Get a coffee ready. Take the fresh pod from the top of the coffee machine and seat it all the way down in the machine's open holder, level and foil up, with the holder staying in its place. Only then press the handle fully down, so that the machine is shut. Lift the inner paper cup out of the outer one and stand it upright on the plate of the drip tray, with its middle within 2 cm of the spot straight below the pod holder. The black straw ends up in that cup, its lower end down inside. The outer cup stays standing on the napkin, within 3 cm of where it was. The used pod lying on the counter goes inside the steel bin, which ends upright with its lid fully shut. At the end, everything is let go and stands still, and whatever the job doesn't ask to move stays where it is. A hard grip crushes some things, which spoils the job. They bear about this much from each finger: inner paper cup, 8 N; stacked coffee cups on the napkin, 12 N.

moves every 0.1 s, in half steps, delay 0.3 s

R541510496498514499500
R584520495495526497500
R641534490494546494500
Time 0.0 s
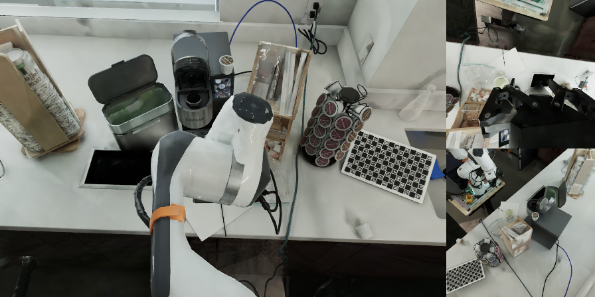C557 R489674332473596510404474489084e499610206

R683544486492560491500
R701552486490570490500
R707554484488574489500
R706554486488576489500
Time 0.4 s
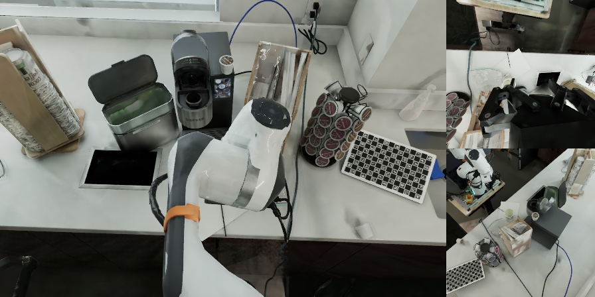C557 R497676332474596511403474499084e498610205

R705556487486576488500
R706554490485576489500
R709552492484578488500
R713550494484578488500
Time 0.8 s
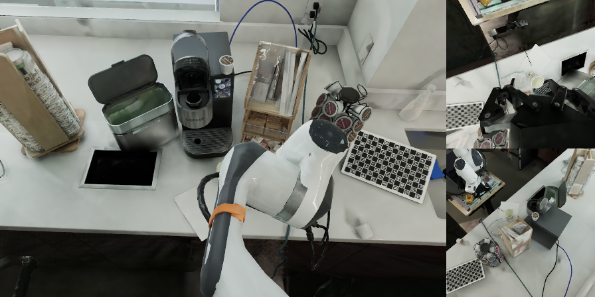C557 R531684328483597515410479538084e495609209

R717548494482578487500
R719550495482578487500
R722550495481576489500
R722558495481574489500
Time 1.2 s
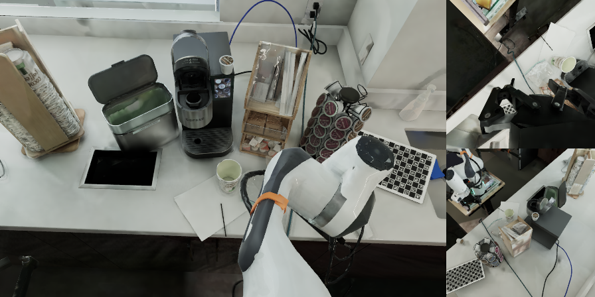C557 R556691325491599515427484567084e495606217

R722564495483572490500
R706578497484562491500
R688590501486554492500
R656608508491540495500
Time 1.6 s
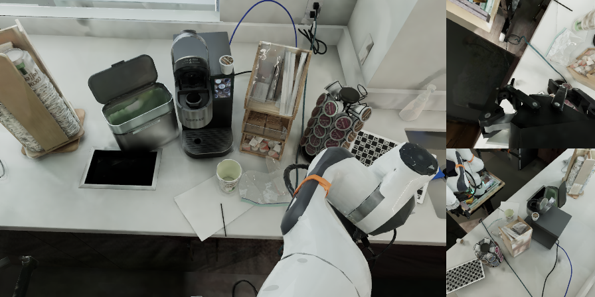C557 R586698323500599510457491590084e502605234

R632622511493530496500
R601630512497520498500
R584634511498512499500
R566616510
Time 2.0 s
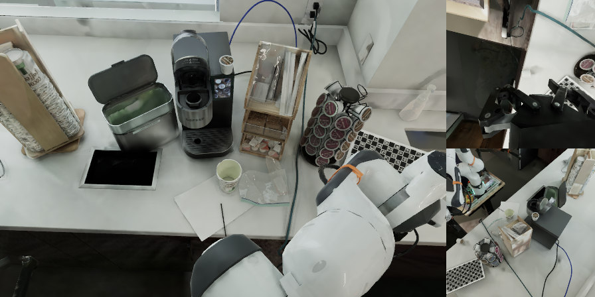C557 R614713320506600502485498599084e515610255

R555598508
R540558511
R528526511
R520502514
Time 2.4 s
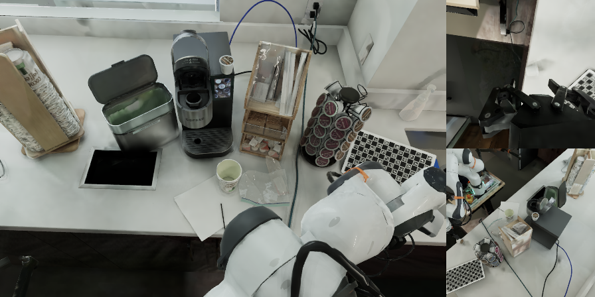C557 R624733319507600500493501600084e524618268

R513492514
R511490513
R508494509
R506496506
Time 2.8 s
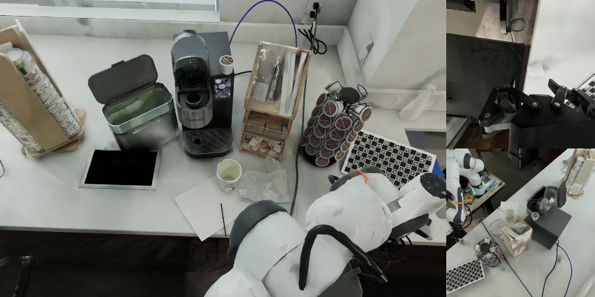C557 R628739319507600499493502600084e527621272

R503500502
hold
hold
hold
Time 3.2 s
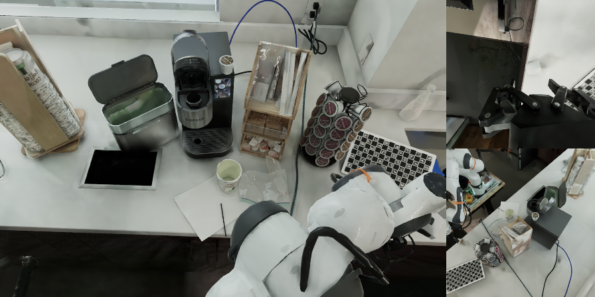C557 R629738321507600501492500600084e528622272

hold
hold
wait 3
R491498504497488501500
R485498510497476501500
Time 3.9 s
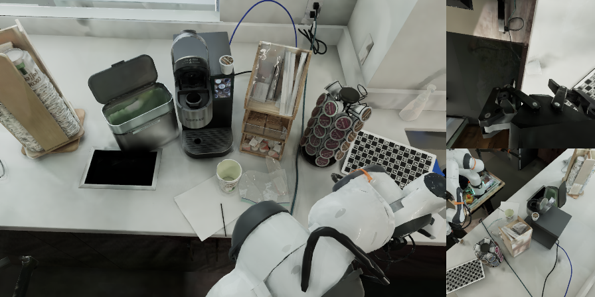C557 R629739321507600501492500600084e528622272

R475504516498458499500
R469508519500446500500
R473528510500458500500
R481548501499474497500
R491562492499488497500
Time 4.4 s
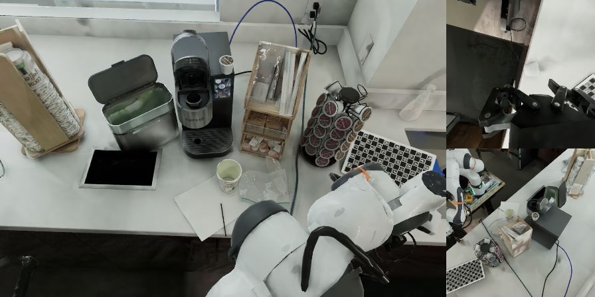C557 R627739323506600501479500598084e528622272

R497572494500494496500
R498566495
R499556497
R501534498502498497460
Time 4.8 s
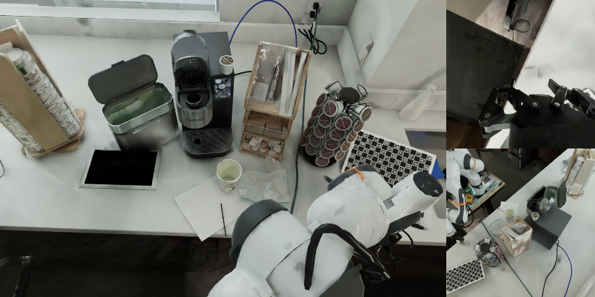C557 R624745324505600501466500594084e529623273

R501516498502498497460
R501502498504500498460
R502496501505500496460
R502496501505500496460
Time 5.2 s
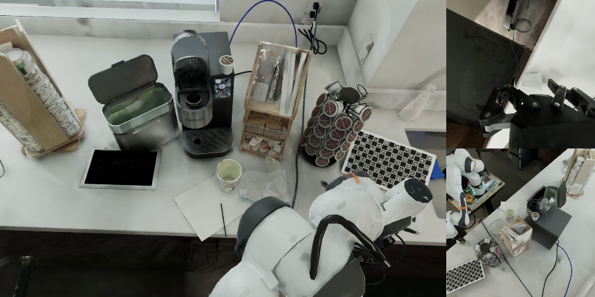C557 R624753324505600501465501594078e531626276

R500496500503498495460
R496496500502498497460
R493498496501500498460
R491500495500500500461
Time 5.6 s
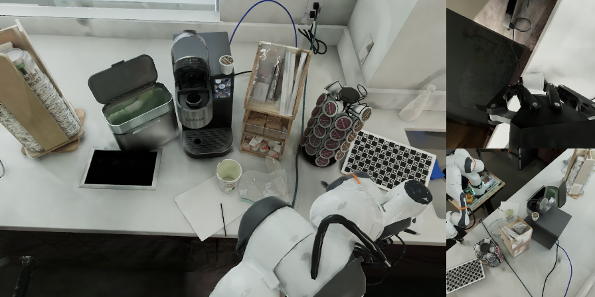C557 R625753324505600502465500594043e532627276

R491500495500500500461
R491500495
R493500496
R495500497
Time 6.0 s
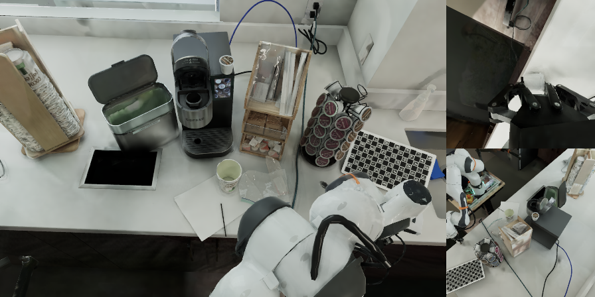C557 R625753325507600503465500594040e531626276

hold
hold
hold
hold
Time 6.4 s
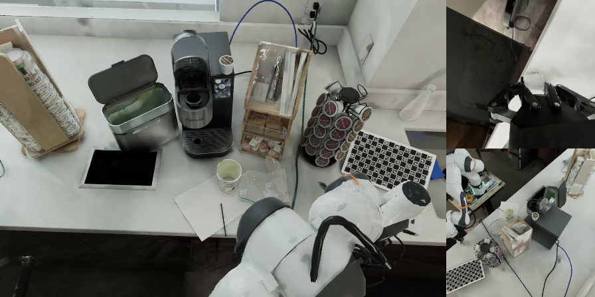C557 R624753324506600503465500594040e531625275

hold
R494460499
R486422501
R468370500
R450328499499498502490
R408318503500490500490
R374324507500482500490
R331358514503470499490
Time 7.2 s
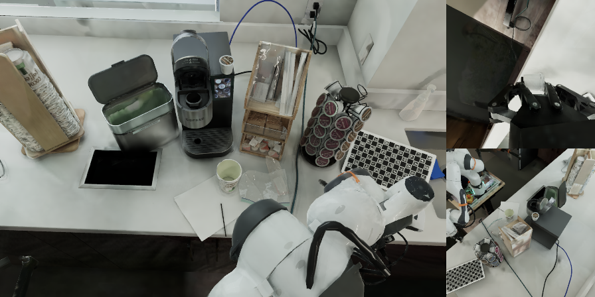C557 R623744325507600503462500593039e527622272

R300388520504460498490
R282414523504452498490
R275430524504448498490
R275434524505444496490
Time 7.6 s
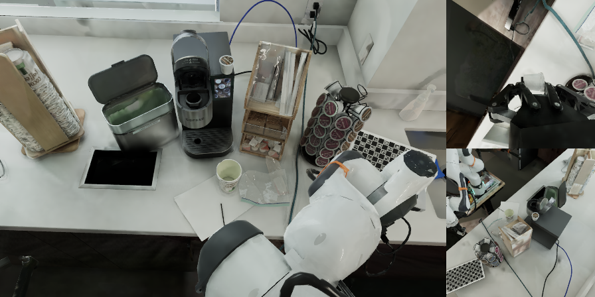C557 R607720329507600505450499587039e515611258

R280436522506442497490
R287436522507440495490
R292434522506438494490
R296436527506438494490
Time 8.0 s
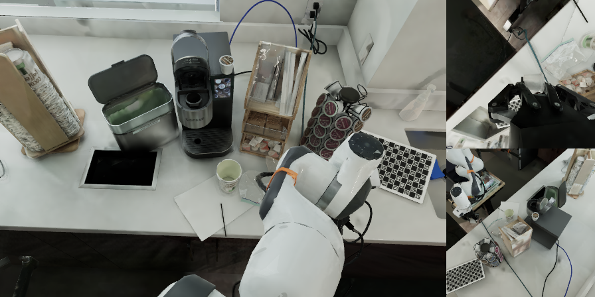C557 R573709337506599510427498569039e502605240

R298438535506438494490
R303442547505438496490
R306446558503438495490
R311452574502442497490
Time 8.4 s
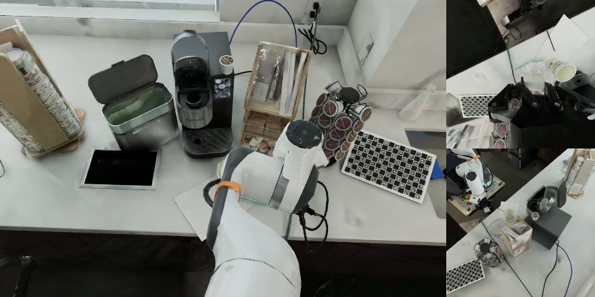C557 R540700343505599516409498542039e495605225

R314454588500444500490
R320458607499446502490
R326462624497448501490
R336474644495450502490
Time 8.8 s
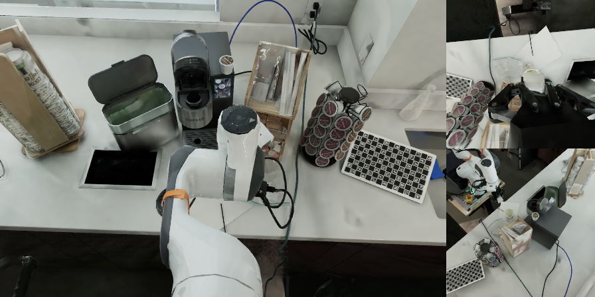C557 R509693351504598521401502510039e494606221

R339482657493452501490
R343490671491454500490
R345494679491454500490
R346496686491456500490
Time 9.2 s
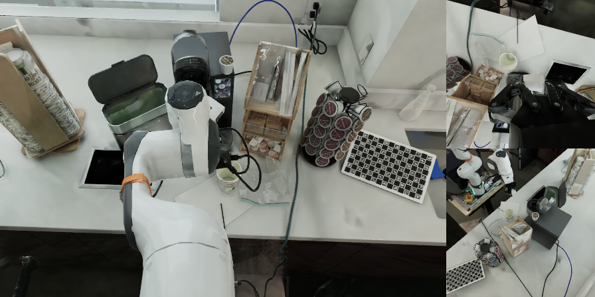C557 R482687364501597524402505482039e493605231

R348496687491456500490
R359500684492464498490
R368504680492472498490
R384512669495484497490
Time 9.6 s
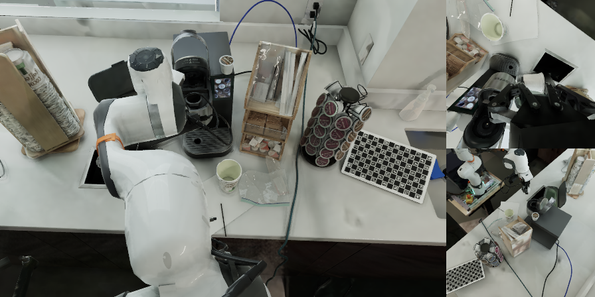C557 R459685385496597523409506459039e489607254

R395516661497492498490
R411518640
R425516623
R451512590
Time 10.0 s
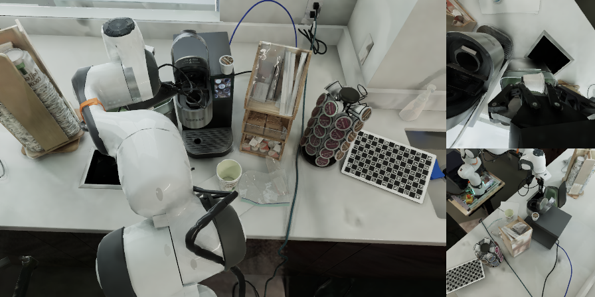C557 R439685406493598520416505446039e483618279

R474508561499506497490
R490504538499506497490
R498500524499506497490
R498498515500506496490
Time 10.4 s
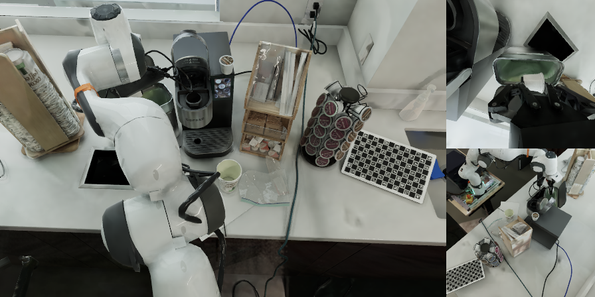C557 R429687419492598519418504443039e476632294

R499500511500506496490
R498498512502506497490
R498494512
R500488512
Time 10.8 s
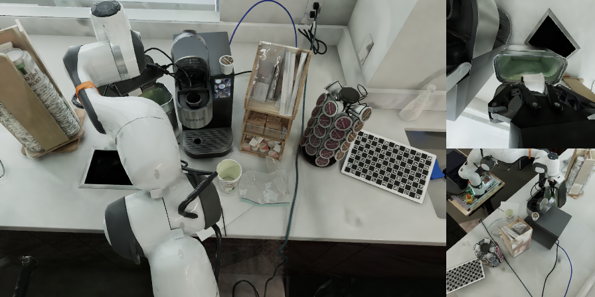C557 R428688422493598518418504444039e474638298

R503486506
R503488502
R503494499
hold
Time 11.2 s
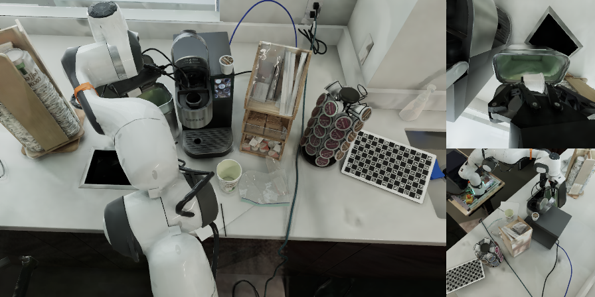C557 R427689423494598518416505445039e473640300

R500502496
R500502496
R500502496
R500502496
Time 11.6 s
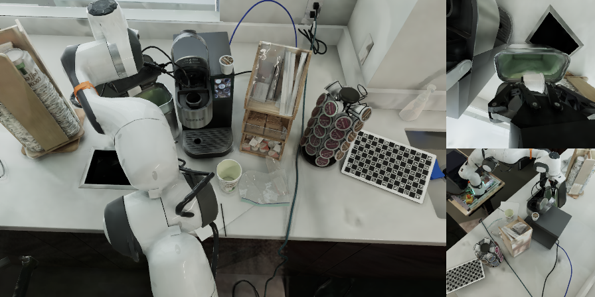C557 R428688424494598519416506446039e473640300

R500502496
R500502496
R500502496
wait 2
R501496498
R501494498
R501494498
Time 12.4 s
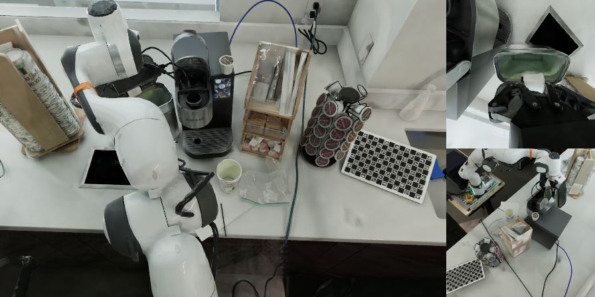C557 R428688424494598519416506446039e473640300

hold
hold
hold
hold
hold
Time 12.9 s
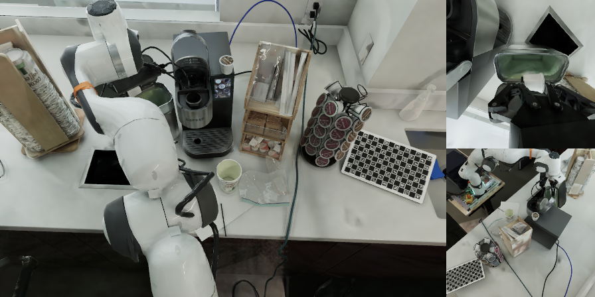C557 R428688423494598519416506446039e473640300

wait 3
R494522494497498498490
R490542485495498497490
R484574479491496495490
R482598476488496493490
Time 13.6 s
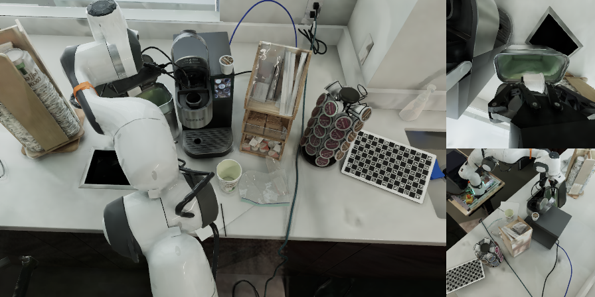C557 R428688423494598519416506446039e473639299

R486614480487498490490
R489624491487498490490
R494628503492500491490
R496630511493500492490
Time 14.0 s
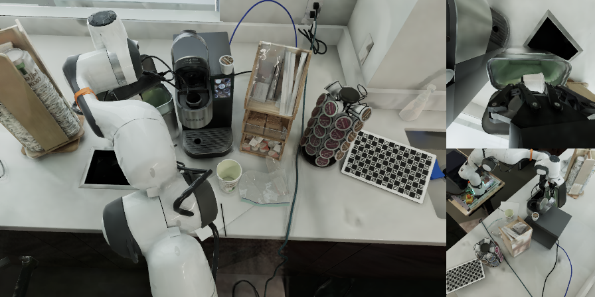C557 R426698420496599514417505444039e473640300

R494620515497502494490
R493608517
R491594516
R491586516
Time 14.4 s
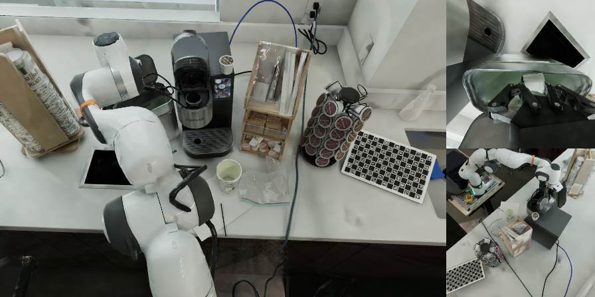C557 R426716418500600507418504443039e471644302

R492572514
R493562512
R493542512502500497527
R494524510502500497527
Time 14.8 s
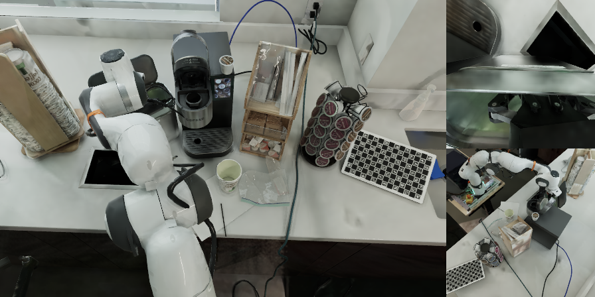C557 R426731419500600506417504444039e470649304

R494512510502500497527
R496504511502500497521
R496504511502500497512
R496504511
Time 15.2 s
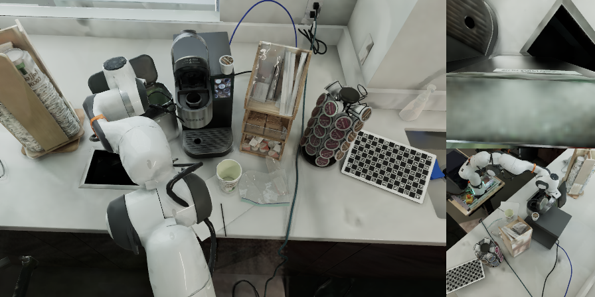C557 R425736419500600506417504444049e470651305

R494504510
R494504510
R496506507
R500504504
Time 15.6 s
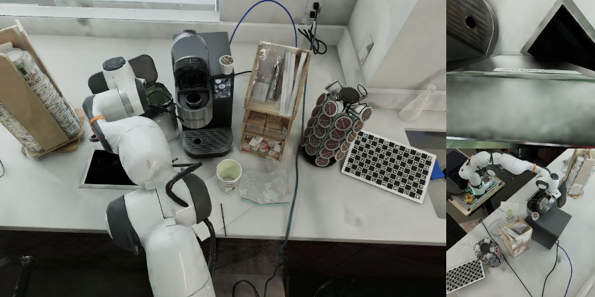C557 R425736419501600507418505444066e470651305

hold
hold
R502496497
R500496496
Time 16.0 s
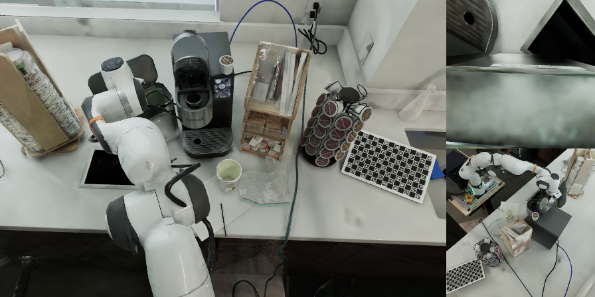C557 R424737421502600508418506444065e469653306

R500498496
hold
hold
hold
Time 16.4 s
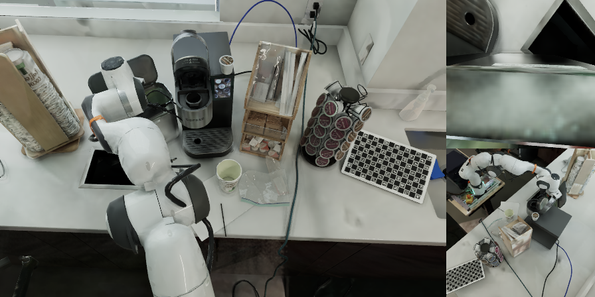C557 R425737421502600507417506444065e469654306

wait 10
R502466497
R502436497
R504394493
R504362493501500503500
R501338494508498507500
R499328497512498511500
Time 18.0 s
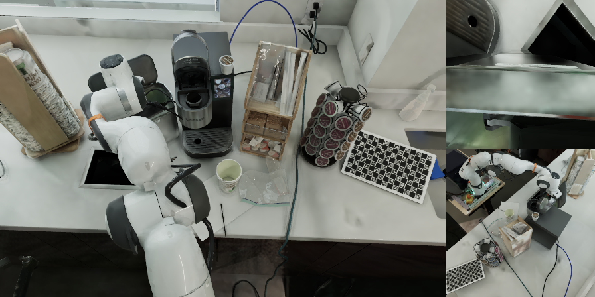C557 R425733420502600507417506444066e469652305

R491328504518500517500
R485334510519502523500
R476342523525506528500
R469348538531508534500
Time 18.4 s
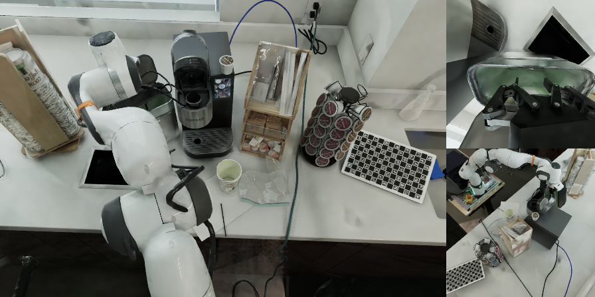C557 R426709421501599513417508445066e470643301

R458358554537512540500
R451366566541514542500
R441408579538510538500
R434444591535506531500
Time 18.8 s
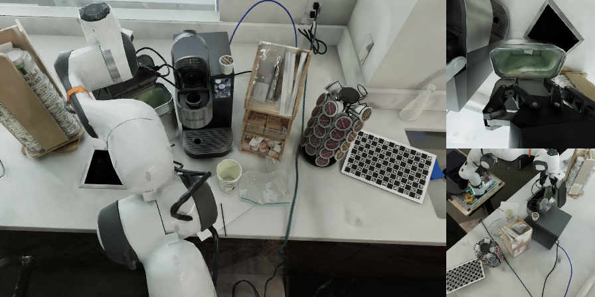C557 R423683424490596528415507448066e473635296

R428486602533504528500
R423510615531502527500
R435538599522502522500
R450558580516500516500
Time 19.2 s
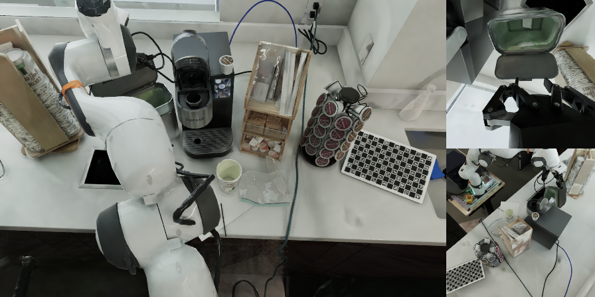C557 R416667434478586547412504452066e474633294

R470562552509500512500
R487556532507500511500
R508528498504500509500
R525510468502500508500
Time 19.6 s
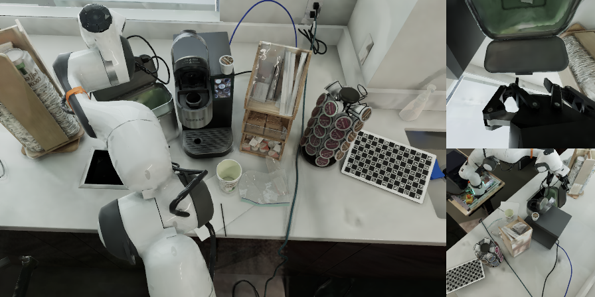C557 R408672444473579555412502453066e471640299

R546502439
R560500414
R568508401
R570520393
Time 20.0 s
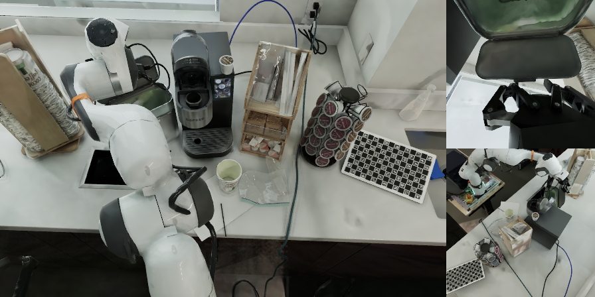C557 R408677445471576558411502454066e472639298

R562526402
R553530415
R537520443
R521510466
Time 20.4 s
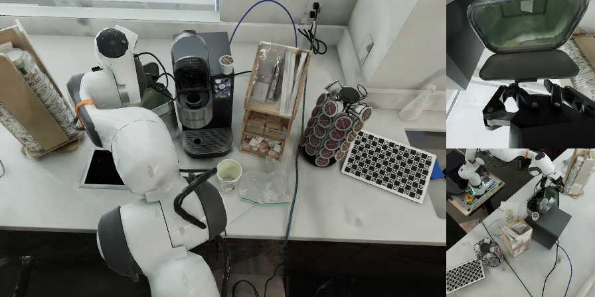C557 R416678435471577557411500454066e477626289

R512502486
R505496498
R503494506
R504494509
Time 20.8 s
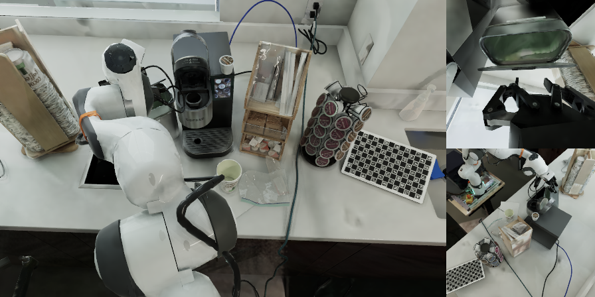C557 R421681426472578556411501454066e481619281

R504494509
R502496508
R499498506
R496500502
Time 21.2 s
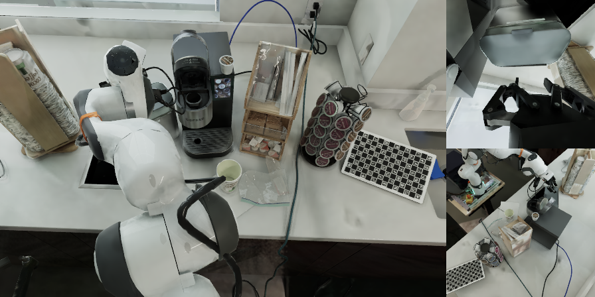C557 R421681425470577556411500454066e481619280

R496500502
R496502502
hold
hold
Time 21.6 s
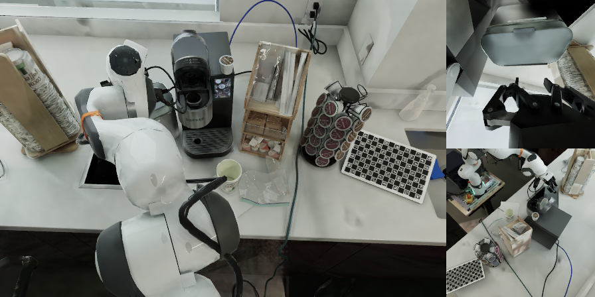C557 R422681425470577557412500453066e482619280

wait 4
R522486485502492501500
R542468466505484503500
R577444438507474504500
R605426408509468505500
R626416392510466503500
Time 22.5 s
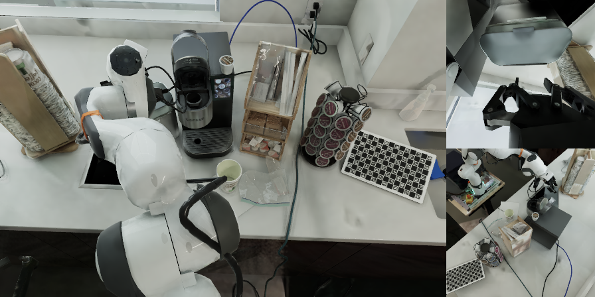C557 R421680425469576557412499452066e482619280

R636418382509464500500
R642430392505470498500
R646442408504474498500
R651456432501482498500
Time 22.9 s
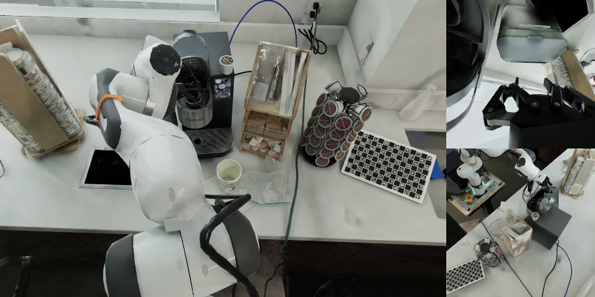C557 R436670419456571555421498439066e489613271

R656466453501488498500
R657472470498494499500
R656474480
R653472497
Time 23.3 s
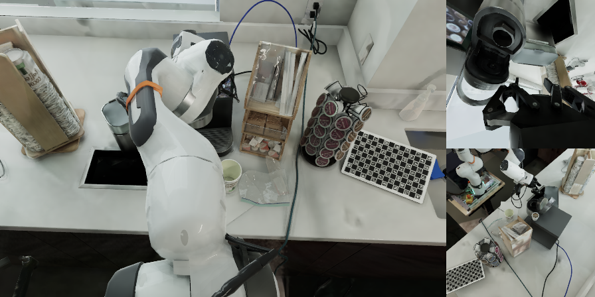C557 R456661410450569552428500431066e492608258

R652470512
R641474539
R631482561499494502500
R619494586499494502500
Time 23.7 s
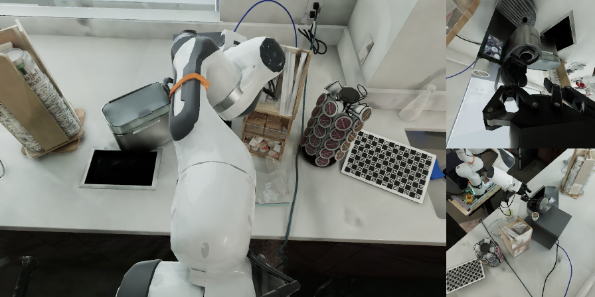C557 R485657407450570552428501430066e496607257

R612502603498494503500
R578510613496494502500
R547516619497494501500
R508516603
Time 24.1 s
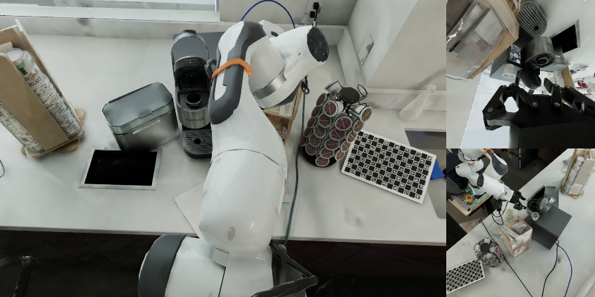C557 R505655413450569552428501430066e502610265

R480516583
R477508553
R484498528494500499500
R496492511492502498500
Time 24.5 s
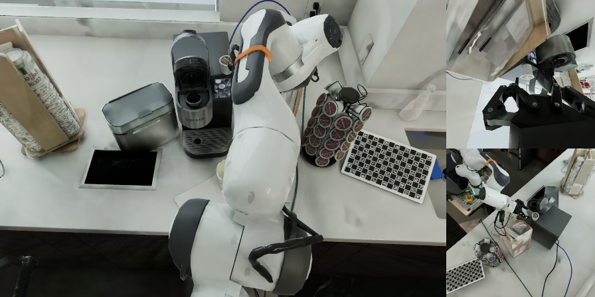C557 R513658428448568552430501429066e508619279

R503492502492502498500
R504496498492502498500
R505500496490502497500
R505502496492502498500
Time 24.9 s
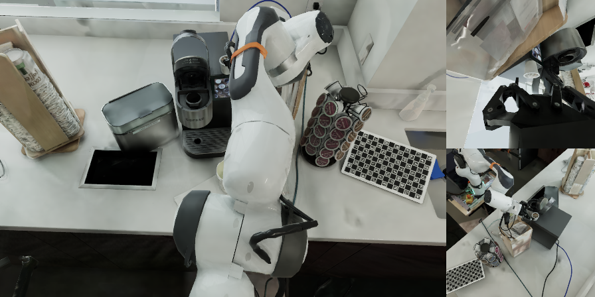C557 R509658433447567552431502428066e509623285

R504502500494502499500
hold
hold
hold
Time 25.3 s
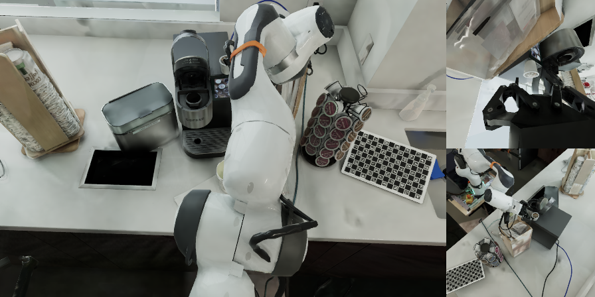C557 R510658433448569550430500428066e509623286

hold
hold
hold
hold
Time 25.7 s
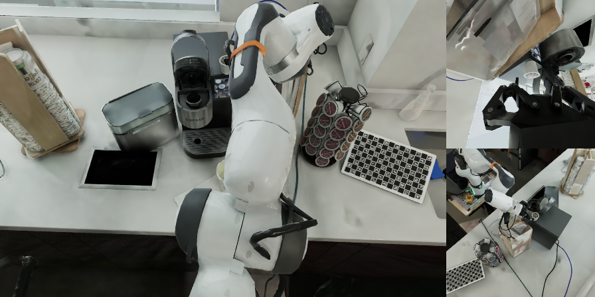C557 R510658433448570550430499429066e509624286

hold
R487510499
R475518500
R467532509
R464542519
R470544524
R476542526
R487528518503504499460
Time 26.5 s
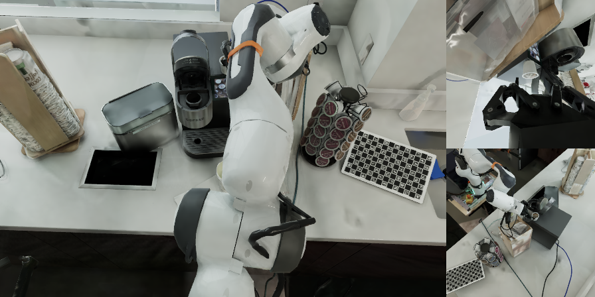C557 R507660434448570549431499428066e508624287

R494516510503504499460
R499506506503504499460
R501502503503502499460
R501502503503502499460
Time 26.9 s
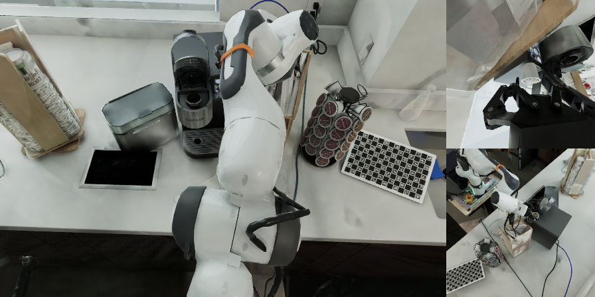C557 R503665437448570548431498428059e507626289

R501502503503502499460
R499502502503502499460
R498502499503502499460
R497502498
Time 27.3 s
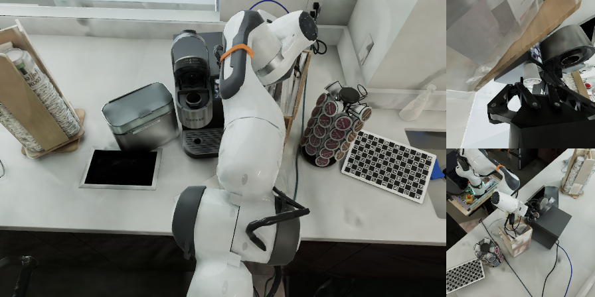C557 R503665437448570549431499428043e507626289

R497502494
R498502492
R498502492
R499502493
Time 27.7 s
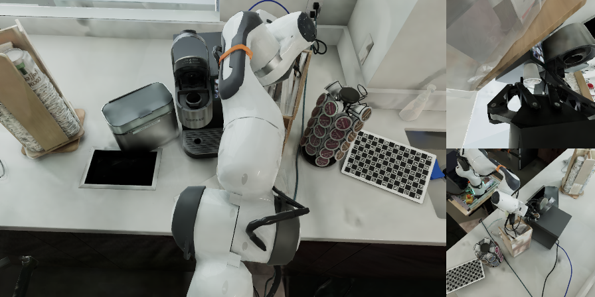C557 R504665438449569551430500429043e507626289

R500502496
R502502497
hold
hold
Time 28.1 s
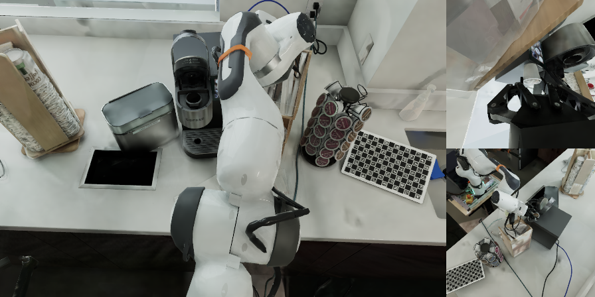C557 R503665438449570551430500429043e507625288

hold
hold
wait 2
R507486495
R513470489
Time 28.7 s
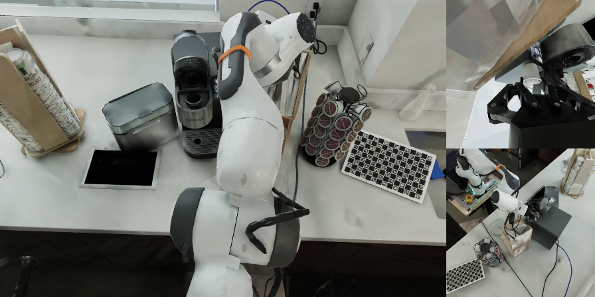C557 R503665437449570550430500429043e507625288

R506470453
R495470416
R465482388499506502490
R438494370501514503490
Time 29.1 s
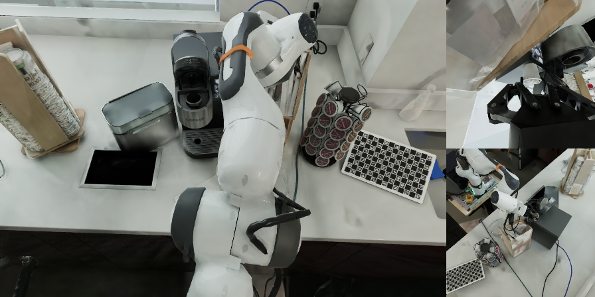C557 R505665437449570551430500429043e507624287

R410504387502528504490
R391512404503538502490
R384514425501546503490
R386512442500550504490
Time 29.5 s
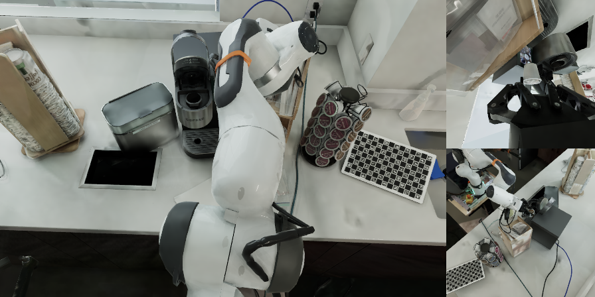C557 R502664425451571551428500431043e504616276

R410508456500546504490
R431502468500540504490
R464494482500528504490
R488484493500520504490
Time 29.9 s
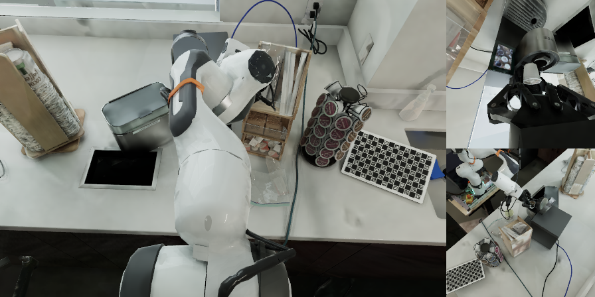C557 R486668416460570559418501443043e496609262

R502478504502514505490
R507476508502512505490
R505476512502510505490
R503476511502508505490
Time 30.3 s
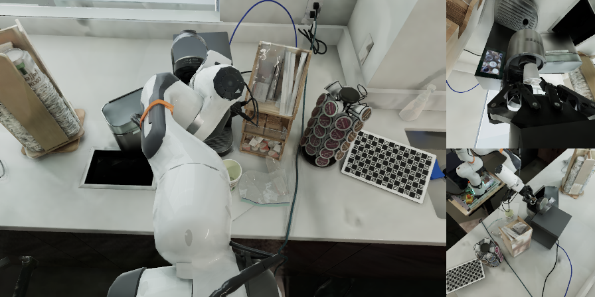C557 R477672411469571563411501454043e493607255

R501478510502506504490
R500482509
R500488509
R498494508
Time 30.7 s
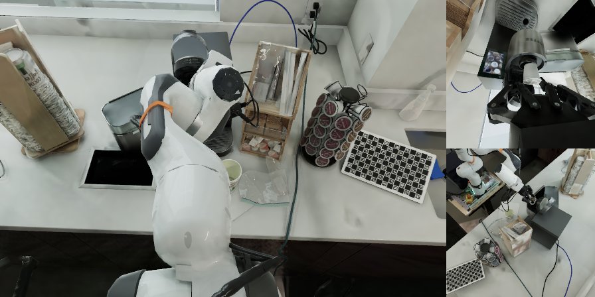C557 R478670411470570565410500457043e493607255

R498498508
R497502505
R499504506
R500504504
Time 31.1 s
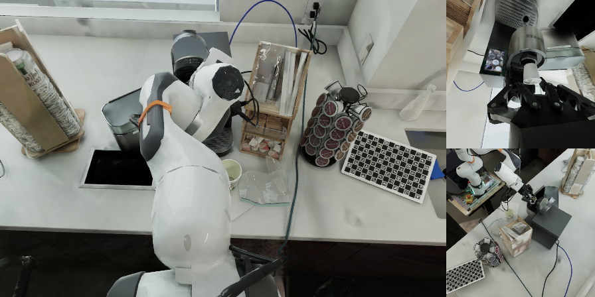C557 R478668411470569566409500459043e493607254

R500504504
R500504504
R500504504
hold
hold
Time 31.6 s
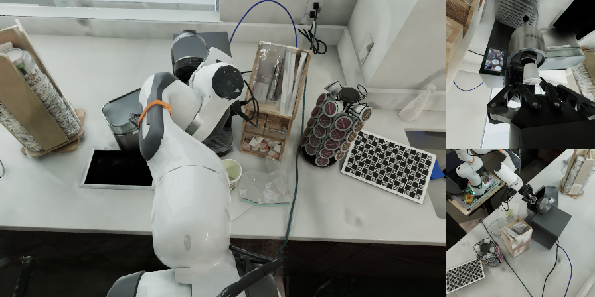C557 R478668412470569566409500459043e493607255

hold
hold
hold
hold
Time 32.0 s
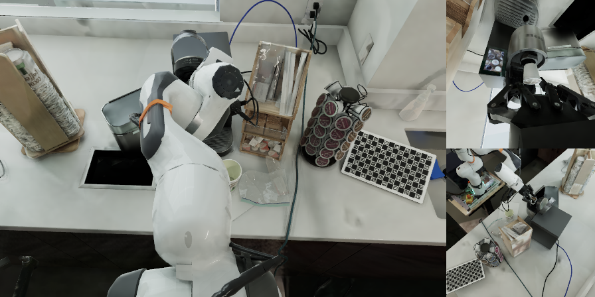C557 R478669412470569566409500459043e493607255

R500510509
R501520519
R500536521
R500548521
R500554516
R499554511
R499546506
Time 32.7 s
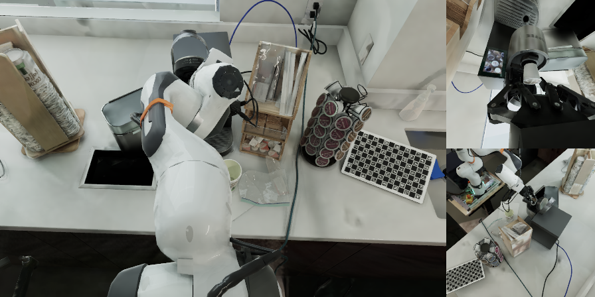C557 R478671414470570565409499459043e493607257

R498538499
R498524496502500501517
R498512492502500501517
R498504492503500502517
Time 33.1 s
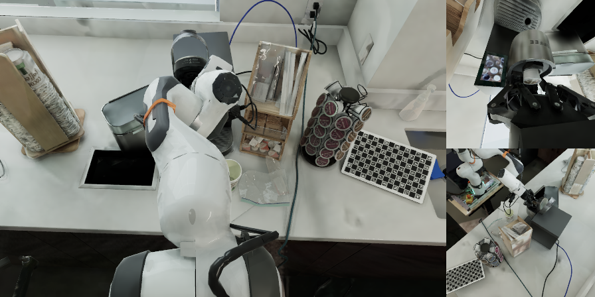C557 R478679416470570564409500458043e493609262

R499504493503500502512
R499504493
R499504493
R499504493
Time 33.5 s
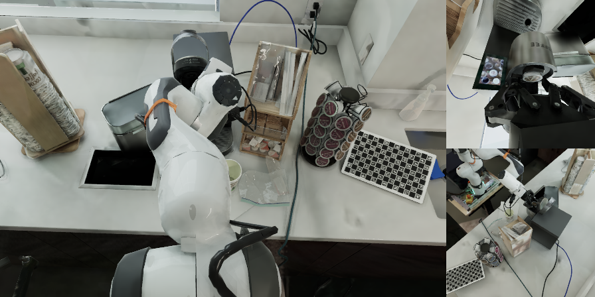C557 R478681416470571564409500458058e493609263

R498502492
R498500492
R499498493
R501496494
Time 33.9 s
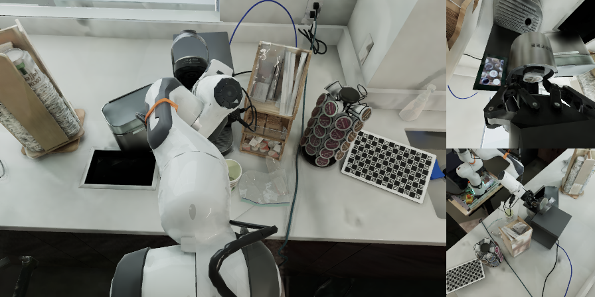C557 R478682416470570565409500458060e493609263

R501494494
R503494495
R502496497
hold
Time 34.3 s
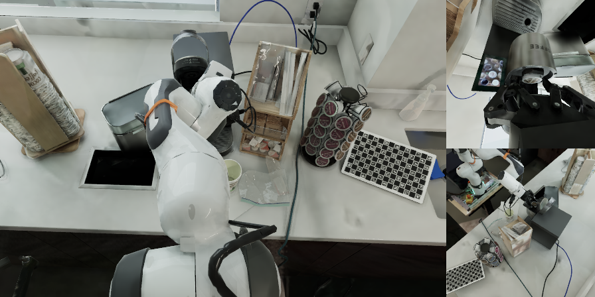C557 R478682416470569565409500458060e493609263

hold
hold
hold
hold
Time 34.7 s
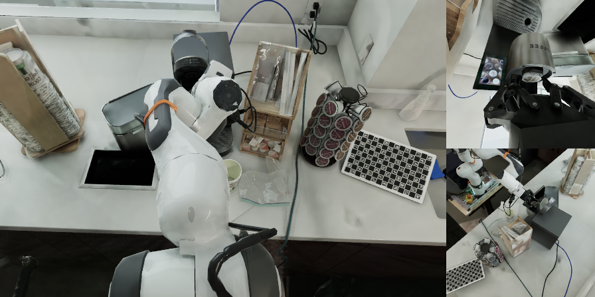C557 R478681415470569566409500458060e493609262

hold
R499476493
R502452485
R503406483497516498460
R504372484494532499460
R502392488494532499460
R499386506495538502460
R499422513495530502460
R501404535493540501469
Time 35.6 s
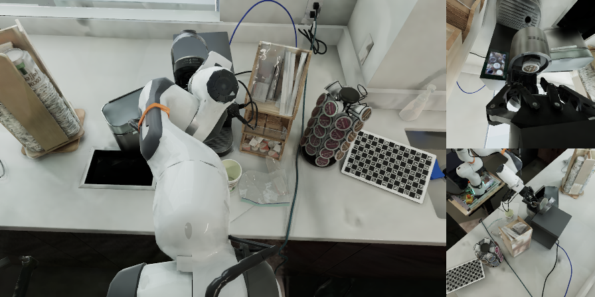C557 R478670413475570567406501465045e493607257

R500398576491532500478
R497384615491528500487
R494396656495518502495
R494420685496512502500
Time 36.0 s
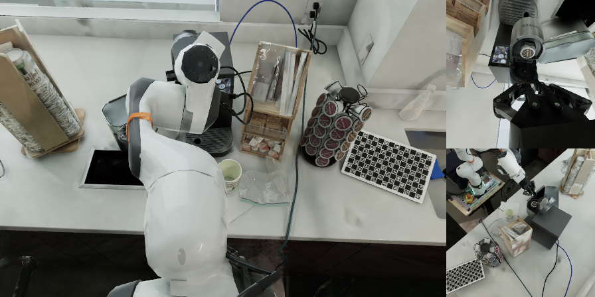C557 R477657413485571569403501477014e492606252

R493466694500508504500
R489498694502506504500
R486522678503506502500
R485536660503506502500
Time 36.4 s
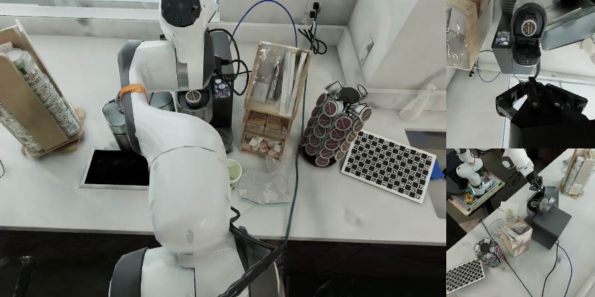C557 R476639427492574567401501486000e493611266

R488548615500506500500
R493554577498506499500
R499542522495506497500
R502536476491506495500
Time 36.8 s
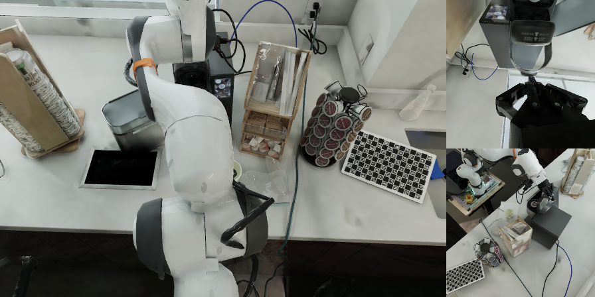C557 R475642447490574567401499486000e493623288

R506524432483506493500
R510522398477506492500
R514526366470506492500
R519534345465506492500
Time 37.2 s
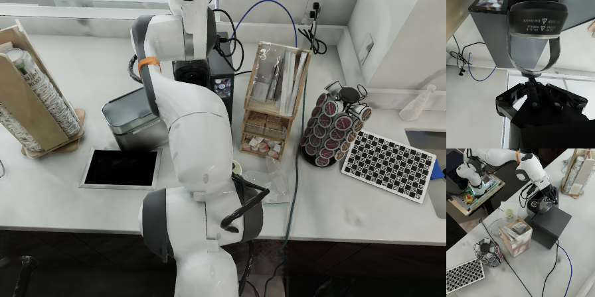C557 R475645452489573567401498486000e493628293

R522548340466508495500
R521556342468508496500
R521572349470506497500
R522584356471506498500
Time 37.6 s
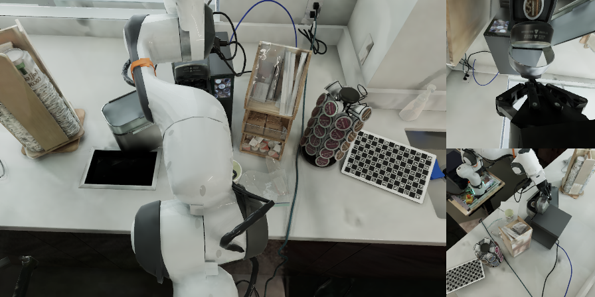C557 R475644441491579561401500486000e493621285

R521592374474506497500
R520596387476504498500
R516588410480504498500
R514580427484504500500
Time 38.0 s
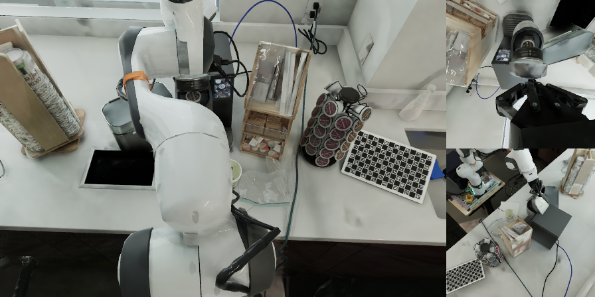C557 R477650421494587549401500487000e493613271

R513568445487502499500
R509562459491502500500
R510552471
R507546479497502501500
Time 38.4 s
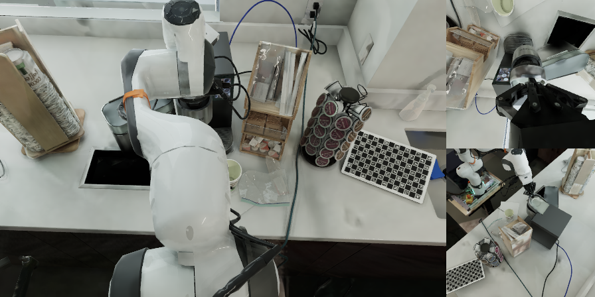C557 R479665407496592538401500488000e493609263

R506536485
R506528490
R506518494
R506518494
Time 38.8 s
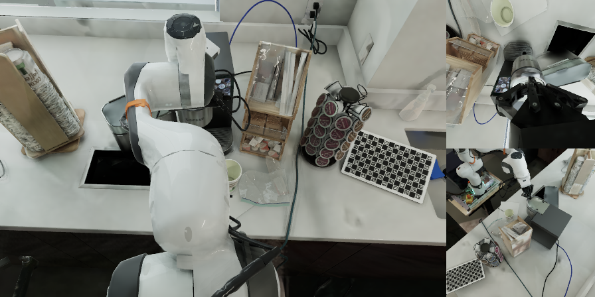C557 R479673402496594534401500489000e493608261

R505518496
R505518496
R505518496
R505518496
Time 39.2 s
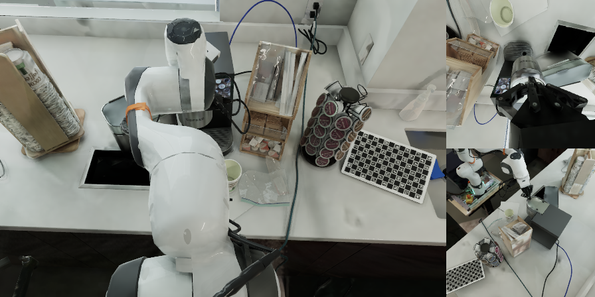C557 R479673402496594535401500489000e493608260

R505518496
R505518496
R505518496
R505518496
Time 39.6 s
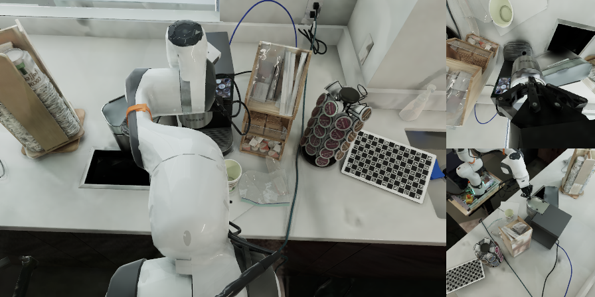C557 R479673402496593536401499489000e493608259

R504518498
R504518498
R504518498
R505496480
R506474465
R523494423486498497515
R534514391480496495515
R548552371474496497513
R555582363472496496500
R558604361470496497500
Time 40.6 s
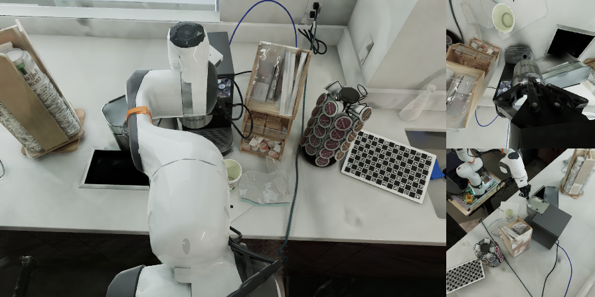C557 R482674396496595532401500489006e493607256

R559612363470496497500
R557618371472496496500
R553620378474496497500
R545628401481498496500
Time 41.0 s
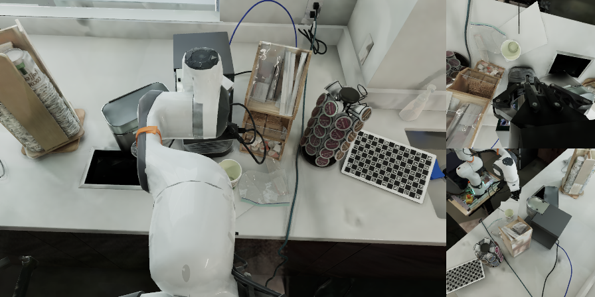C557 R490689376498599516401500488016e493605247

R539634423490498497500
R530642451
R524648470
R517642491503498495500
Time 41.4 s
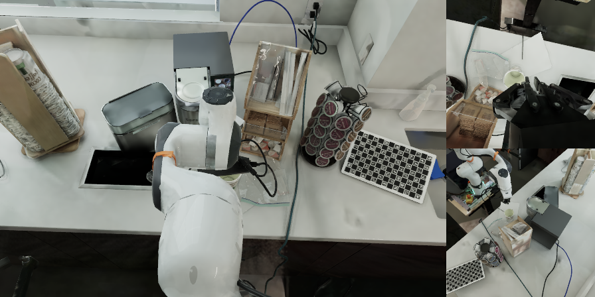C557 R498711356498600500401498487016e493605244

R513634510503496495500
R509610524503496495500
R511592534503496495500
R511554538505496496500
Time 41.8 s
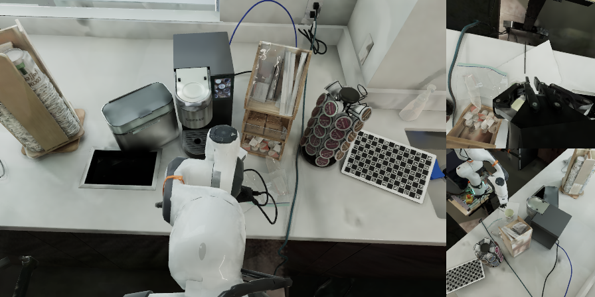C557 R500732347498600498401498488016e494605246

R512524539505496496500
R511502538505496496500
R511490538505496496500
R511486538505496496500
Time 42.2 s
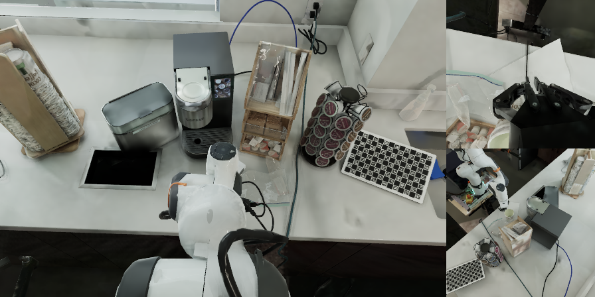C557 R500749346498600498401498488016e496607257

R511486538505496496500
R509490533503498495500
R507496525
R502502513
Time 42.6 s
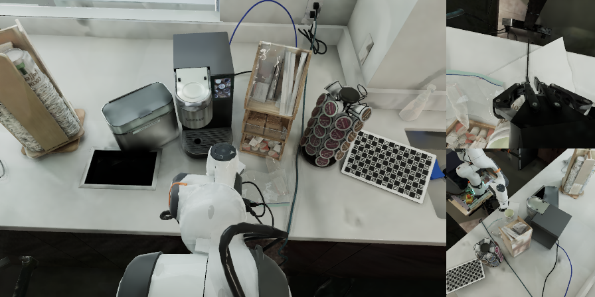C557 R501749347498600499401498487016e496608259

R500506504
R498504499
R498502496
R498498496
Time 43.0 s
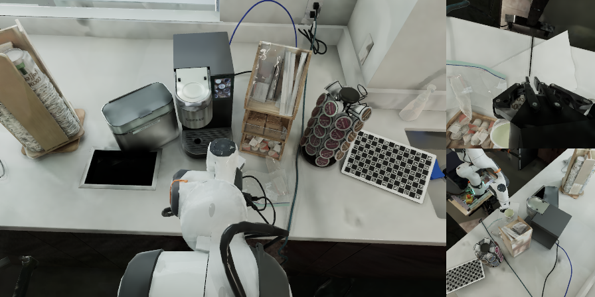C557 R502748351500600501401500485016e496608260

R498496496
R498496496
R498496496
R498496496
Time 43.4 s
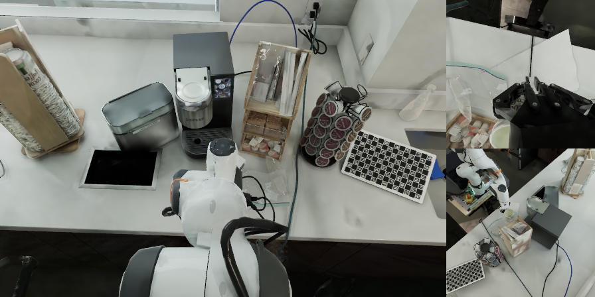C557 R502749351500600500401500486016e496608261

R497496498
R497496498
R498506492
R499516486
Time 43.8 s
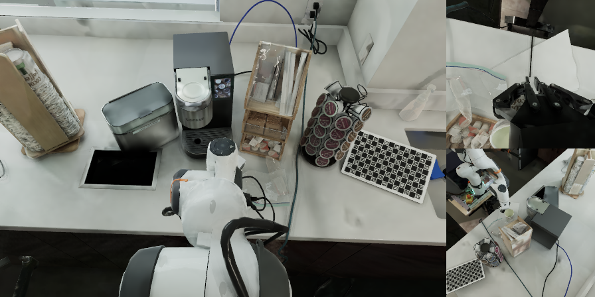C557 R502749351500600500401500487016e496608261

R500528479
R501540473
R503544474
R505544480
R505534487
R506522494
R507514499
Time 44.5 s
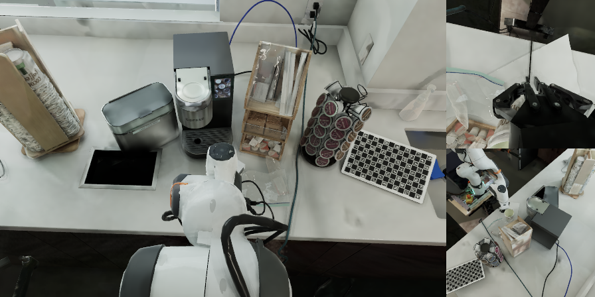C557 R502752347500600498401500486016e496609261

R507510499
R507510499
R507510499
R507510499
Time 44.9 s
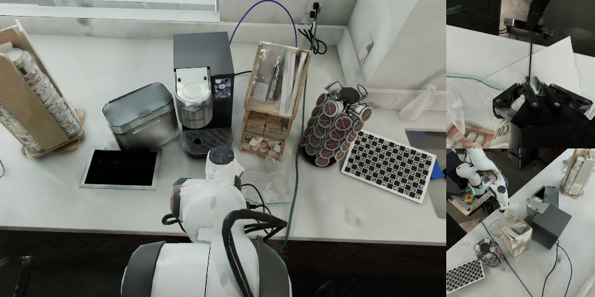C557 R501755346500600498401500486016e496609262

R505508498
R504506500
R503506499
R503504499
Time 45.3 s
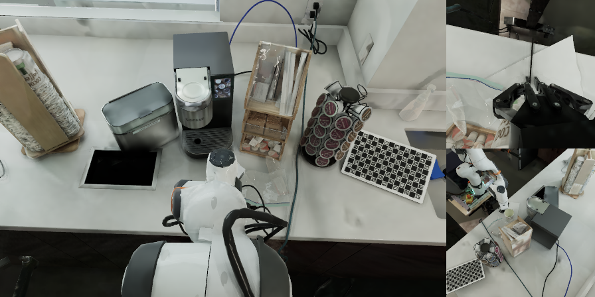C557 R502755346500600499401500487016e497609263

R501504498
R501504498
R501504498
R501504498
R501504498
R501504498
R501504498
hold
R501500498
R501500498499498502484
R501500498499498502484
R501502498499498502487
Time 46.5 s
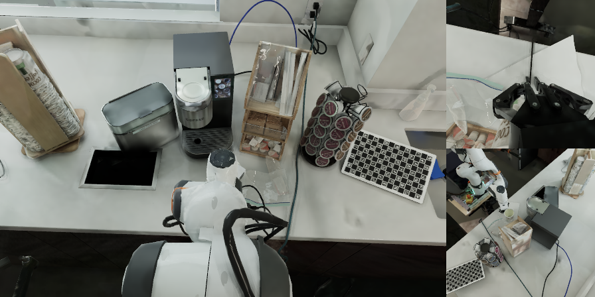C557 R502755346500600500401500487016e497609263

hold
hold
hold
hold
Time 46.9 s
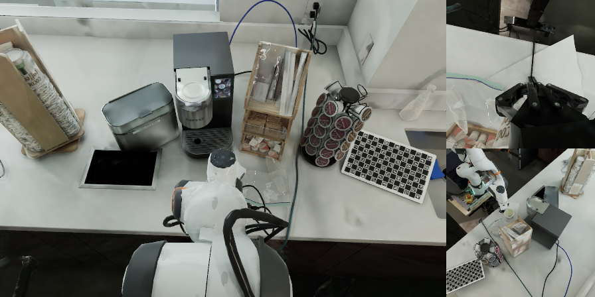C557 R503755346500600500401500487002e497609263

hold
hold
hold
hold
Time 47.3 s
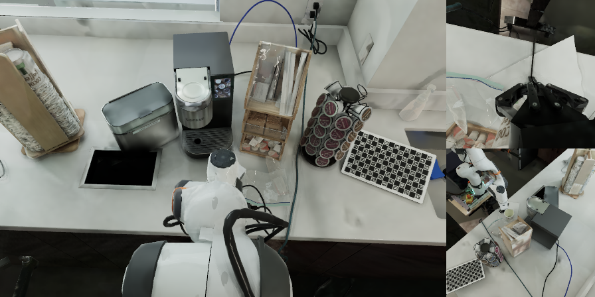C557 R503755346500600500401500486002e497609263

R497488498
R495474497
R482460495
R469446494
R469446494
R470448499
R474454501
R478460502
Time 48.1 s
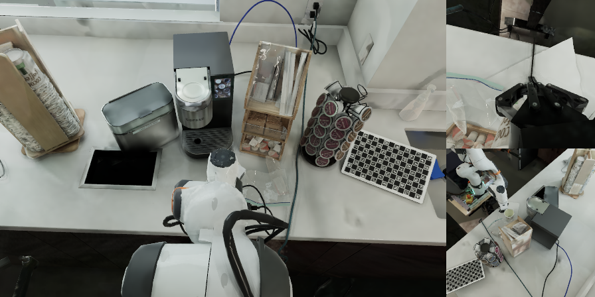C557 R502755345500600499401500485002e496609262

R479464500
R481466501
R486474501
R494486499
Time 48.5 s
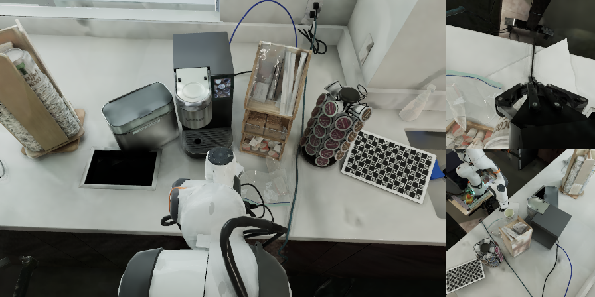C557 R501753345500600499401500485002e496608260

hold
R502506497
R501508498
R502508501
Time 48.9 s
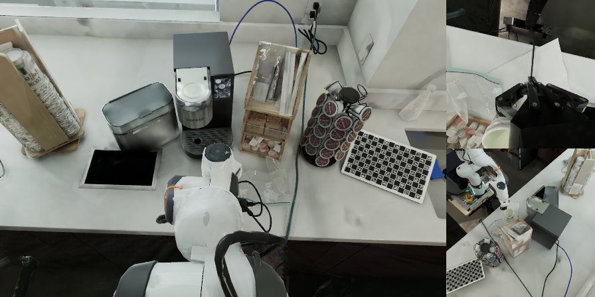C557 R499747346500600500401500485002e495607256

R502506504
R502504505
R502504505
R502504505
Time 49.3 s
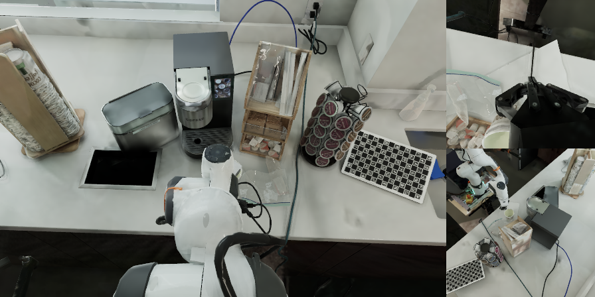C557 R498748345500600499401499486002e495607255

R502504505
R502504505
R500470500507508499498
R497434494516514500498
R498386492531530497498
R500346488545542493498
R505340491561554486498
R514348496567560478498
R524370498571564472498
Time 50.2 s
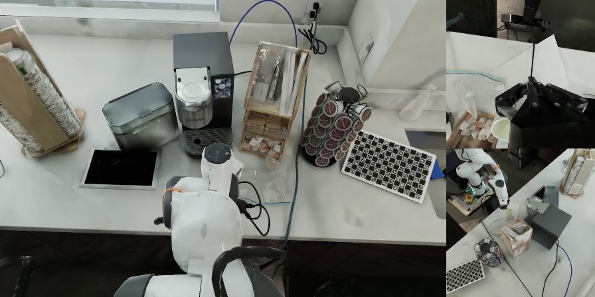C557 R499741348500600507400500496002e494606249

R533388503571566469498
R540398511569568468498
R548402520568570465498
R562406540565570459498
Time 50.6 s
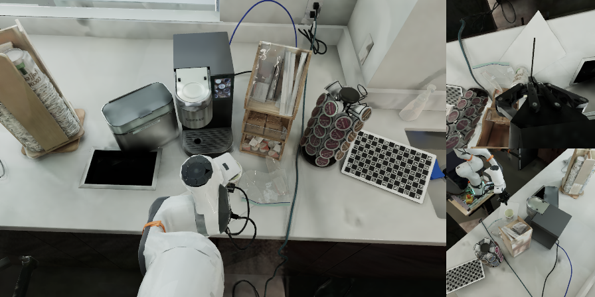C557 R498719352514591538404504528002e484606227

R574410556563572450498
R588422580557574440498
R596428603552574433498
R578476586538560441498
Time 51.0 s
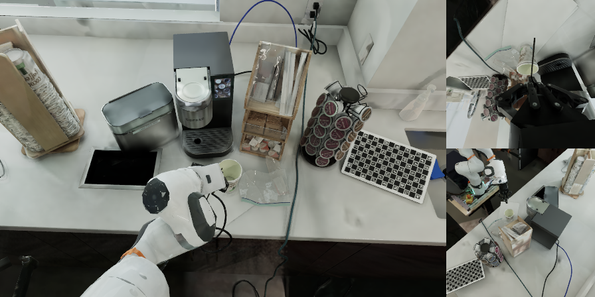C557 R502706358541572556420499560002e459615221

R556520559525544452498
R528556527514526467498
R509572505507514479498
R498576495503508486498
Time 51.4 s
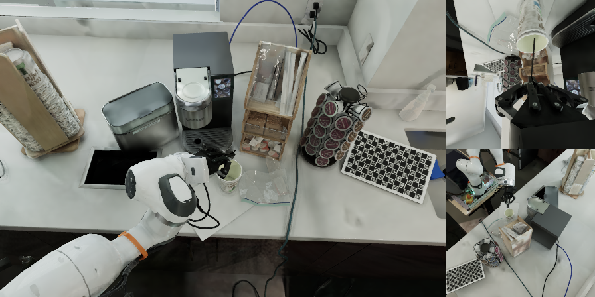C557 R512701371573546551444498583002e429636235

R494576494503506490498
R498568496502504492498
R502558501501504494498
R506534506501502494514
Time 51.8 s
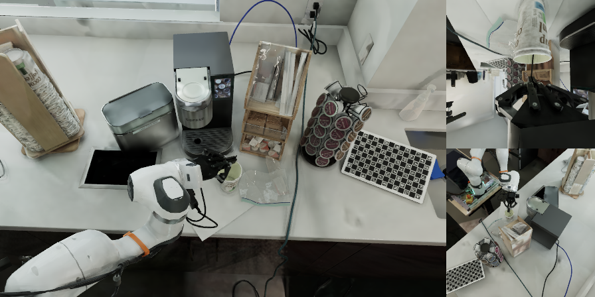C557 R513714372580537547450499586002e420652243

R507514508501502494511
R507500508502500497510
R507496508
R505498507
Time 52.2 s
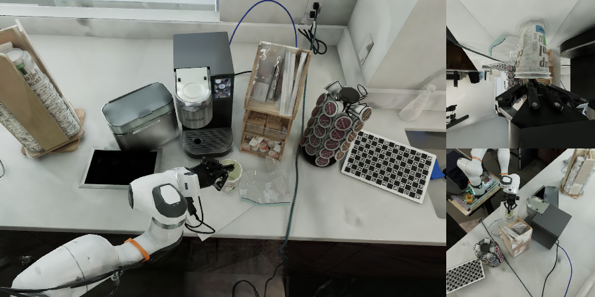C557 R512723371581536546451500587008e417658244

R506498506
R506498506
R504498505
hold
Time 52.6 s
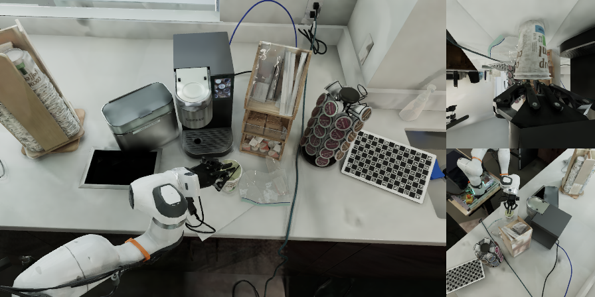C557 R512723371581535546451499587013e417659244

hold
hold
hold
hold
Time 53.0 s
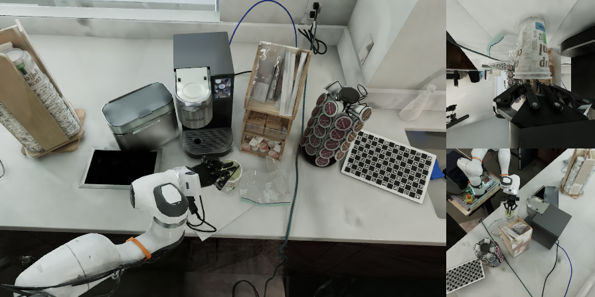C557 R513723372582534546451499587013e417660245

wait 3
R501484494
R502470488500500500500
R508468465506500501500
R513472441512500502500
R515484428513500501500
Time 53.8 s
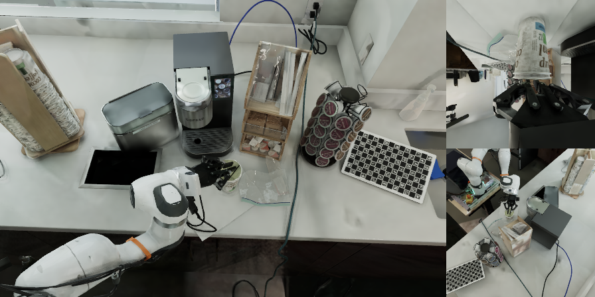C557 R513723372582534546451499587013e416660244

R517488425513500501500
R513488445513500498500
R508486465512500500500
R506486481509500500500
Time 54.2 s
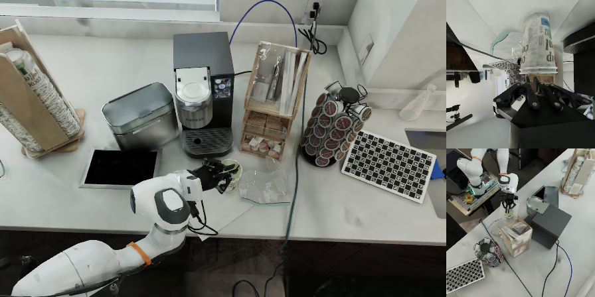C557 R514720367581534547451496587013e416660240

R504488489507502499500
R505490491506502501500
R503490490506502501500
R503492490
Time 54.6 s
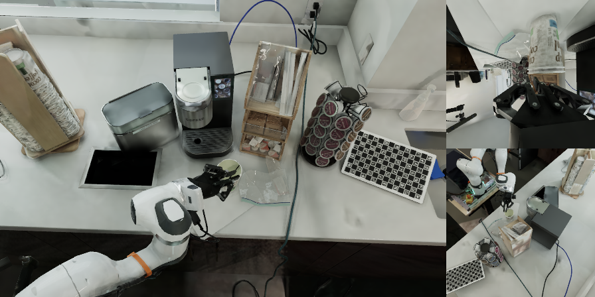C557 R515720363581532549451494587013e415662235

R500494491
R498498495
hold
hold
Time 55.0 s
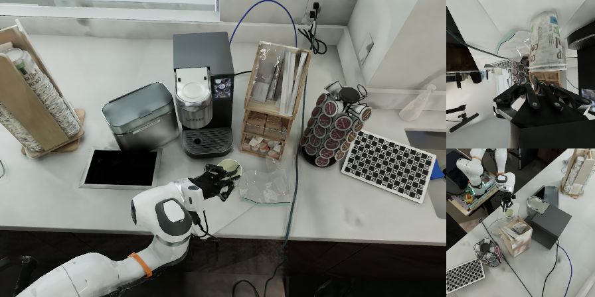C557 R516719362582531548452492587013e415663235

hold
hold
hold
R503506502
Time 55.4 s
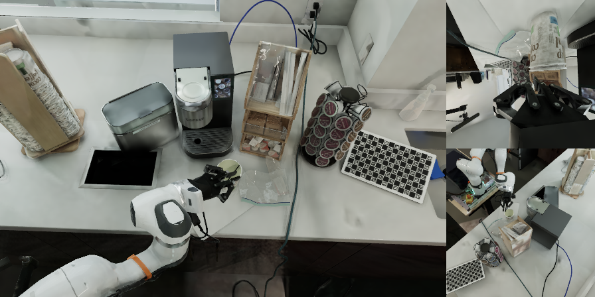C557 R515719361582531549451491587013e415663234

R503512502
R504520500
R506528501
R506530501
R508530502
R507522504
R504516505
R502512504
R502510505
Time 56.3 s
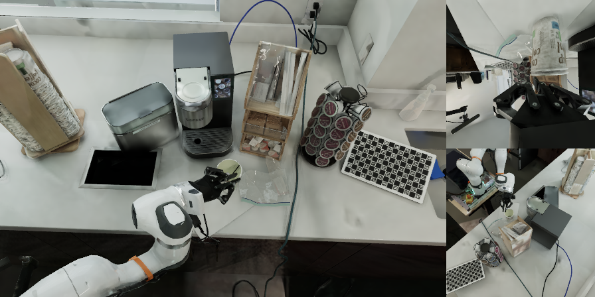C557 R516722361582531549451491587013e415664234

R502510505
R502510505
R502510504
R500506504
R500502504
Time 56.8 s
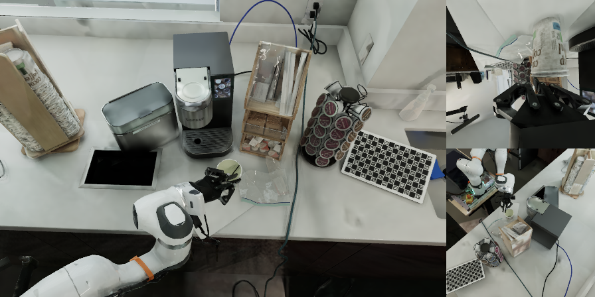C557 R516722361582530549451491587013e414665235

R497500505
hold
hold
hold
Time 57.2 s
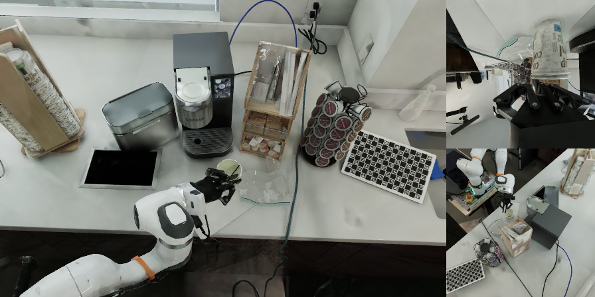C557 R517723361582531549451492587013e414665236

hold
hold
R501500498498500499489
R501500498498500499489
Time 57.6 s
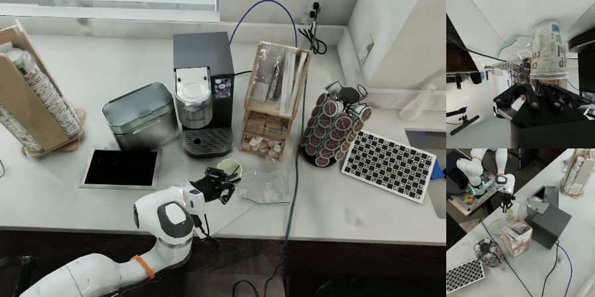C557 R516723361582531549451491587013e414665236

R501500498498500499491
hold
hold
hold
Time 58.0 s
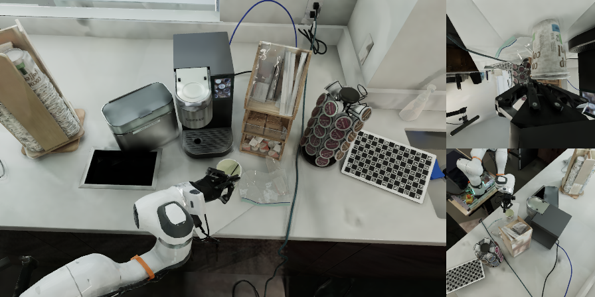C557 R516723361582531549451491587003e414665236

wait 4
R502486497
R503474495
R503456495
R502440492
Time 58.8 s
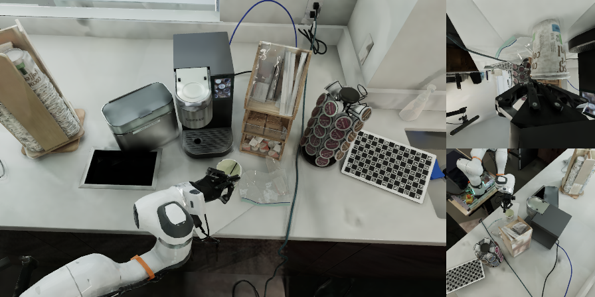C557 R516723361582531549451491587002e414665236

R500426488
R499420486
R495414484
R495414484496500507498
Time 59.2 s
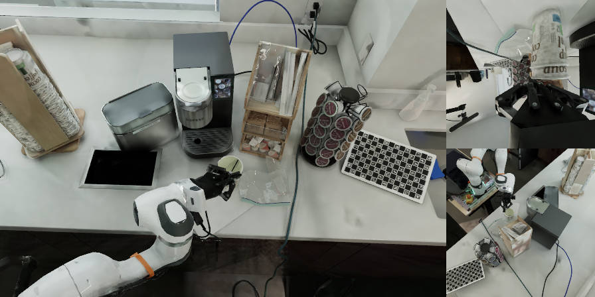C557 R517717362582529549451492587002e415664235

R494416485496500507498
R495418488495500509498
R497432489495500509498
R497442494493500508498
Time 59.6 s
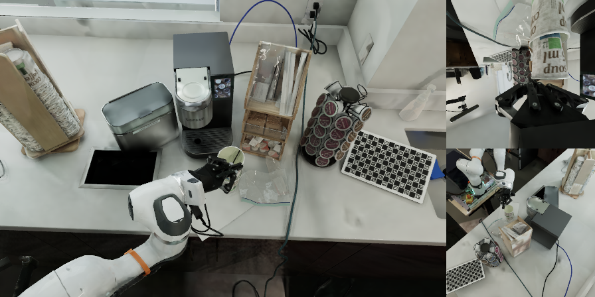C557 R517702362583527549451491587002e416661230

R496468495494498506498
R494488499494498506498
R494502499494498506498
R496506500495500504498
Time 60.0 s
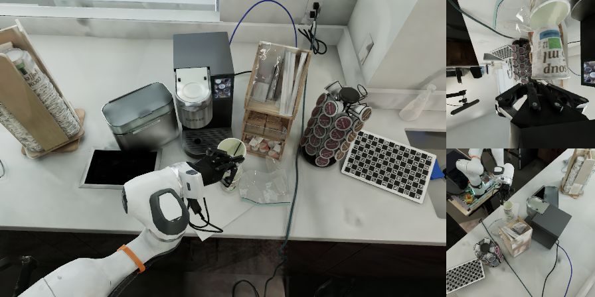C557 R517690361583528549452490587002e418656226

R496506500495500504498
R496504500495498504498
R495504502
R496504500
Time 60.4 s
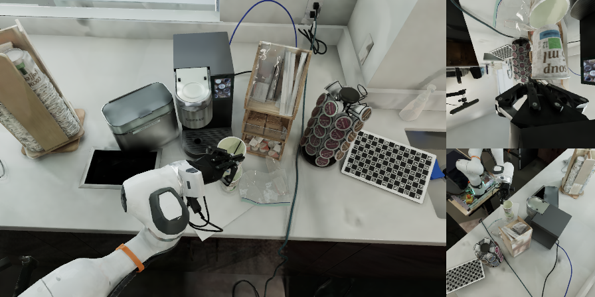C557 R517689361583528549452491587002e419654225

R496504500
hold
hold
hold
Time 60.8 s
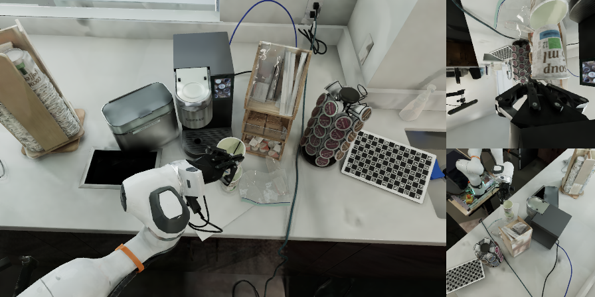C557 R517689361582530549451492587002e420652225

hold
hold
hold
hold
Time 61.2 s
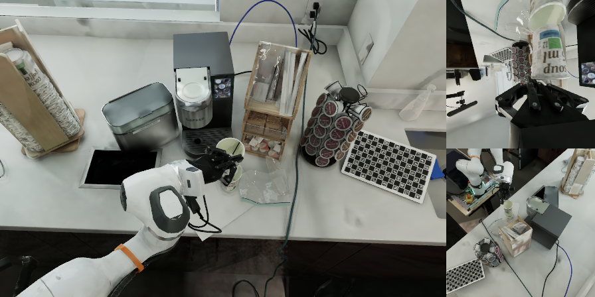C557 R517690361581532549451492587002e421650225

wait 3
R479498516501494498498
R458500534501484498498
R426504557501472498498
R403510574501464498498
R394518582500460500498
R392524586500458500498
R413552580499464502498
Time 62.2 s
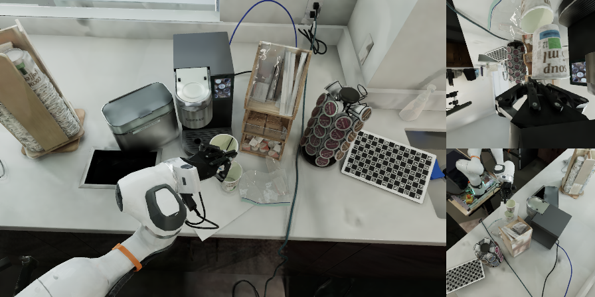C557 R512689364579531553446491584002e421650225

R435580574497472501498
R465606561499482502498
R485618551499490502498
R494598559
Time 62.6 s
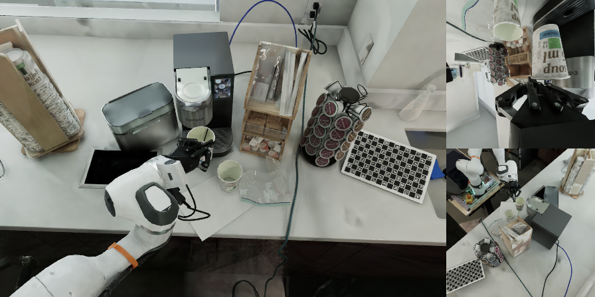C557 R494693376566530569430492571002e420652227

R497576570
R493542586507498499498
R491522596506498501498
R489510600506496501498
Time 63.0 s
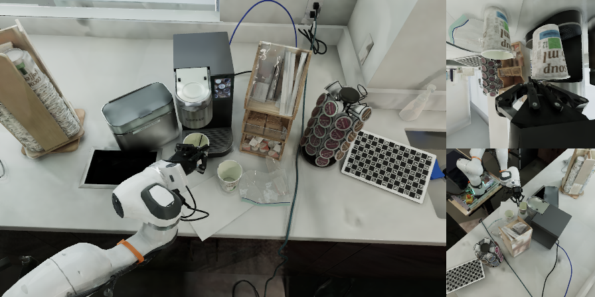C557 R491710383562533571426494567002e417658238

R491506601
R492510587
R494512575
R494516554
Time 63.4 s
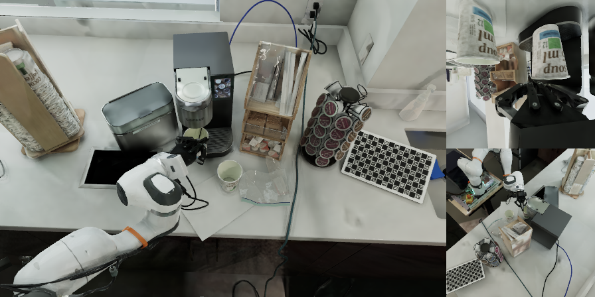C557 R489714395562531572426493567002e416664248

R496516539
R496512523
R499508513
R501504507
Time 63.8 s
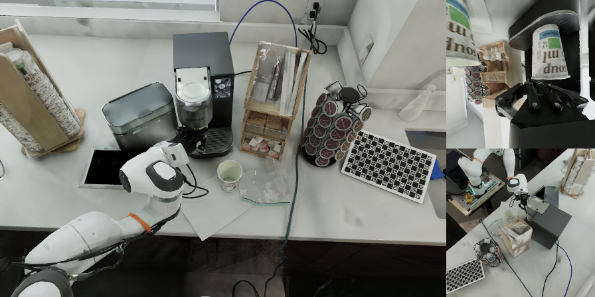C557 R488715405561531573425492566002e417665257

R502504505
R502504504
R502504504
R502504504
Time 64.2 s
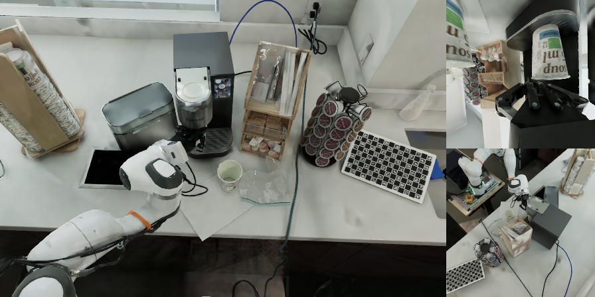C557 R488716407561531573425493566002e418667259

R502502504
R502500504
hold
hold
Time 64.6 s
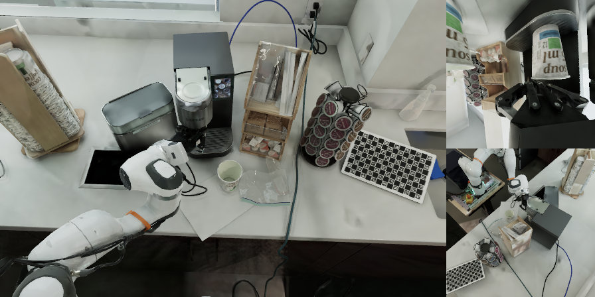C557 R488717407561531573426491566002e417667259

hold
R498502499499500502514
R498502499499500502514
R498502499499500502512
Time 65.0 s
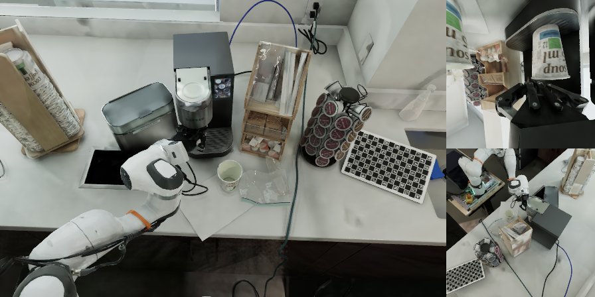C557 R488716407561530573426491566002e417668259

hold
hold
hold
hold
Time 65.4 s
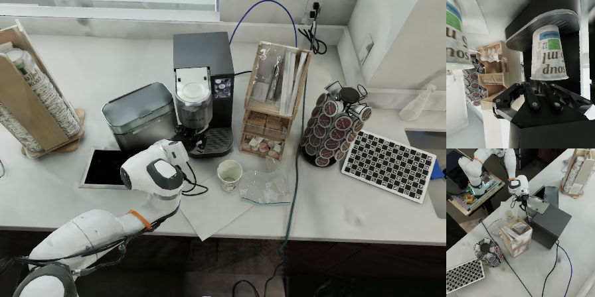C557 R488717407561530573426492566016e417668259

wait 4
R493496492
R487490486
R480484470
R475480456
R476476424
R481476400
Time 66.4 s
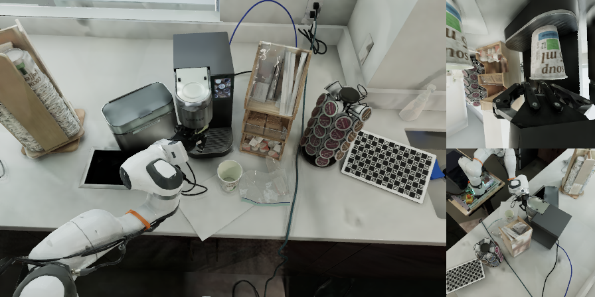C557 R488717407561531573425491566016e418667259

R496460381499502497534
R509444371499502497534
R524424376501504498532
R535412382500504500523
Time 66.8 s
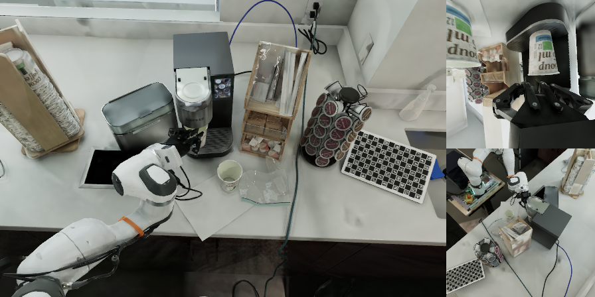C557 R483714400560531574425491565017e416664250

R534420400499502502515
R531430414498502503506
R523458439
R515476462
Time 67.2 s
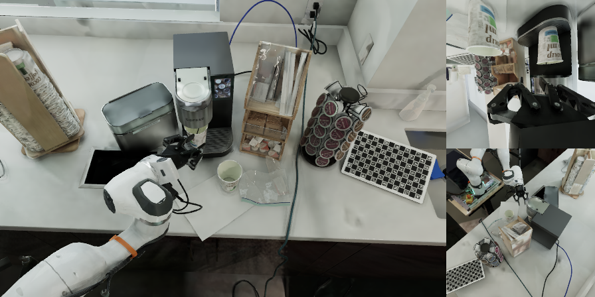C557 R484704385561529574425492566047e416660235

R507488479
R505488487
R503486490
R503486490
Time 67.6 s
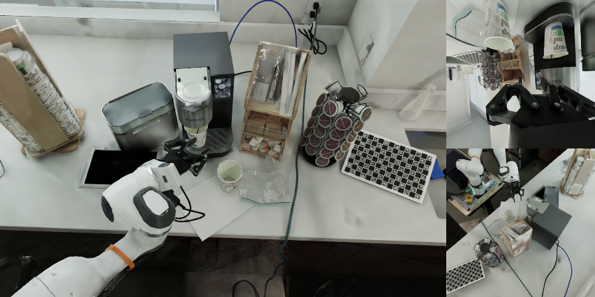C557 R487698377561532573425491566050e419654227

R503486490
R500490491
R500492496
R499496497
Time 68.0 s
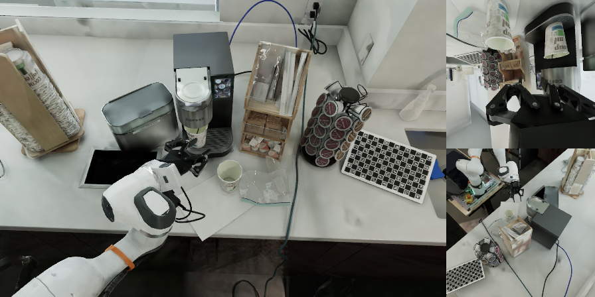C557 R488698377561532573426491566050e419653226

hold
hold
hold
hold
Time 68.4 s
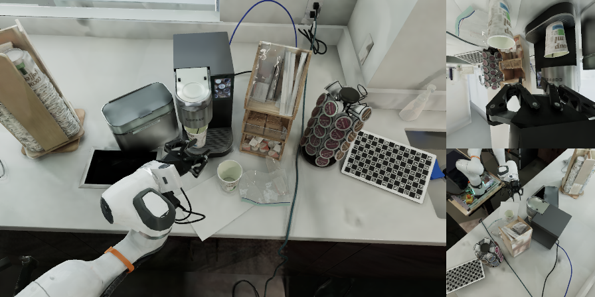C557 R488697376561532573425492566050e420652225

hold
hold
hold
hold
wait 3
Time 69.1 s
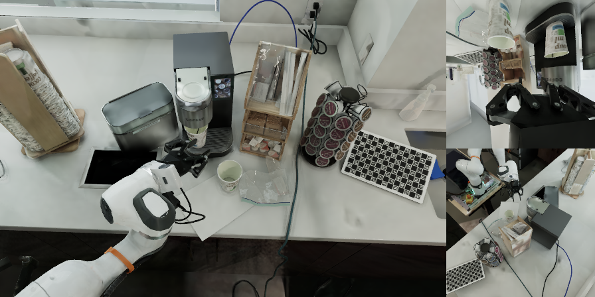C557 R488697376561532573425491566050e420653225

hold
hold
hold
hold
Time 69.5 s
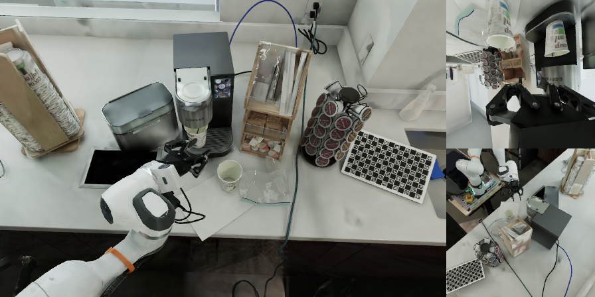C557 R488696376561531573426491566050e419653224

done
